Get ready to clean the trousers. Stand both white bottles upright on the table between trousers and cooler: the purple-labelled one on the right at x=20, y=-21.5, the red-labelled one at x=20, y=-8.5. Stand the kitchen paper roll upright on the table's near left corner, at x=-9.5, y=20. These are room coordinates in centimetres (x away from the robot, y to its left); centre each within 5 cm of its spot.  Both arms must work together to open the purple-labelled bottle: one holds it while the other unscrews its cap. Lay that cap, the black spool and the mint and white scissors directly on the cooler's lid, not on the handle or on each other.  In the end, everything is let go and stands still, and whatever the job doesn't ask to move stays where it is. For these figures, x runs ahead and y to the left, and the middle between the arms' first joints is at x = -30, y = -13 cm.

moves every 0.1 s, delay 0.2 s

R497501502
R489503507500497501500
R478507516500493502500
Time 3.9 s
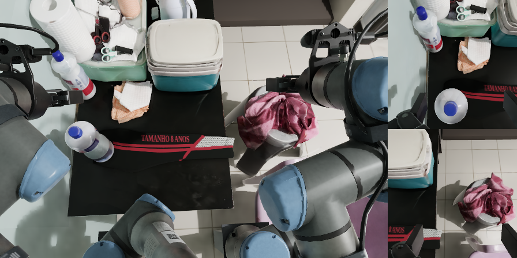C571 R556639328498586551600500504088 L423644321499589547600498505087

R465511524500489504500
R453515530501487505500
R442518533501484506500
R432522535502481507500
R424525534502478508500
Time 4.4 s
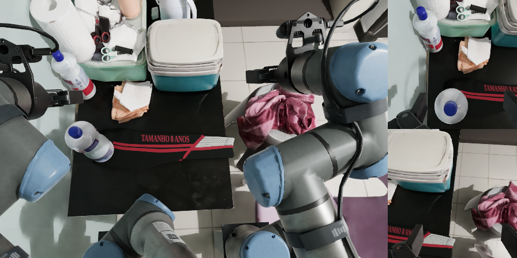C571 R539643339484585551598506521088 L423644321499589547600498505087

R418529532503476509500
R413532527503474509500
R410535521504473509500
R409537513505472510500
R410538505506471511500
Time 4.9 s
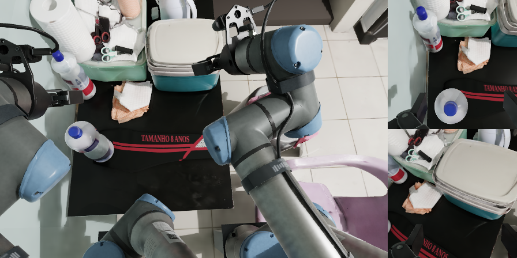C571 R502657353454578542581517557088 L423644321499589547600498505087

R413540496507471511500
R417540487507471511500
R424540478508471512500
R431539471508471512500
R440539464508473512500
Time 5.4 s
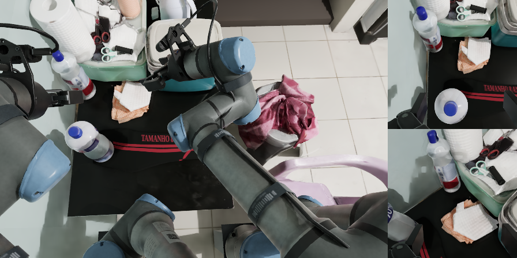C571 R462674352426563522543520588088 L423644321499589547600498505087

R449537460508474512500
R458534456508476512500
R466531455508477511500
R473528456507480510500
R480525459506482510500
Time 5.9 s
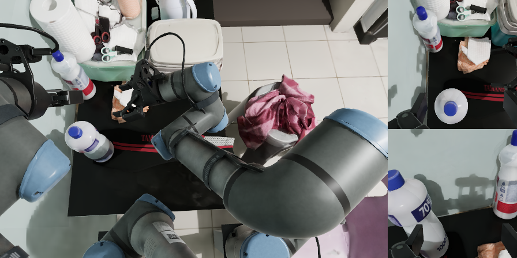C571 R437691332411544493497510600088 L423644321499589547600498505087

R486520463505485509500
R491516469504488507500
R495512477503492505500
R497508486502495503500
R499504494
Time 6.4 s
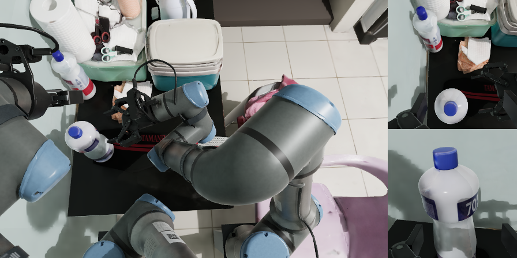C571 R432699318409535478477501597088 L423644321499589547600498505087

R500501498
hold
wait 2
R495504499
R491508499502500500500
R487511498503500500500
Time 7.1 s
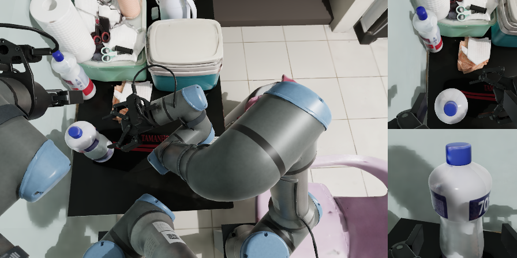C571 R431700316409534477475500597088 L423644321499589547600498505087

R487511498504500500500
R487510498503500500500
R489509499
R488507498
R486506497
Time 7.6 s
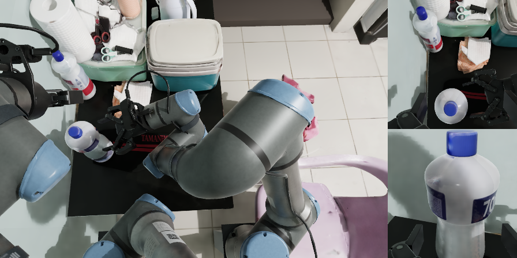C571 R426705315409535478475496597088 L423644321499589547600498505087

R484506497
R485506497
R485506497
R485506496
R485507496
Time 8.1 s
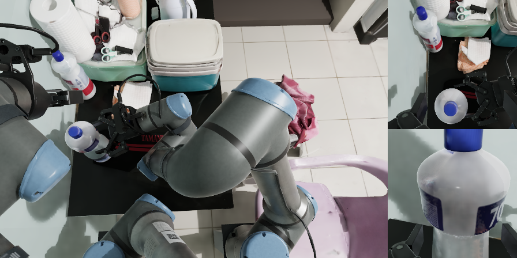C571 R420707314409535478475496597088 L423644321499589547600498505087

R488505497
R490504498
R493502499
R495502500501500500460
R498501500501500500460
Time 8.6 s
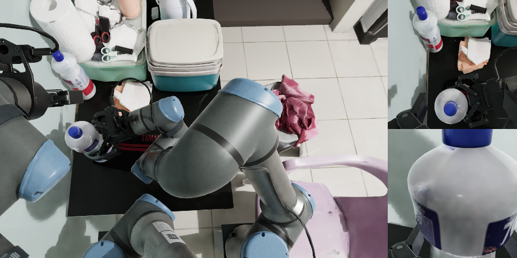C571 R414709312409535478475496597088 L423644321499589547600498505087

R499501500501500500460
R500501500500500500460
R500501500500500500460
R500501500500500500460
R500500500500500500460
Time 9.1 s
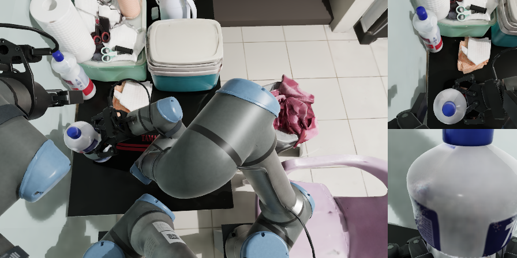C571 R414709312409535478475495597067 L423644321499589547600498505087

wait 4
R501491500
R503482500
R518466501497500500490
R532456502494500501490
R547455503495500501490
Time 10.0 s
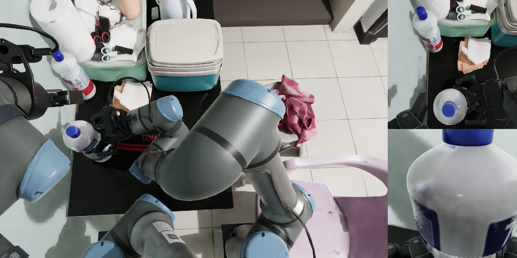C571 R416705312409536478475496597067 L423644321499589547600498505087

R552460503
R556463503
R555462503
R535475501
R514488500
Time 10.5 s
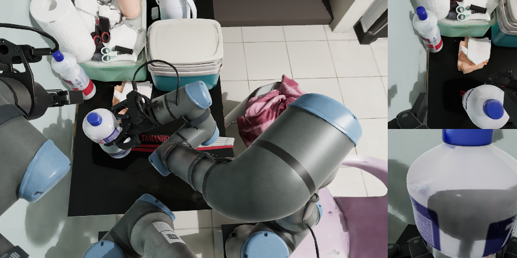C571 R439687314409535476475501597067 L423644321499589547600498505087

hold
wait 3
R507502509500503500490
R525512532500511500490
R553526561500521499490
R582538580500530499490
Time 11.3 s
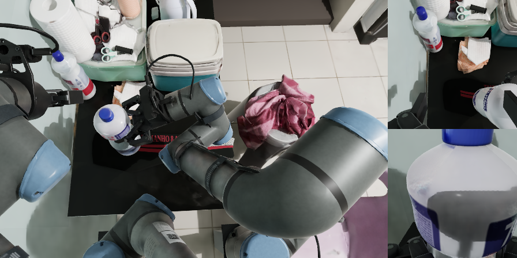C571 R448687321407534484483500599067 L423644321499589547600498505087

R604542584500535499490
R617542575500537500490
R615537559500534501490
R599529540500528501490
R565518522500518500490
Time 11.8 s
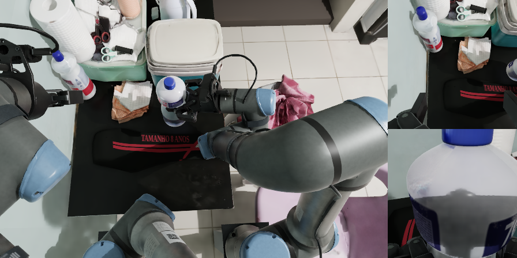C571 R492703351411535530532500595067 L423644321499589547600498505087

R530508508500508500490
R507502501
hold
hold
hold
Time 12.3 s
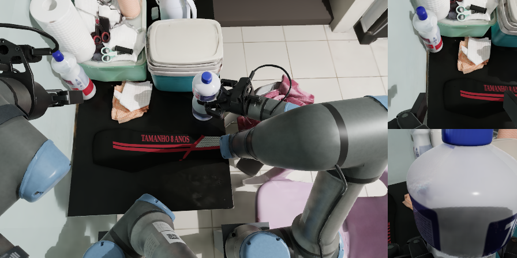C571 R508708357417534543546500589067 L423644321499589547600498505087

R500501500
R500502500
R500503500
R500503500
R500503500
R500503500
R500503500
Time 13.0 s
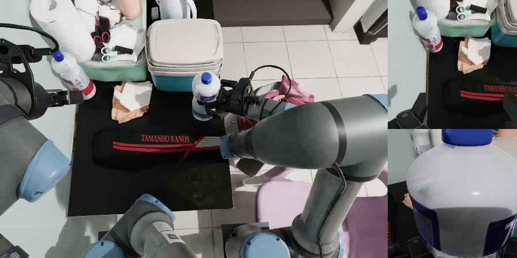C571 R508709357417534543546500589067 L423644321499589547600498505087

R500503500
R500503500
R500503500
R500503500
R500503500
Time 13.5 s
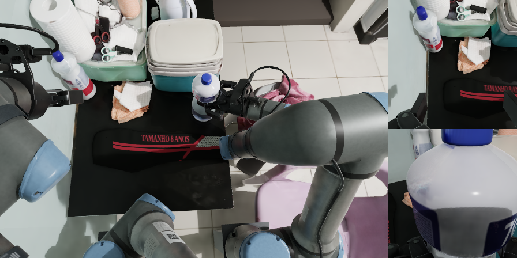C571 R508710356417534543546500589067 L423644321499589547600498505087

R500502501
hold
hold
hold
hold
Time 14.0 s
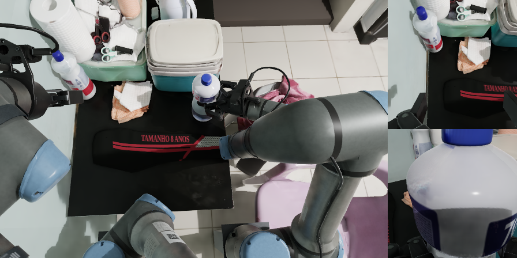C571 R508711357416534543546500589067 L423644321499589547600498505087

L498501502
L491505507499497501500
L481510515498493502500
L473517524498488503500
L469521533499485504500
L467525540500482506500
L468527546502481506500
L472530550504479506500
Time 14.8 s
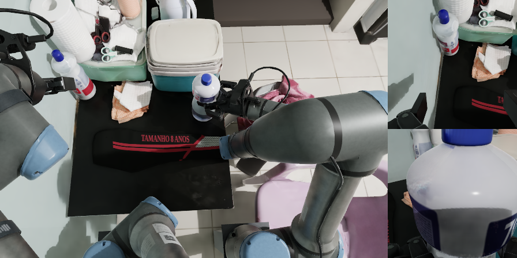C571 R508711357416534543546500589067 L411651333485589544597505523087

L478530552507478506500
L485530551509478506500
L492528548512479505500
L498526543513481504500
L503523536513483503500
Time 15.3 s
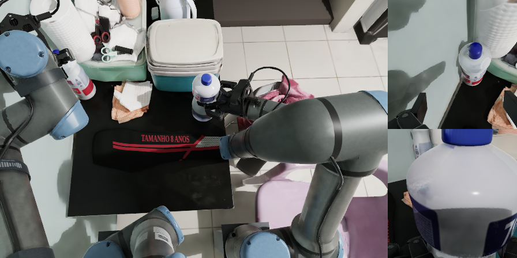C571 R508711357416534543546500589067 L402664357462581545583509555087

L505519528511486503500
L506515521509489502500
L504510512506493501500
L502505505503497500500
L501502501
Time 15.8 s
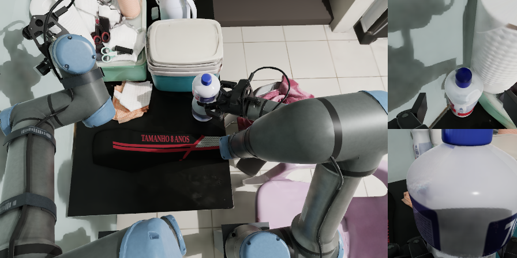C571 R508711357416534543546500589067 L403672369449571549569500572087

hold
hold
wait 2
L496504503500500500460
L492508506500500500460
L489510508500500500460
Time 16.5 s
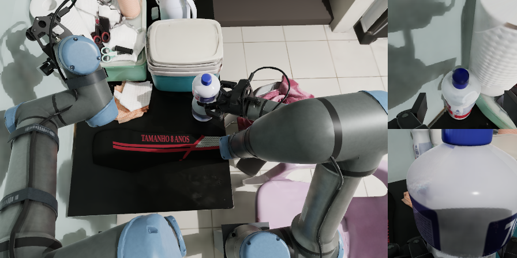C571 R508711357416534543546500589067 L403673370449571549569500573078

L493506506500500500473
L493506506500501500487
L493508507
L491511508
L493508506
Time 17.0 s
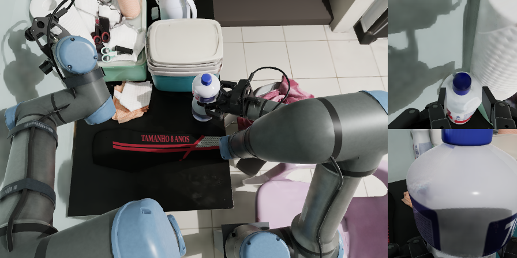C571 R508711357416534543546500589067 L400677373449571549569500572044

L493507506
L492508507
L491510509
L490510509
L493507506
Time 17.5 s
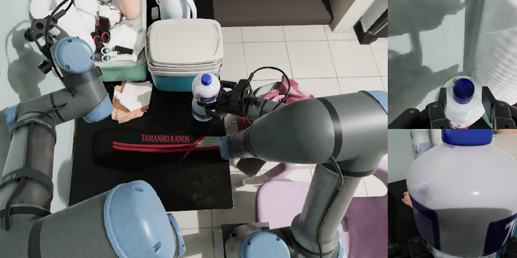C571 R508711357416534543546500589067 L396682376449571549569500572044

L495505504
L497503503
L497502503500500500460
L498500502500500500460
L499499501500500500460
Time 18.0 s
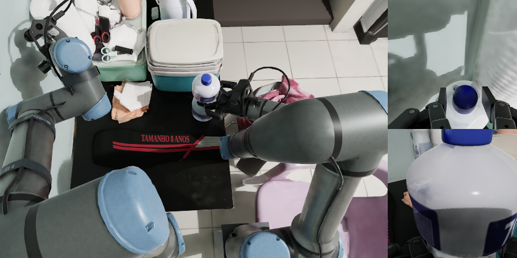C571 R508711357416534543546500589067 L395684378449571549569500572042

L499500500500500500470
L499500500500500500470
L499500500500500500470
hold
hold
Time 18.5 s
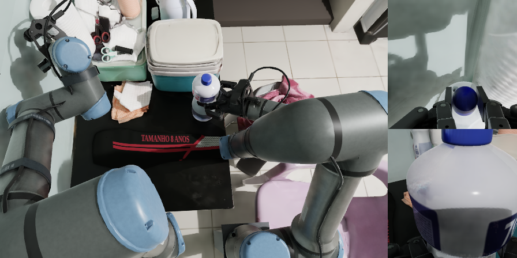C571 R508711357416534543546500589067 L394684378449571549569500572030

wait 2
L503492495
L506484490
L511465479
L515453471
L517442469
L517440472
L516437476
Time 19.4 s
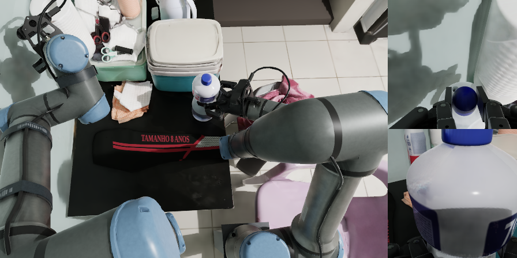C571 R508711357416534543546500589067 L399670368449571548569500572030

L515436475
L510459484
L504481493
L501498500
hold
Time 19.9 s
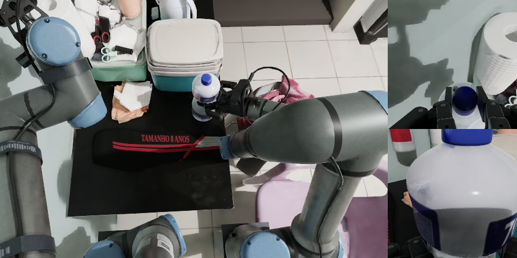C571 R508711357416534543546500589067 L404649360449571549569500572030

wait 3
L517504504500506500490
L559519512498522499490
L615537516497543499490
L656546507498558499490
L608530499500540500490
L606526486501539500490
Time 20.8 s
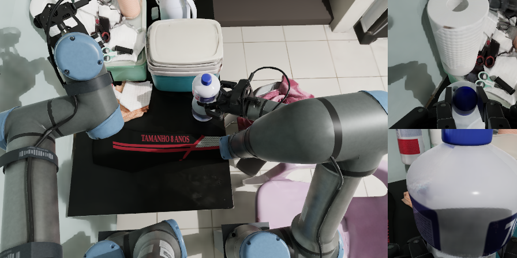C571 R508711357416534543546500589067 L439660363476573564593500536030

L601523477503537501490
L604524473503538500490
L546509485502518500490
L510502496500505500490
hold
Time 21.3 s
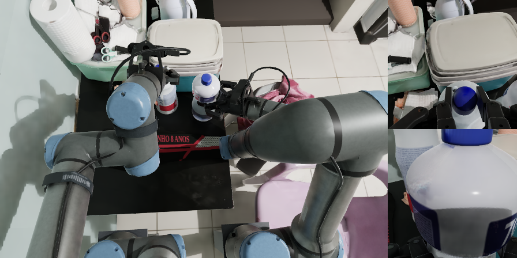C571 R508711357416534543546500589067 L480670355512571570599500484030

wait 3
L500505501
L500511501
L500517500
L500519499
L500514500
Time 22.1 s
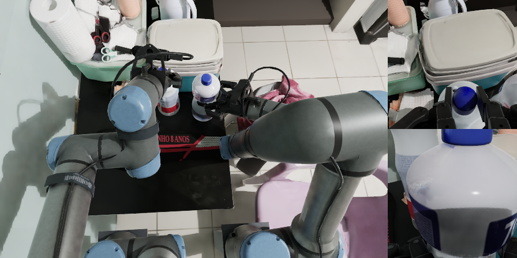C571 R508711357416534543546500589067 L480673355512571570599500483030

L500514500
L500515500
L501519499
L501518500
L500514500
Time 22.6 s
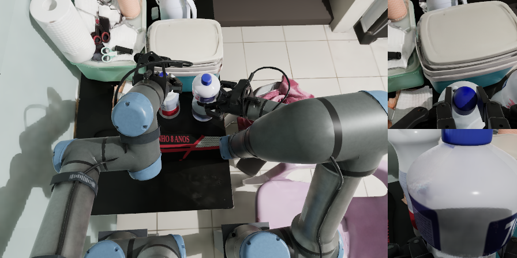C571 R508711357416534543546500589067 L480679355512571570599500483030

L500510500
L500508499
L500507499
L500506499
L500504500500500500522
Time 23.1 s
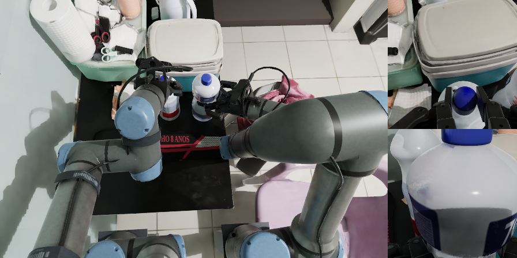C571 R508711357416534543546500589067 L480683355512571570599500483030

L500503500500500500522
L500502500500500500522
L500503499499500500515
L500503499
L500503499
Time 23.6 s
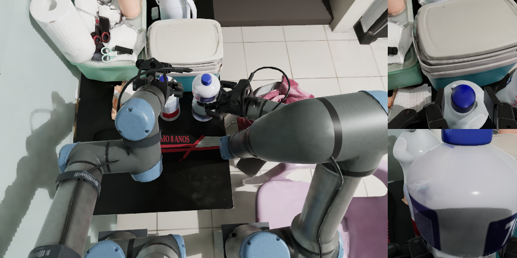C571 R508711357416534543546500589067 L480683355512570570599500483052

hold
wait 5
L502490499
L504480499
L507458497
L509444496
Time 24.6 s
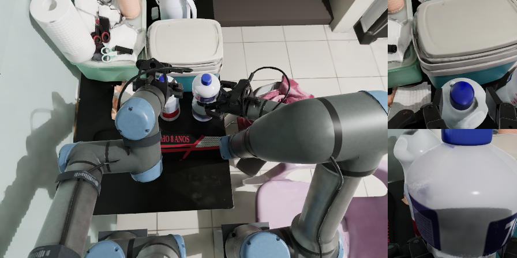C571 R508711357416534543546500589067 L481680354512571569599500483052

L506457497
L503481499
hold
hold
L501500501500500501500
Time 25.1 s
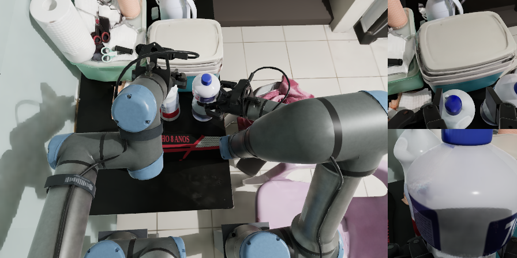C571 R508711357416534543546500589067 L482668353512571569599500483052

L503501503498503503500
L507502506496508507500
L511503509493513510500
L515505510491517513500
L518506510489521515500
L521506509487525517500
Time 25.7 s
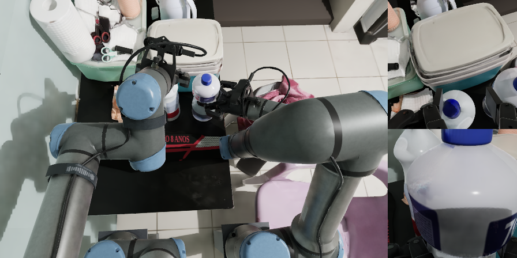C571 R508711357416534543546500589067 L486669356513578562595509470052

L523506508486528517500
L525507506486530517500
L526507503486532517500
L527506500485534516500
L526505498485534515500
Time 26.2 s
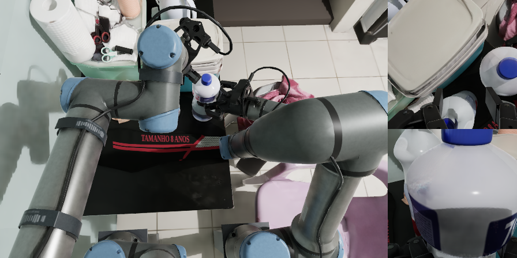C571 R508711357416534543546500589067 L497673359512592538567521429052

L525505496485533513500
L523504494486532511500
L520502493487529509500
L517501492489526507500
L515500493491521505500
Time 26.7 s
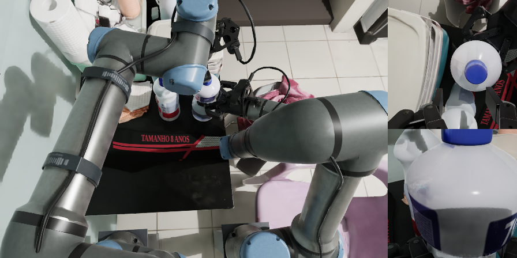C571 R508711357416534543546500589067 L508675357505599511519510402052

L511500494493516504500
L507500497495510502500
L503500498498505501500
hold
hold
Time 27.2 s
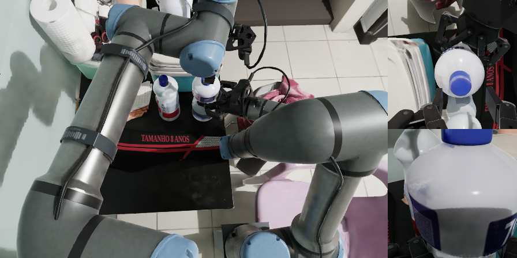C571 R508711357416534543546500589067 L512675354500600500496500400052

hold
hold
L500505501
L500511501
L500516502
L500518502
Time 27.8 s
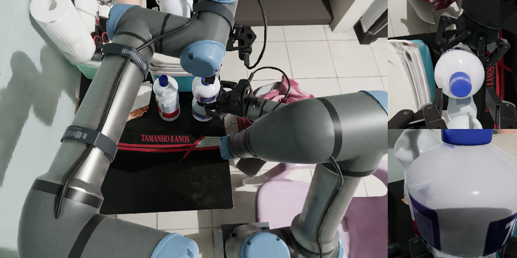C571 R508711357416534543546500589067 L512676355500600500495500400052

L500518502
L500517501
L500513501
L500510501
L500506501499500500460
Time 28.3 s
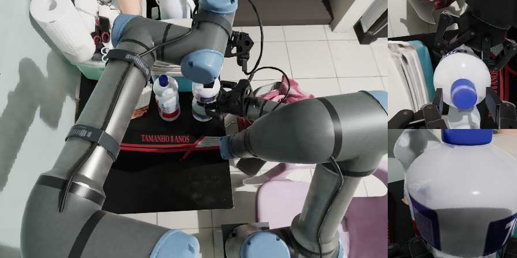C571 R508711357417534543546500589067 L512683355500600500495500400052

L500504500499500500460
L500502500500500500460
L500501500500500500464
L500501500500500500466
L500501500500500500466
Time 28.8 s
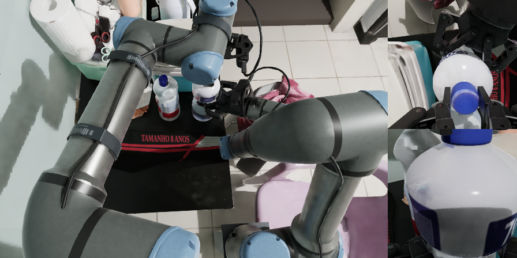C571 R508711357417534543546500589067 L512685355500600500495500400033

L500501500500500500466
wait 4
L500500500500476500490
L500500500500453500490
L500500500499436500490
L500500500499437500490
L500500500499437500490
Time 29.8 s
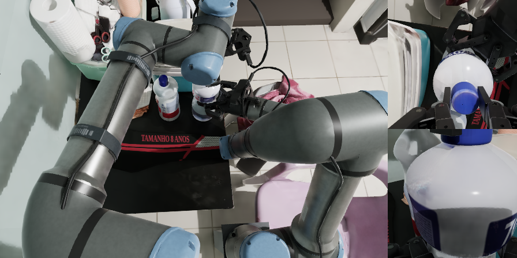C571 R508711357417534543546500589067 L512685355500600500550500413033

L500500500500437500490
L500500500500437500490
L500500499500437500490
L500499499500438500490
L500500499499438500490
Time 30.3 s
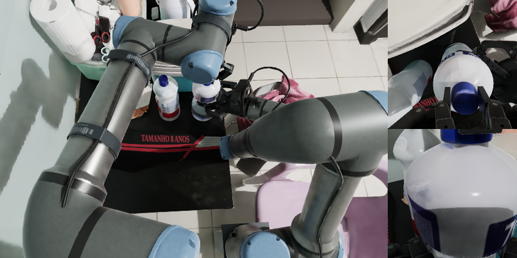C571 R508711357417534543546500589067 L512684356500600500599500487033

L500500499499461500490
L500499499499483500490
L501497499
L501495499
L501491500
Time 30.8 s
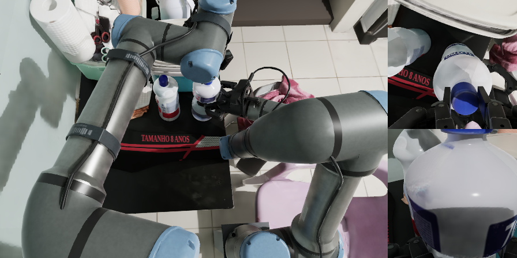C571 R508711357417534543546500589067 L512683355500600500592500540033

L501487500
L501475500
L501466499
L500474500
L500489500
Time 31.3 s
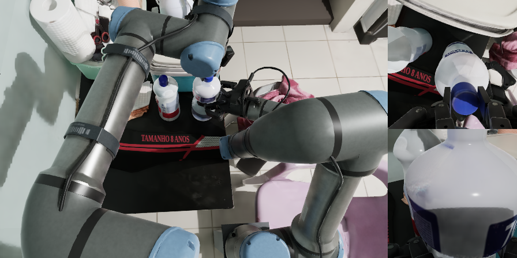C571 R508711357417534543546500589067 L512675355499600499592501539033

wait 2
L500500505500501499490
L501504520500506499490
L501511540500513500490
L500519557500519500490
L498525565500522500490
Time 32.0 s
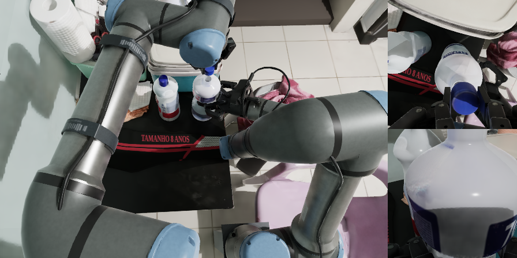C571 R508711357417534543546500589067 L513674361500600500594500533033

L496529567500523500490
L496530561500522500490
L495527550500518500490
L496519532500512500490
L498510515500505500490
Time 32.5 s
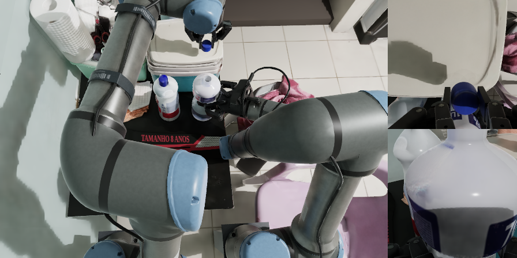C571 R508711357417534543546500589067 L512686389500600500600500500033

L499503504
hold
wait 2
L500507501
L500513500
L500513500
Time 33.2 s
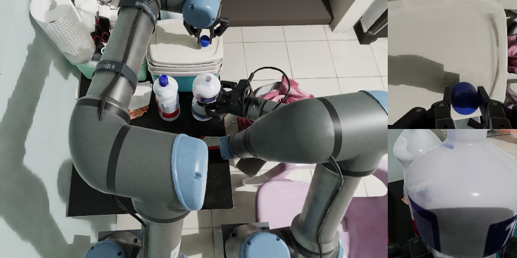C571 R508711357417534543546500589067 L511688393500600500600500496033

L500509499
L500507500
L500507499
L500505499
R500500500500500500522 L500503499500500500514
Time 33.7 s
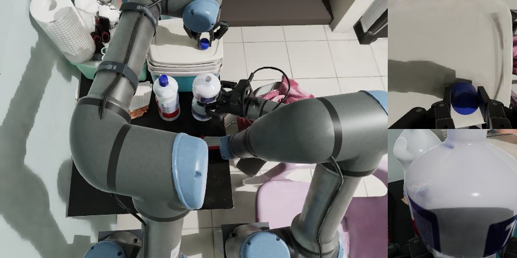C571 R508711357417534543546500589067 L511692393500600500600500496033

R500500499500500500522 L500502500500500500510
R500500499500500500522 L500501500500500500510
R500500499500500500513 L500500499500500500506
hold
hold
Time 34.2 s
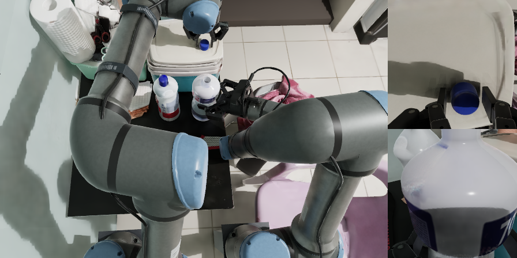C571 R508711357417534543546500589088 L511693393500600500600500496043

hold
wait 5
R507493497 L500491500
R515486493 L500482500
R528473486 L497468500500508500500
R535466482 L494461500500516500500
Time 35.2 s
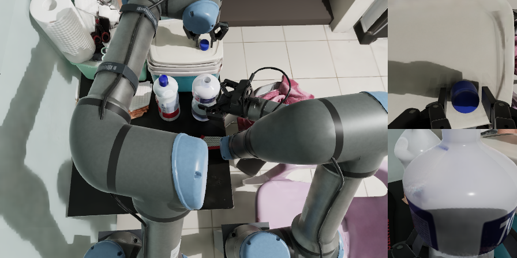C571 R511709355417534543546500589087 L511690393500600500600500496043

R532452484 L479456500500522500500
R525443488 L467456499500522500500
R512460494 L474472499500514500500
R506483497 L490488500500506500500
R500501500
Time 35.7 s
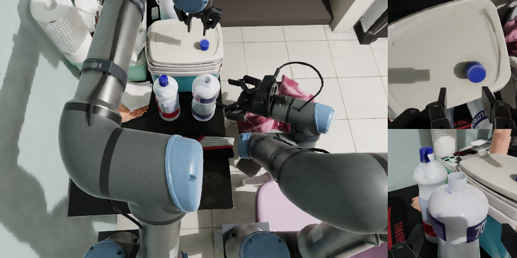C571 R523688349417534544546500589087 L502673393500600500595500468043

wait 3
L499501500
L496502501500502500500
L492503502500505500500
L487505504500509500500
L483506505500512500500
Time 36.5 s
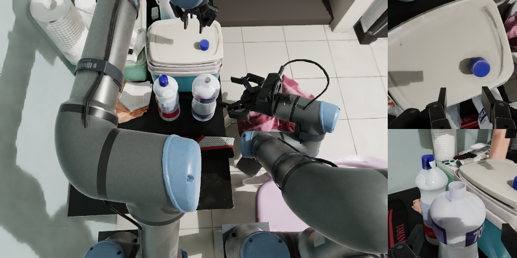C571 R523689349417534543546500589087 L501673393500600500594500466043

L479507505500514500500
L476508505500516500500
L473509506500518500500
L471509506500520500500
L468510506500521500500
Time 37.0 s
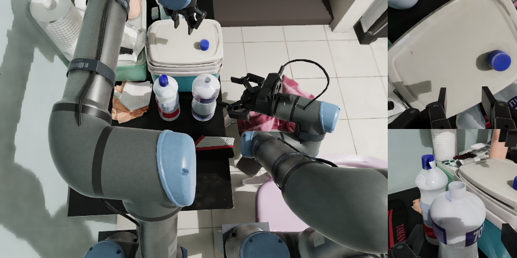C571 R523689349417534543546500589087 L492677396500600499584500445043

L466511505500523500500
L465511505501524500500
L464511504501525500500
L463511504501524500500
L462511503500525500500
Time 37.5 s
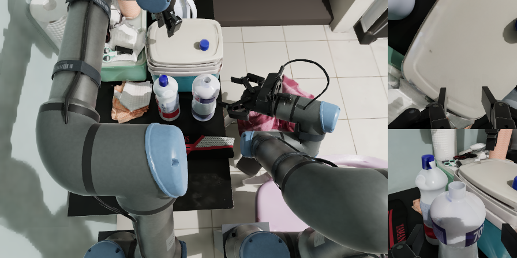C571 R523689349417534543546500589087 L477682398500600500558500419043

L463511502500525500500
L464511501500525500500
L464511500500524500500
L465511499500523500500
L467510499501522500500
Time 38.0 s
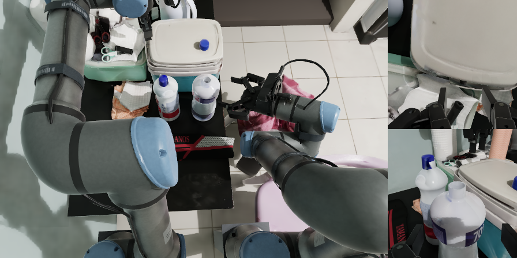C571 R523689349417534543546500589087 L460688400500600499522499403043

L469510498501521500500
L472508498501520500500
L474508497500518500500
L478506497500516500500
L481505497500513500500
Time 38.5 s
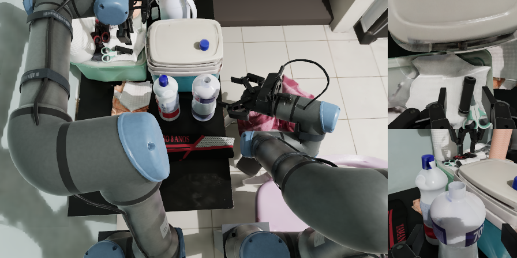C571 R523689349417534543546500589087 L447693399500600500489500401043

L484504498500511500500
L488503499500508500500
L492501499500505500500
L497501499
hold
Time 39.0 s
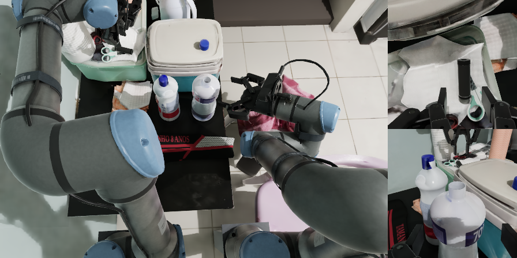C571 R523689349417534543546500589087 L440695398500600499473499404043

hold
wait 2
L502505499501499500500
L504510497501498500500
L506514496
L508513497500497500500
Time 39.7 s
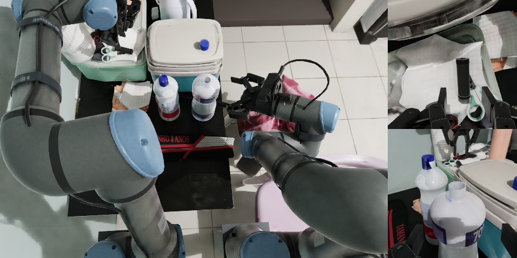C571 R523689349417534543546500589087 L440697398500600500474500404043

L507512498
L505513499
L502516499
L501516500
L500512499
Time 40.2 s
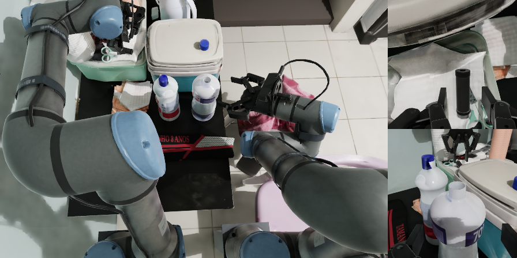C571 R523689349417534543546500589087 L443703397500600500476500403043

L500508500
L500505500499499500460
L501503500499499500460
L501502500500499500460
L501501500500500500472
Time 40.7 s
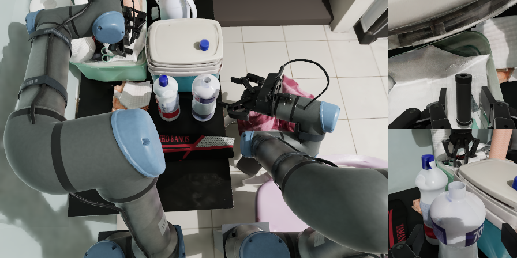C571 R523689349417534543546500589087 L443706397500600500476500403027

L500501500500500500481
L500500500500500500481
L500500501500500500481
hold
hold
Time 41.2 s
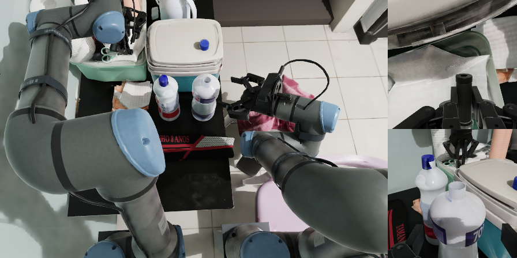C571 R523689349417534543546500589087 L443706397500600500476500403019

hold
hold
L502491500
L503481500
L506463500
L507452501
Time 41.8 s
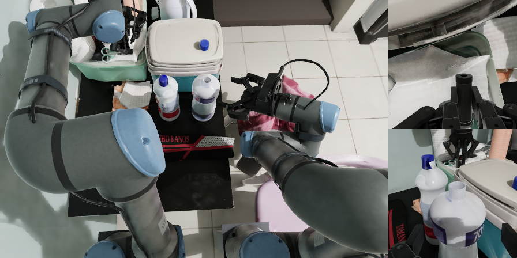C571 R523689349417534543546500589087 L443704397500600499476499403019

L508446501
L508447500
L505465500
L502484500
hold
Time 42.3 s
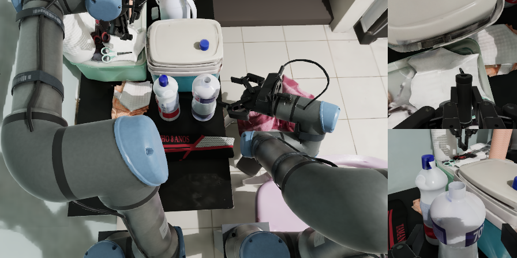C571 R523689349417534543546500589087 L446683397500600499476499403019

hold
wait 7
L513501505500499500490
L546503519500497500490
L592508532500495500490
L629514536500494500490
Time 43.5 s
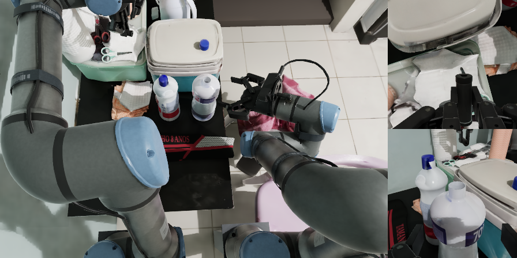C571 R523689349417534543546500589087 L452682399500600500478500403019

L643517526500494500490
L632518514499495500490
L592515504499496500490
L543510501
L510505499
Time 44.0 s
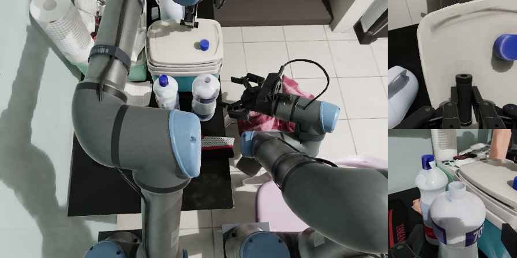C571 R523689349417534543546500589087 L509688409500600500486500401019

L500503500
L500503500
L500503500
L500503500
L500503500
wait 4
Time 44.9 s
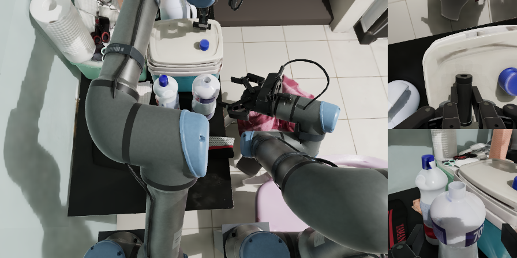C571 R523689349417534543546500589087 L511689409500600500487500401019

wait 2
L500504500
L500509500
L500510500
L500508500
L500505500
L500504500
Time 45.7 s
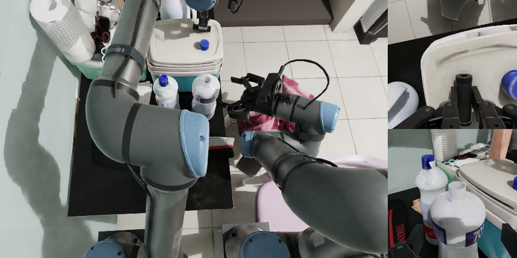C571 R523689349417534543546500589087 L511692409500600500487500401019

L500502500500500500514
L500502499500500500514
L500502499499500500514
L500500500500500500508
hold
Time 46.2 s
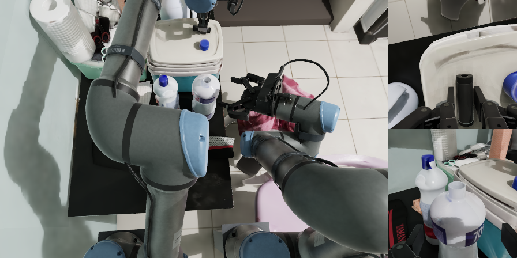C571 R523689349417534543546500589087 L511693409500600500487500401033

hold
L500497500
L500498500
hold
hold
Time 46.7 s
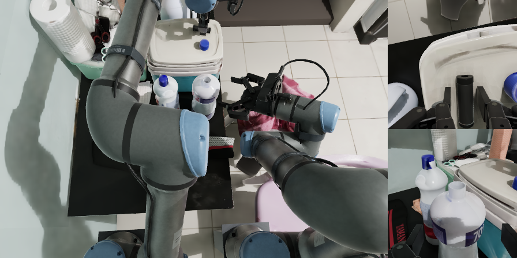C571 R523689349417534543546500589087 L511693409500600500487500401033

hold
L497490500
L494480500
L488461499500500500540
L484450499500500500540
L488463499500500500540
L495486500500500500532
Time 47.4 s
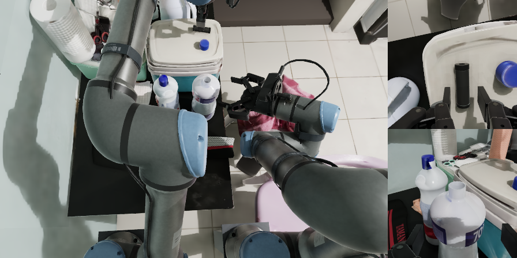C571 R523689349417534543546500589087 L507681409500600500487500401046

L500501500500500500521
L500501500500500500509
hold
hold
L493502500
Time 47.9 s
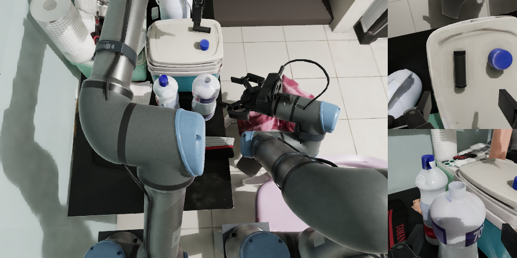C571 R523689349417534543546500589087 L506677409500600500487500401078

L474506503500498500500
L447510504501496501500
L422515503502493502500
L404519497503491502500
L394523489503490502500
L391525479503489503500
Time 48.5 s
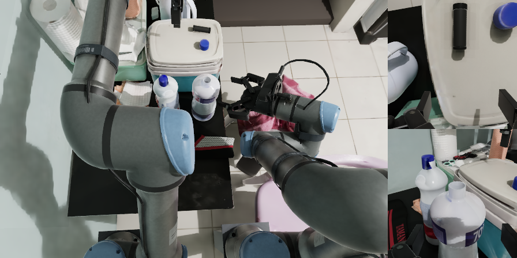C571 R523689349417534543546500589087 L481683410498600502495502400078

L395526470503490504500
L406525464503490504500
L421522463502492503500
L441517468502493502500
L463511478501496501500
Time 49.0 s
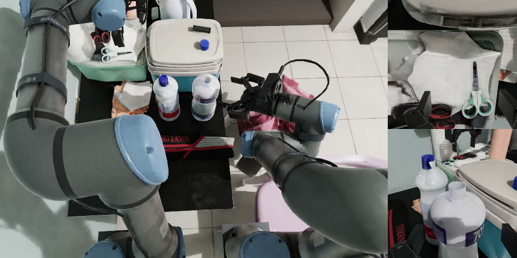C571 R523689349417534543546500589087 L435694397492600506511507401078

L484505490
L496501498
hold
hold
hold
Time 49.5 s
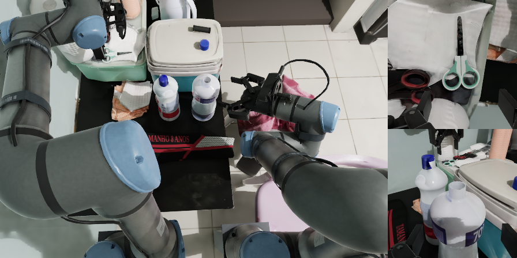C571 R523689349417534543546500589087 L426698392491599507514508401078

L501506499500499499500
L501512498
L502518498500498498500
L502518498500497498500
L502519497500497497500
L501513498500498498500
L500514499
L500515501
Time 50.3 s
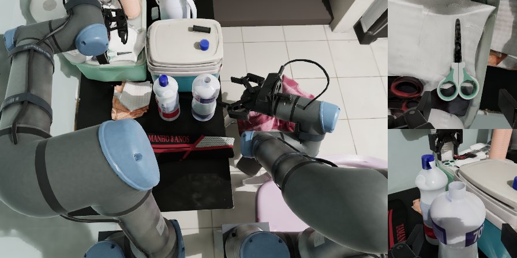C571 R523689349417534543546500589087 L426704391494600507517508402078

L500517500
L499512500
L500509500
L500506500500499500460
L500504500500499500460
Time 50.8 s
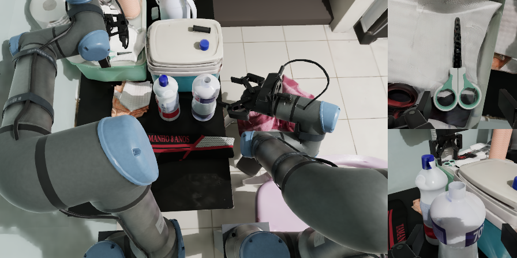C571 R523689349417534543546500589087 L426708391494600507517508402078

L500503499499499500460
L500502499499500499460
L500502500499500499460
L501502500500500499460
L500502500500500500460
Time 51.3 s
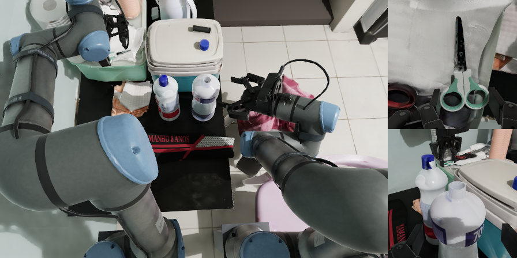C571 R523689349417534543546500589087 L426709391495600507518508402057

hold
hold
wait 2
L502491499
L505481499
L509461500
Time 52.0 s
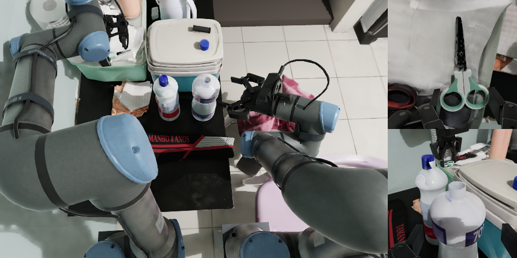C571 R523689349417534543546500589087 L426709391495600507518508402057

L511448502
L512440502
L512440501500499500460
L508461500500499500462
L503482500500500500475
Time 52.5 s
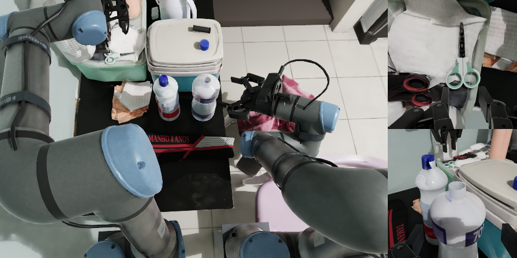C571 R523689349417534543546500589087 L431688391495600506518507402025

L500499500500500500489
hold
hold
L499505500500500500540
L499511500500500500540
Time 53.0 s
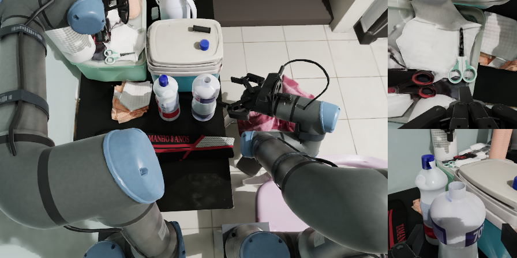C571 R523689349417534543546500589087 L432684391495600506518507402000

L498517500500499499540
L498518500500499499540
L498517500500499499540
L499516499500500499533
L498515499500500499521
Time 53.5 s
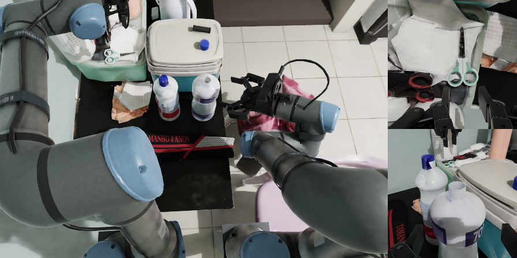C571 R523689349417534543546500589087 L431689392495600507518508402048

L499510500500500499510
L499509500
L499509500
L498511500
L499510500
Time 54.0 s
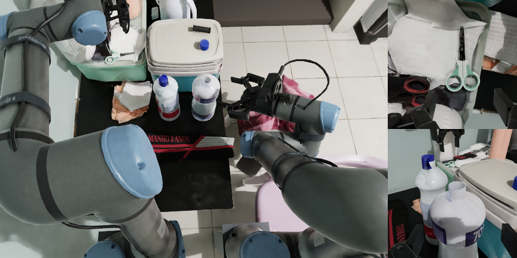C571 R523689349417534543546500589087 L431694391496600507519508402069

L499509500
L499509500
L499508500
L499508499500500499500
L499507500
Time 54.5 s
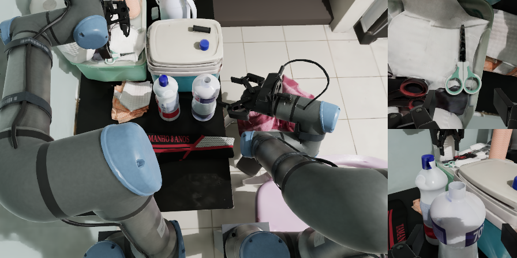C571 R523689349417534543546500589087 L430697392496600507519508402069

L499506500
L500505500
L500505499
L500506500
L499505500
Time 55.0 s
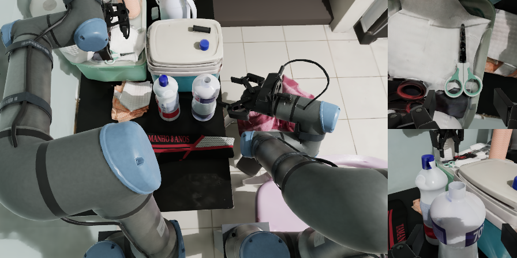C571 R523689349417534543546500589087 L430699391497600507519508402069

L499505500
L499505499
L500505500499499499500
L500505500
L500504500
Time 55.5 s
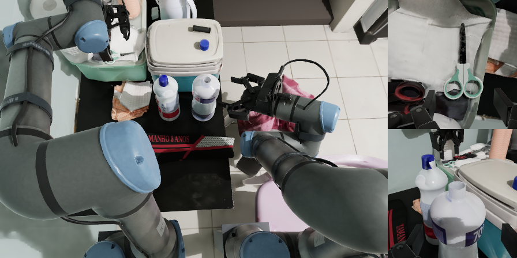C571 R523689349417534543546500589087 L430701391497600507519507402069

L499503500
L499504500
L499505500
L500505499
L500504499
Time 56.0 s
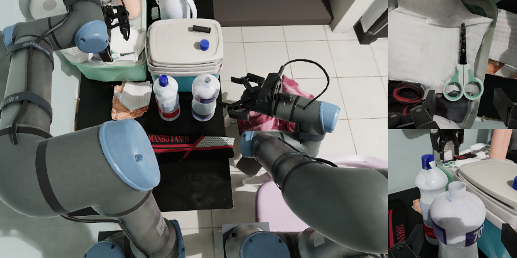C571 R523689349417534543546500589087 L430702392498600507520507402069

L500502500
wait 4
L499501500
L499502499
L499503499
L500504499
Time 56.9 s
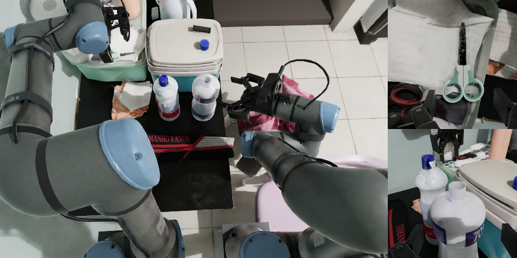C571 R523689349417534543546500589087 L430703391498600506520507402069

L500503500
L500503499
L500503499
L500504499
L500503499
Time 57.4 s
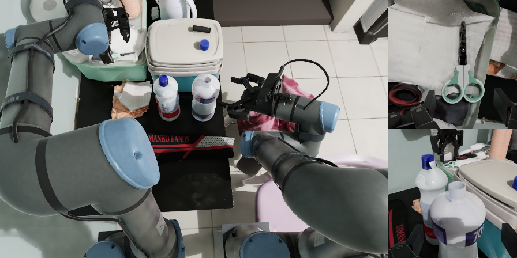C571 R523689349417534543546500589087 L430704391498600506520507402069

L500504499
L500504499
L500503499
L500503499
L500503499
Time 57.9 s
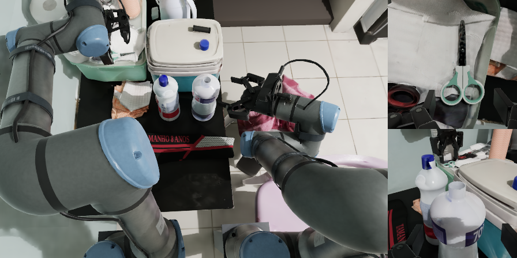C571 R523689349417534543546500589087 L430705391498600506520507402069

L500503500
L500504500
L500504500
L500503500
L500503500
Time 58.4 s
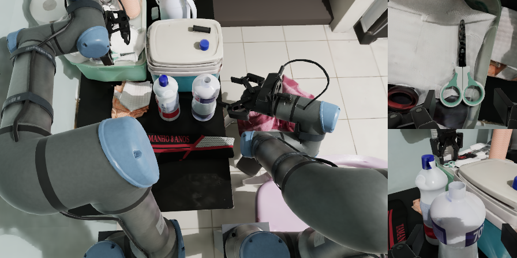C571 R523689349417534543546500589087 L429706391498600506520507402069

L500504500
L500504500
L500504499
L500503499
L500504499
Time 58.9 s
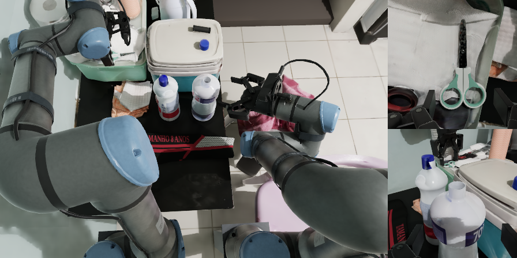C571 R523689349417534543546500589087 L429707391498600506520507402069

L500504500
L500504500
L500503500
L500504500
L500503499
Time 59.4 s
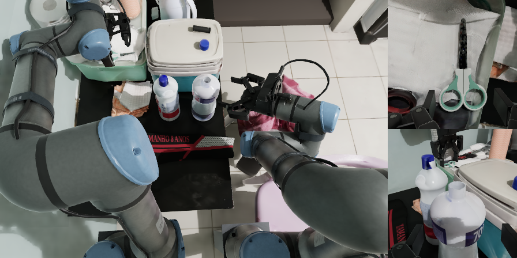C571 R523689349417534543546500589087 L429709391498600507520507402069

L500503499
L500503499
L500502500
L500503500
L500503500
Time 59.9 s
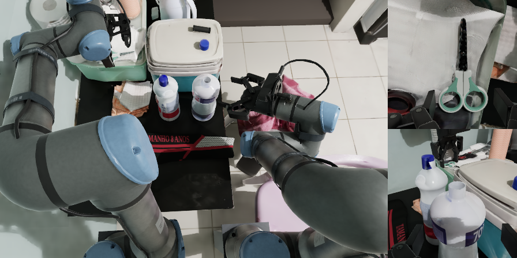C571 R523689349417534543546500589087 L429709391498600507520507402069

L500500500
L500500500
L500499500
hold
hold
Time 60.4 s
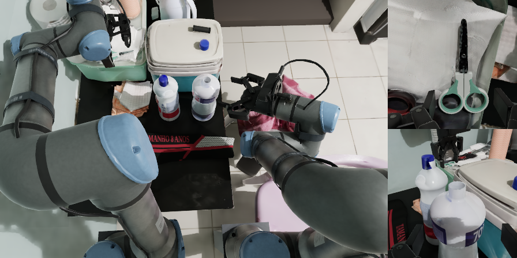C571 R523689349417534543546500589087 L429710391498600506520507402069

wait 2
L500499499
L500498499
L500498499500500500460
L500498499500500500460
L500498499501500500460
L501500499500500500460
L501500499500500500460
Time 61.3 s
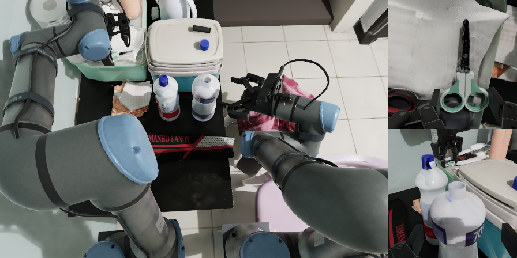C571 R523689349417534543546500589087 L429709391498600507520507402057

L501499499500500500460
L500500500
hold
hold
hold
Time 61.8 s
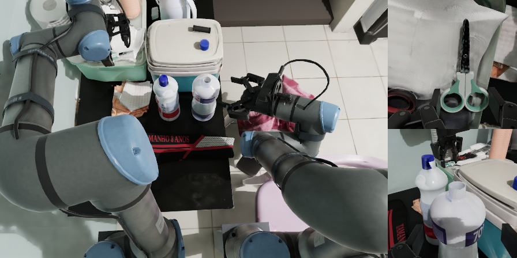C571 R523689349417534543546500589087 L429709391498600507520507402057

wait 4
L500497500
L500494500
L501485500
L502478500
L505463501
L507454501
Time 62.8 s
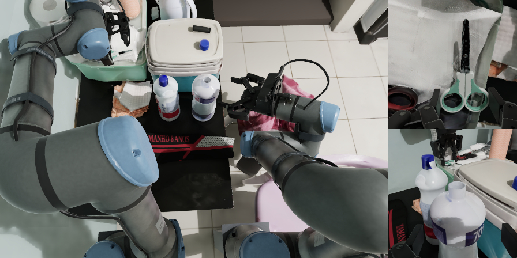C571 R523689349417534543546500589087 L430703391498600507520507402057

L508446501
L508446500
L506465501
L502485501
hold
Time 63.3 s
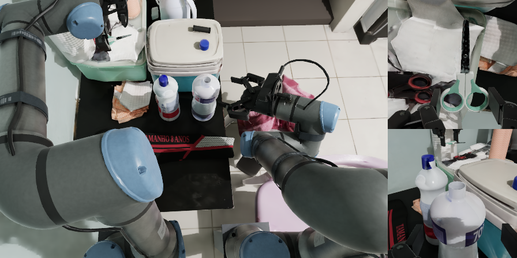C571 R523689349417534543546500589087 L433683391498600507520507402057

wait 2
L512502504499499501490
L543506512497497502490
L582512519495495503490
L606516519495494504490
L606517513496494504490
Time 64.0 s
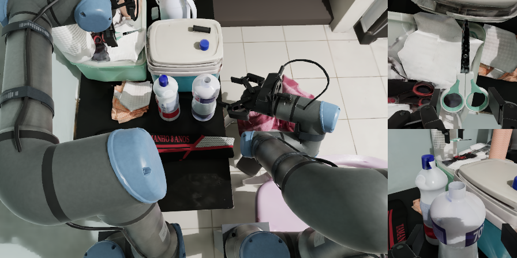C571 R523689349417534543546500589087 L452686396495600503524504403057

L577513506497496503490
L537507502498498502490
L509502500
hold
hold
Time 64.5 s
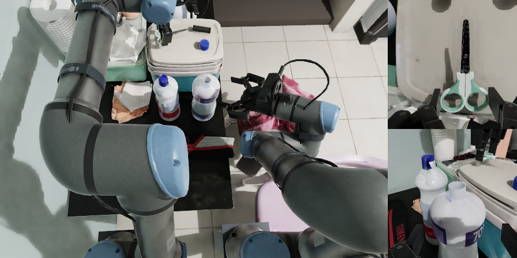C571 R523689349417534543546500589087 L476689398491600500528502404057

hold
L500506500
L500512500
L500513500
L500510500
L500506500
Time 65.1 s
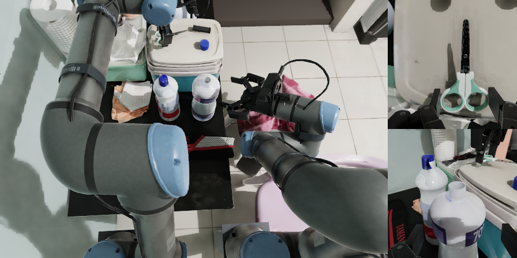C571 R523689349417534543546500589087 L476692398491600499528502404057

L500505500
L500503500500500500514
L500502500500500500513
L500502499500500500513
L500502499500500500508
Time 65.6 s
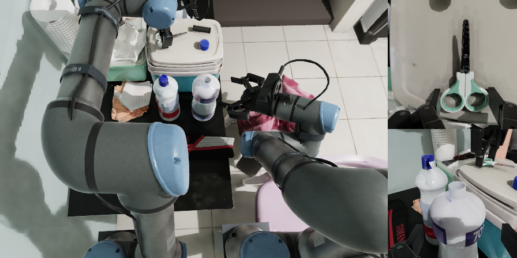C571 R523689349417534543546500589087 L476694398491600500528502404066

hold
hold
hold
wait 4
R500491500500500500460 L498491495
R500482500500500500460 L495483489
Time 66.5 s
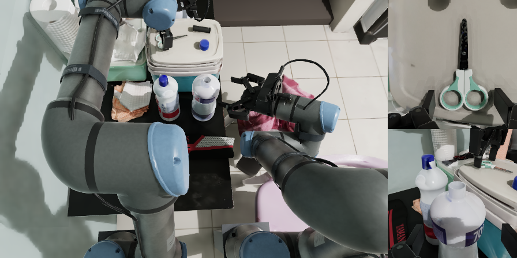C571 R523689349417534543546500589087 L476694398491600499528502404070

R500461500499493498460 L490467478500492500460
R500448499499486496460 L486458470500484500460
R500438499499482495460 L484450466500478500460
R499459498500488497460 L490469478500486500460
R499460499500488497472 L490468479500486500461
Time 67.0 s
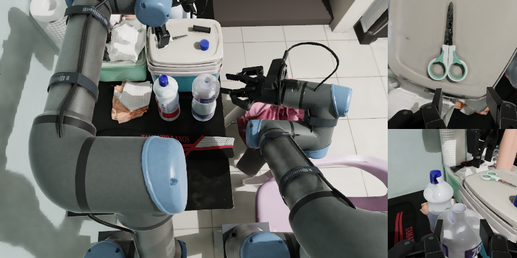C571 R523672349413538531534501594028 L472680388491600498543502410039

R500476499500492498488 L494481488500492500472
R500480500501495499500 L495486491500494500486
hold
hold
hold
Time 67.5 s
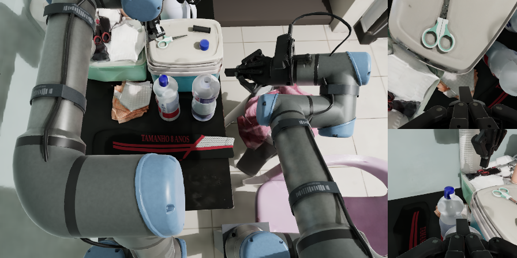C571 R523662349411541522524500597000 L470672382491600497554502416000

hold
L498500501
L494500502501496500500
L488499503503491501500
L481498503505485502500
L474495503507481503500
L469494503509477504500
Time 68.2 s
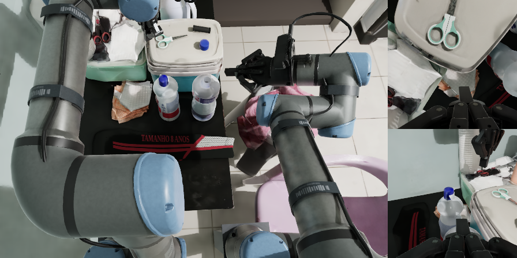C571 R523662348411541522524500597000 L465671383490600500564507423000

L465494503510474504500
L461493503511471504500
L457492502513468503500
L454490500514466503500
L453490497516465503500
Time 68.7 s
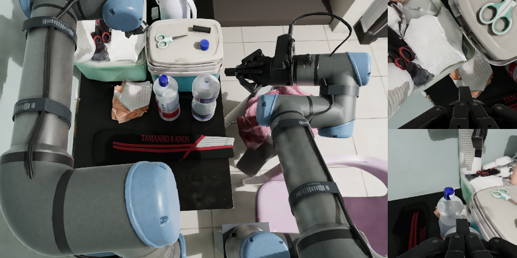C571 R523662348411541522524500597000 L450669385483598510588520456000

L452489496516464502500
L452489493517464502500
L452487492518464501500
L453488489518464501500
L455487488518466500500
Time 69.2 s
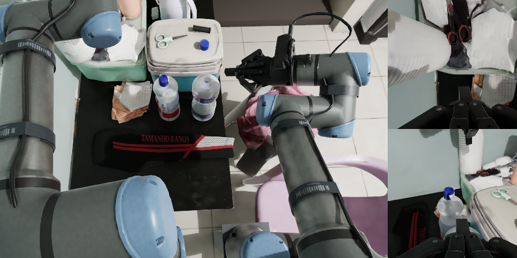C571 R523662348411541522524500597000 L428664383470593522595526517000

L458488487518468500500
L461488486518470500500
L465489486517472499500
L469490486515476499500
L474491487513480499500
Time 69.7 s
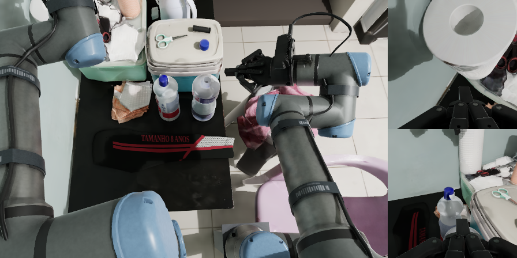C571 R523662348411541522524500597000 L407658377457585530571511570000

L479493489510484500500
L485494491508488500500
L491497495505492500500
L496498497503496500500
hold
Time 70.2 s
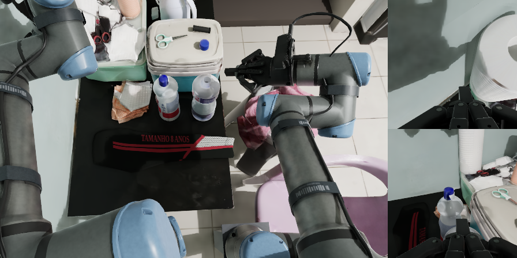C571 R523662348411541522524500597000 L400656373451581532555500584000

hold
hold
hold
R498499504
R492496514499499499500
R483492531499498498500
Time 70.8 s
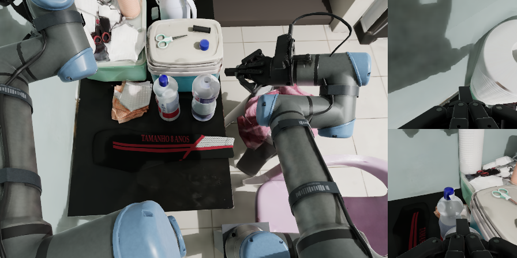C571 R523662349411540522524500597000 L399656373450581532554500584000

R471489547499497498500
R459488560500497498500
R446487569500496498500
R433489575500496498500
R420491576500496498500
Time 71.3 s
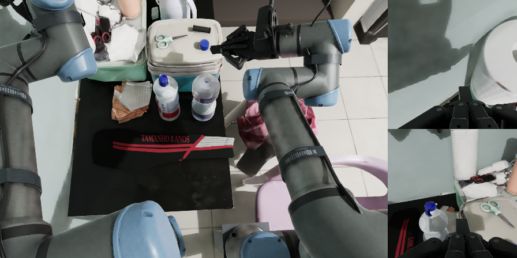C571 R508657370412543517519500598000 L399656373450581532554500584000

R408495573500497498500
R399499567500497499500
R392504559500497500500
R389508548500497501500
R390510536500498502500
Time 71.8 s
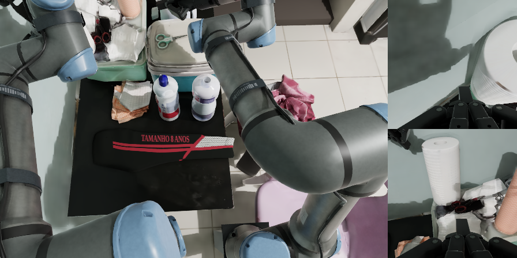C571 R466655403411545512514499599000 L399656373450581532554500584000

R397512525500498502500
R408512516500498502500
R424511509500498502500
R443509504
R465507501
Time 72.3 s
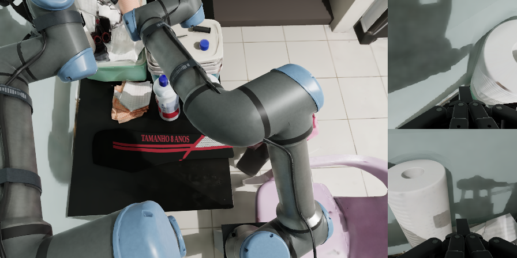C571 R421659415410542509510500600000 L399656373450581532554500584000

R485504500
R496502501
hold
hold
hold
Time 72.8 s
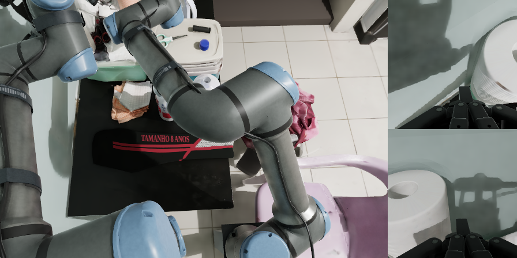C571 R412660415409541509510500600000 L399656373450581532554500584000

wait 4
R497501499 L498504504
R495502498 L497507507
R493502497 L496510509
R494502497 L496508509
R494503497 L496507508
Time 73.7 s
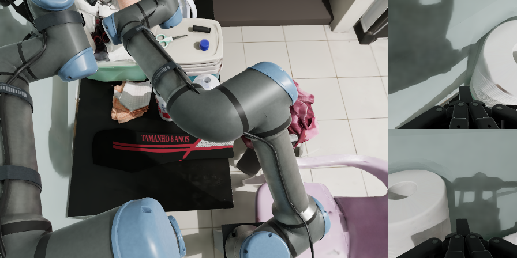C571 R410661415409541509510500600000 L399658375450581532554500584000

R495503498 L496506508
R495503498 L497506507
R496503498 L497506506
R496501498 L498506506
R496502499 L498505505
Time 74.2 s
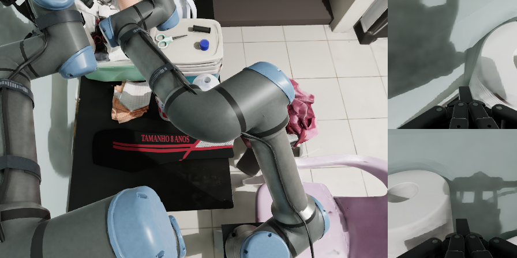C571 R408662414409541509510500600000 L397661378450581532553499585000

R496502499 L498505505
R497501499 L498503505
R498501499 L498504505
R498501499 L499503504
R498501499 L499503503
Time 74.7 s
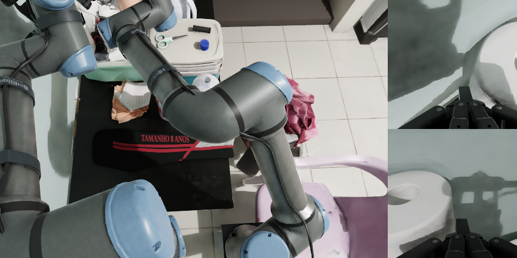C571 R407662414409541509510500600000 L396662380450581532553499585000

R498501499 L499503503
R498501498 L500502504
R498501498 L500502504
R499501497 L501501504
R499499497 L501501504
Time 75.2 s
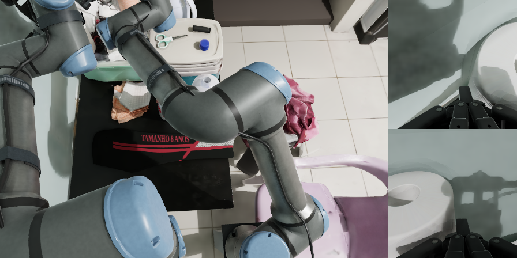C571 R406663413409541509510500600000 L396663381450581532553499585000

R499499497 L501500504
R499496497 L501501504
R499497497 L501502504
R499497496 L502502504
R499496496 L502501504
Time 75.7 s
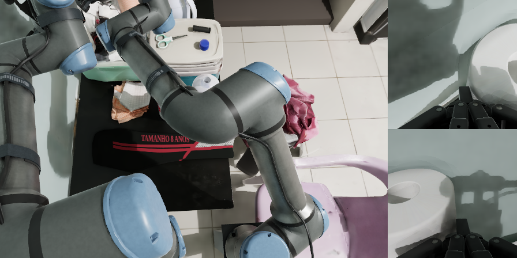C571 R405664412410542509510500600000 L396663382450581532553500585000

R499496496 L502501504
R499496497 L501501503
R499496497 L501501502
R499496497 L502501502
R499496497 L502501502
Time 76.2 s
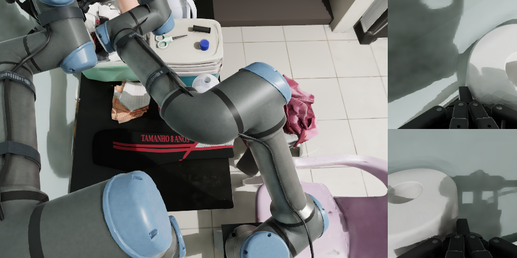C571 R405664412410542509510500599000 L396663382450581532553500585000

R499496497 L502501502
R499496497 L502501502
R499496497 L502501502
R499496497 L502501502
R499496498 L502501502
R499495497 L502500503
R499495496 L502500503
R500491496 L503496503
R500486495 L504492502
R503479492 L507484498
R504473488 L509478495
R506471479 L511475486
R507472473 L511476479
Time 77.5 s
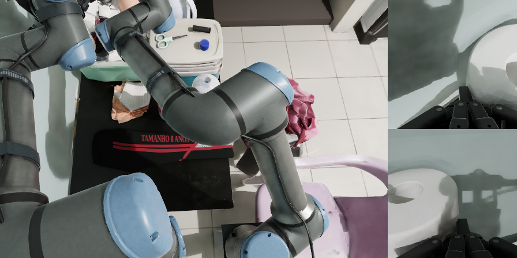C571 R406659410410542510511500599000 L397659381450581531553500585000

R506471464 L511475470
R505469460 L511476467
R505469458 L509475464
R504469458 L509475464
R503469458 L508475464
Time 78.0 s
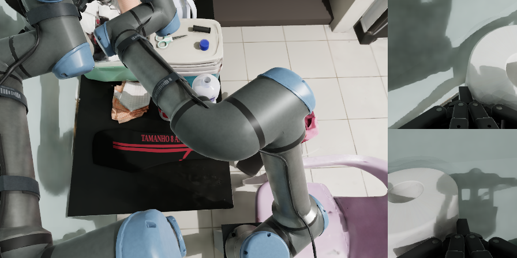C571 R410648397410542510511500599000 L400647368450581531553500585000

R503469458 L508475464
R503472462 L507478469
R503474466 L506480472
R501484479 L505489485
R500491488 L503496495
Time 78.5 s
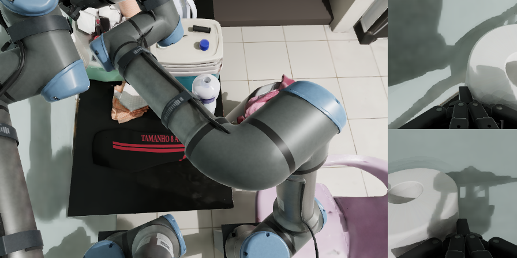C571 R412637381410542510511500599000 L403636351450581531553500585000

R499497496 L502502503
R499497496 L502502503
R499496496 L502502502
R499496496 L502502502
R499496496 L502502502
R499496496 L502501503
R499496496 L502501503
R498499491500498501500 L503504497
R498502486500497501500 L504507492500500500500
R498505482500496501500 L504509488499499500500
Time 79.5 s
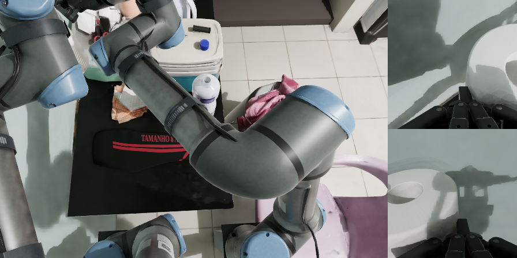C571 R412635379410542510511500599000 L403635349450581531553500585000

R499504482500496501500 L504508488500498500500
R499504482500496501500 L504509488500498499500
R498502484500497501500 L504507491
R498502484 L503507491500498500500
R498503484500497501500 L504508490500498500500
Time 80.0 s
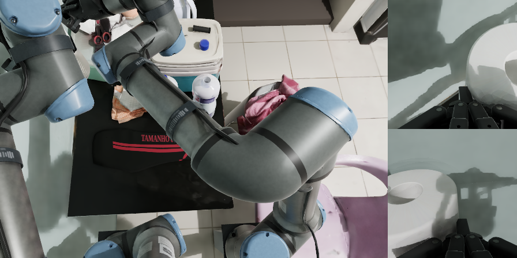C571 R412639373409541506506500600000 L404638343449581529550500586000

R498504482500496501500 L504509488500497500500
R498504482501496501500 L504509489
R499505481501496500500 L504509488501498499500
R499504481500496500500 L504509488501498499500
R498504482500496501500 L504508488
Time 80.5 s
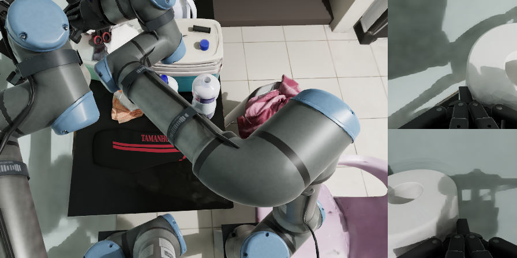C571 R412643367409541502503500600000 L405643336448581527546501589000

R498503483500497501500 L503507490500498500500
R498503483500497501500 L503507490
R499504483500496500500 L503508490500497500500
R498505482500496501500 L504509488
R499504482501496501500 L504509488501497500500
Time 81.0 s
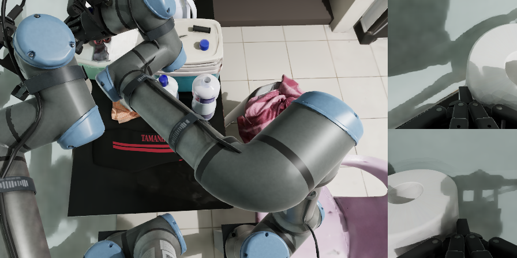C571 R411647362409541499499501600000 L406646331447581525544501590000

R499504481500496501500 L504509488
R499504482500496500500 L503509488500498499500
R498505482500496501500 L503508488500498499500
R498504483501497501500 L504508490
R499504483500497501500 L504508490500498500500
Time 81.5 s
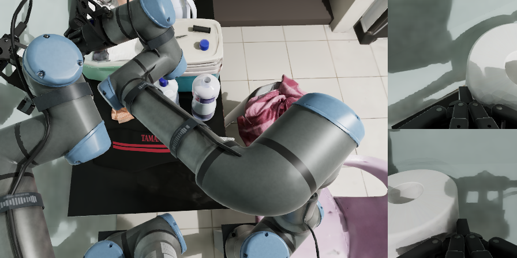C571 R411651355409541495494500600000 L407650324446581523539500592000

R499504483500496500500 L503508490500498500500
R499504482500496501500 L503509488501497500500
R499504481500496501500 L504509488
R499504481500496501500 L503509488501498499500
R499504482500496500500 L503508488500498499500
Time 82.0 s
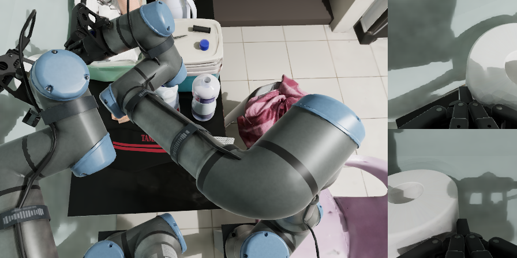C571 R411654349409541491491500600000 L408654318445581521536500593000

R498505482501496501500 L503509488500497499500
R499503483500497501500 L503508490
R499504483500497501500 L503508490500498500500
R499504482500496500500 L503508489
R498505481500496501500 L504509488500498500500
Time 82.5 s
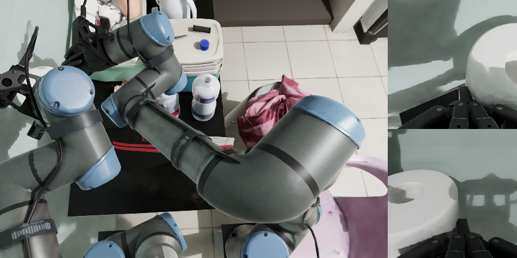C571 R411658344410541488487500599000 L408657313444581519532500595000

R499505481500496501500 L504509488500498500500
R499505481500496501500 L504509488500497500500
R499505481500496500500 L504508488501498499500
R499505481500496501500 L504508488501498499500
R499503483500496501500 L503507491
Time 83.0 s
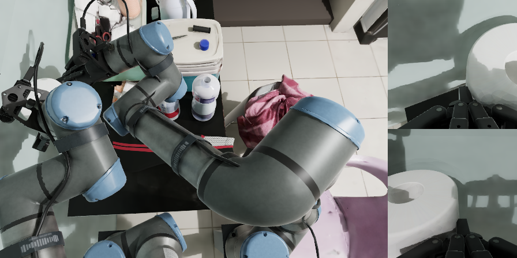C571 R410662337410541484483500599000 L410661307443581516528501596000

R499504484500496501500 L503508491500498500500
R499505483500496500500 L503508490500498500500
R499506481500496500500 L503509488500497500500
R499506481500496501500 L503509488
R499506481500496501500 L503509488501497499500
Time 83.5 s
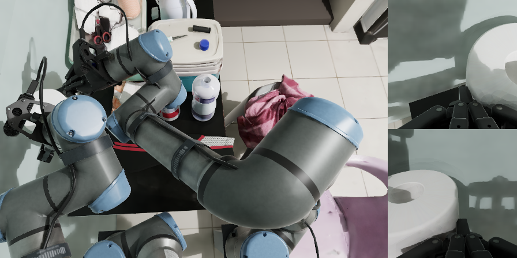C571 R410665332411542481479500598000 L410665301443581514525501597000

R499506481500496501500 L503509488
R499507481500496500500 L504509489501497499500
R499504484500497501500 L503508491
R499504484500497501500 L503508491500498500500
R499505483499496501500 L503509490
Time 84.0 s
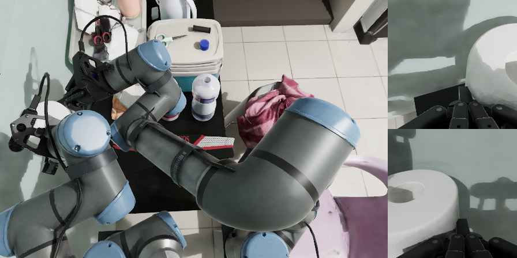C571 R410669326412542478475500597000 L411669295442581512520500598000

R499508481499496500500 L503510489500498500500
R499508481499496500500 L503510489500498500500
R499508482500496501500 L503509489500497500500
R499507481500496501500 L503509489
R499508481500496501500 L503510489501498499500
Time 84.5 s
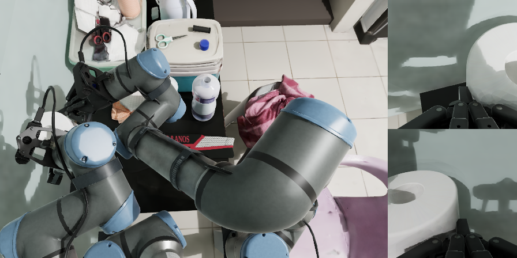C571 R410673320413541474472500596000 L412673289441581509517501599000

R499507483500496500500 L503508491
R499507484500496500500 L503508492501498499500
R499508483499496500500 L503509491
R499509482499496501500 L503510490500497500500
R499509482499496501500 L503510490
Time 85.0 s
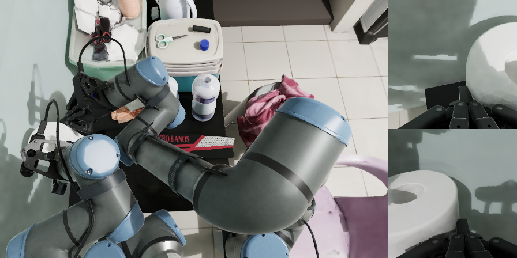C571 R409677314414541471468500595000 L413678283442581507512500599000

R499509482500496500500 L503510490500497500500
R499509481500496500500 L503510490
R499509482500496500500 L503510490501498499500
R499507483499496501500 L502508492501498500500
R499508483499496501500 L503508492
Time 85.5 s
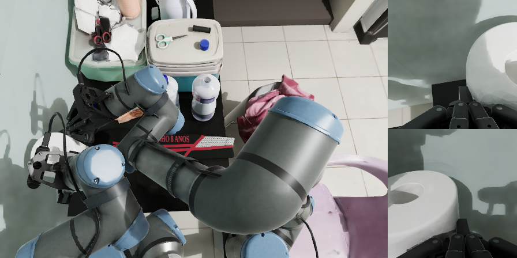C571 R409682308415541467464500593000 L414682278441581504508500600000

R499508483499496501500 L503508491500498500500
R499509481499496500500 L503510490
R499509482499496500500 L503510490501498499500
R500509481500496500500 L503510490501498500500
R500509482500495500500 L503510490501498500500
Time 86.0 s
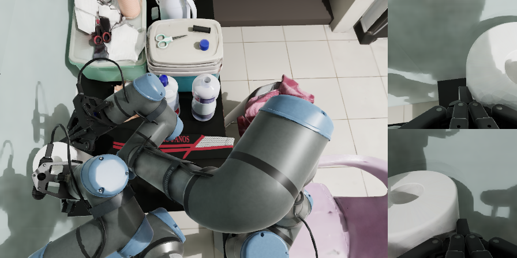C571 R408686303416541464461500592000 L415686273441581502505500600000

R500510482500496500500 L502510490500498500500
R499508483499496501500 L502508492501498499500
R500508484499497501500 L502508492500498499500
R500508483499496500500 L503509492
R500510482499496500500 L503510490500498500500
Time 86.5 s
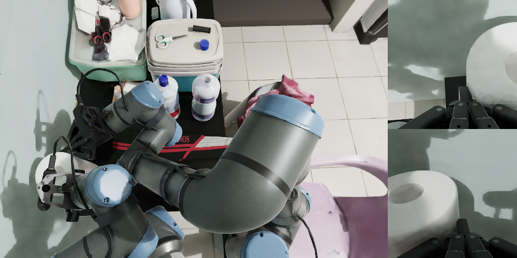C571 R408690298418541461457499590000 L415691268441581500500500600000

R499509481499495500500 L503510490
R500508483499496501500 L502508492501498500500
R500508488 L501509496
R501510492 L501510500
R501509494 L501510502
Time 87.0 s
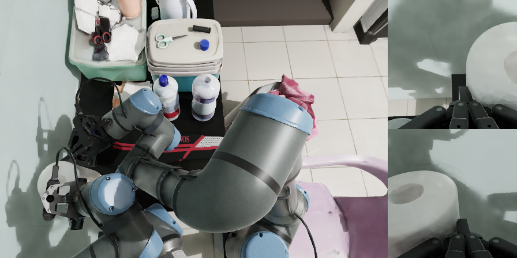C571 R408695293419541458454500589000 L416696263441581498497500600000

R501507495 L501508503
R500504495 L500504503
R501503495 L500503503
R500501497 L501500501
R500500499 L502500499
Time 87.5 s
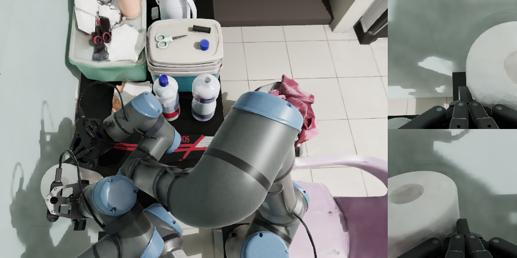C571 R408698293419541458454500589000 L416699263441581498497500600000

R498499503 L503499495
R498499507 L503500492
R496489512 L503490491
R496480514 L503481492
R495460519 L501459496
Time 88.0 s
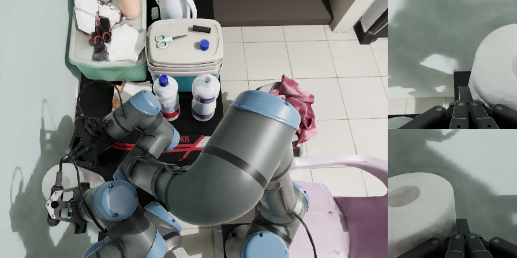C571 R407698295420541456453501588000 L417698261441581499497500600000

R495447521 L500447500
R492440528501500500540 L499438505499501500540
R490443532501500500540 L499440507499501500540
R494464523500500500540 L499462505500500500540
R498483509500500501540 L499485502500500499540
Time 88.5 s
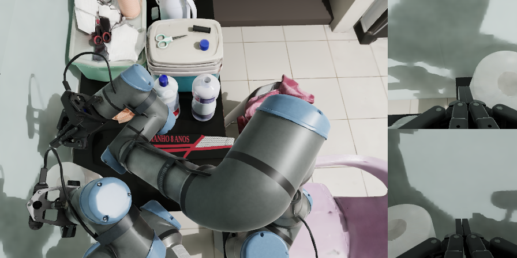C571 R403677306420541457453501588015 L417675261441581499498500600013

R501498500500500501540 L500501500500500499540
R501499500500500501540 L500501500499501500540
R501500500500500500534 L501500500500501500539
R501500500500500500522 L500500500500500500527
R501500500500500500509 L500500501500500499515
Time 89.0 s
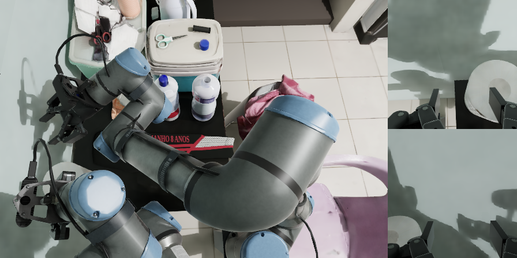C571 R403673308420540457453500588079 L417671261441581499498500600071

hold
hold
hold
hold
hold
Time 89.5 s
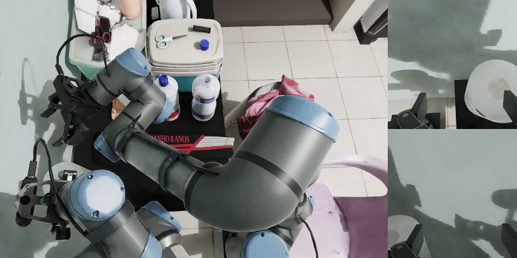C571 R403673308420541457453500588088 L417671261441581499498500600087

hold
hold
hold
hold
hold
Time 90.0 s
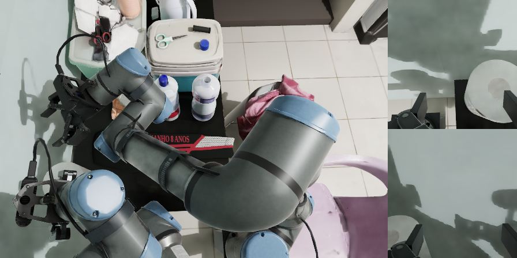C571 R403673308420540457453500588088 L417671261442581499498500600087

hold
hold
hold
hold
hold
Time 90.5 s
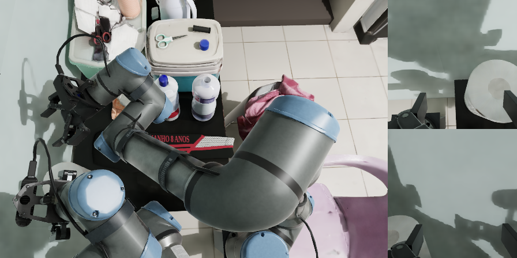C571 R403673308420540457453500588088 L417671261442581499498500600087

done
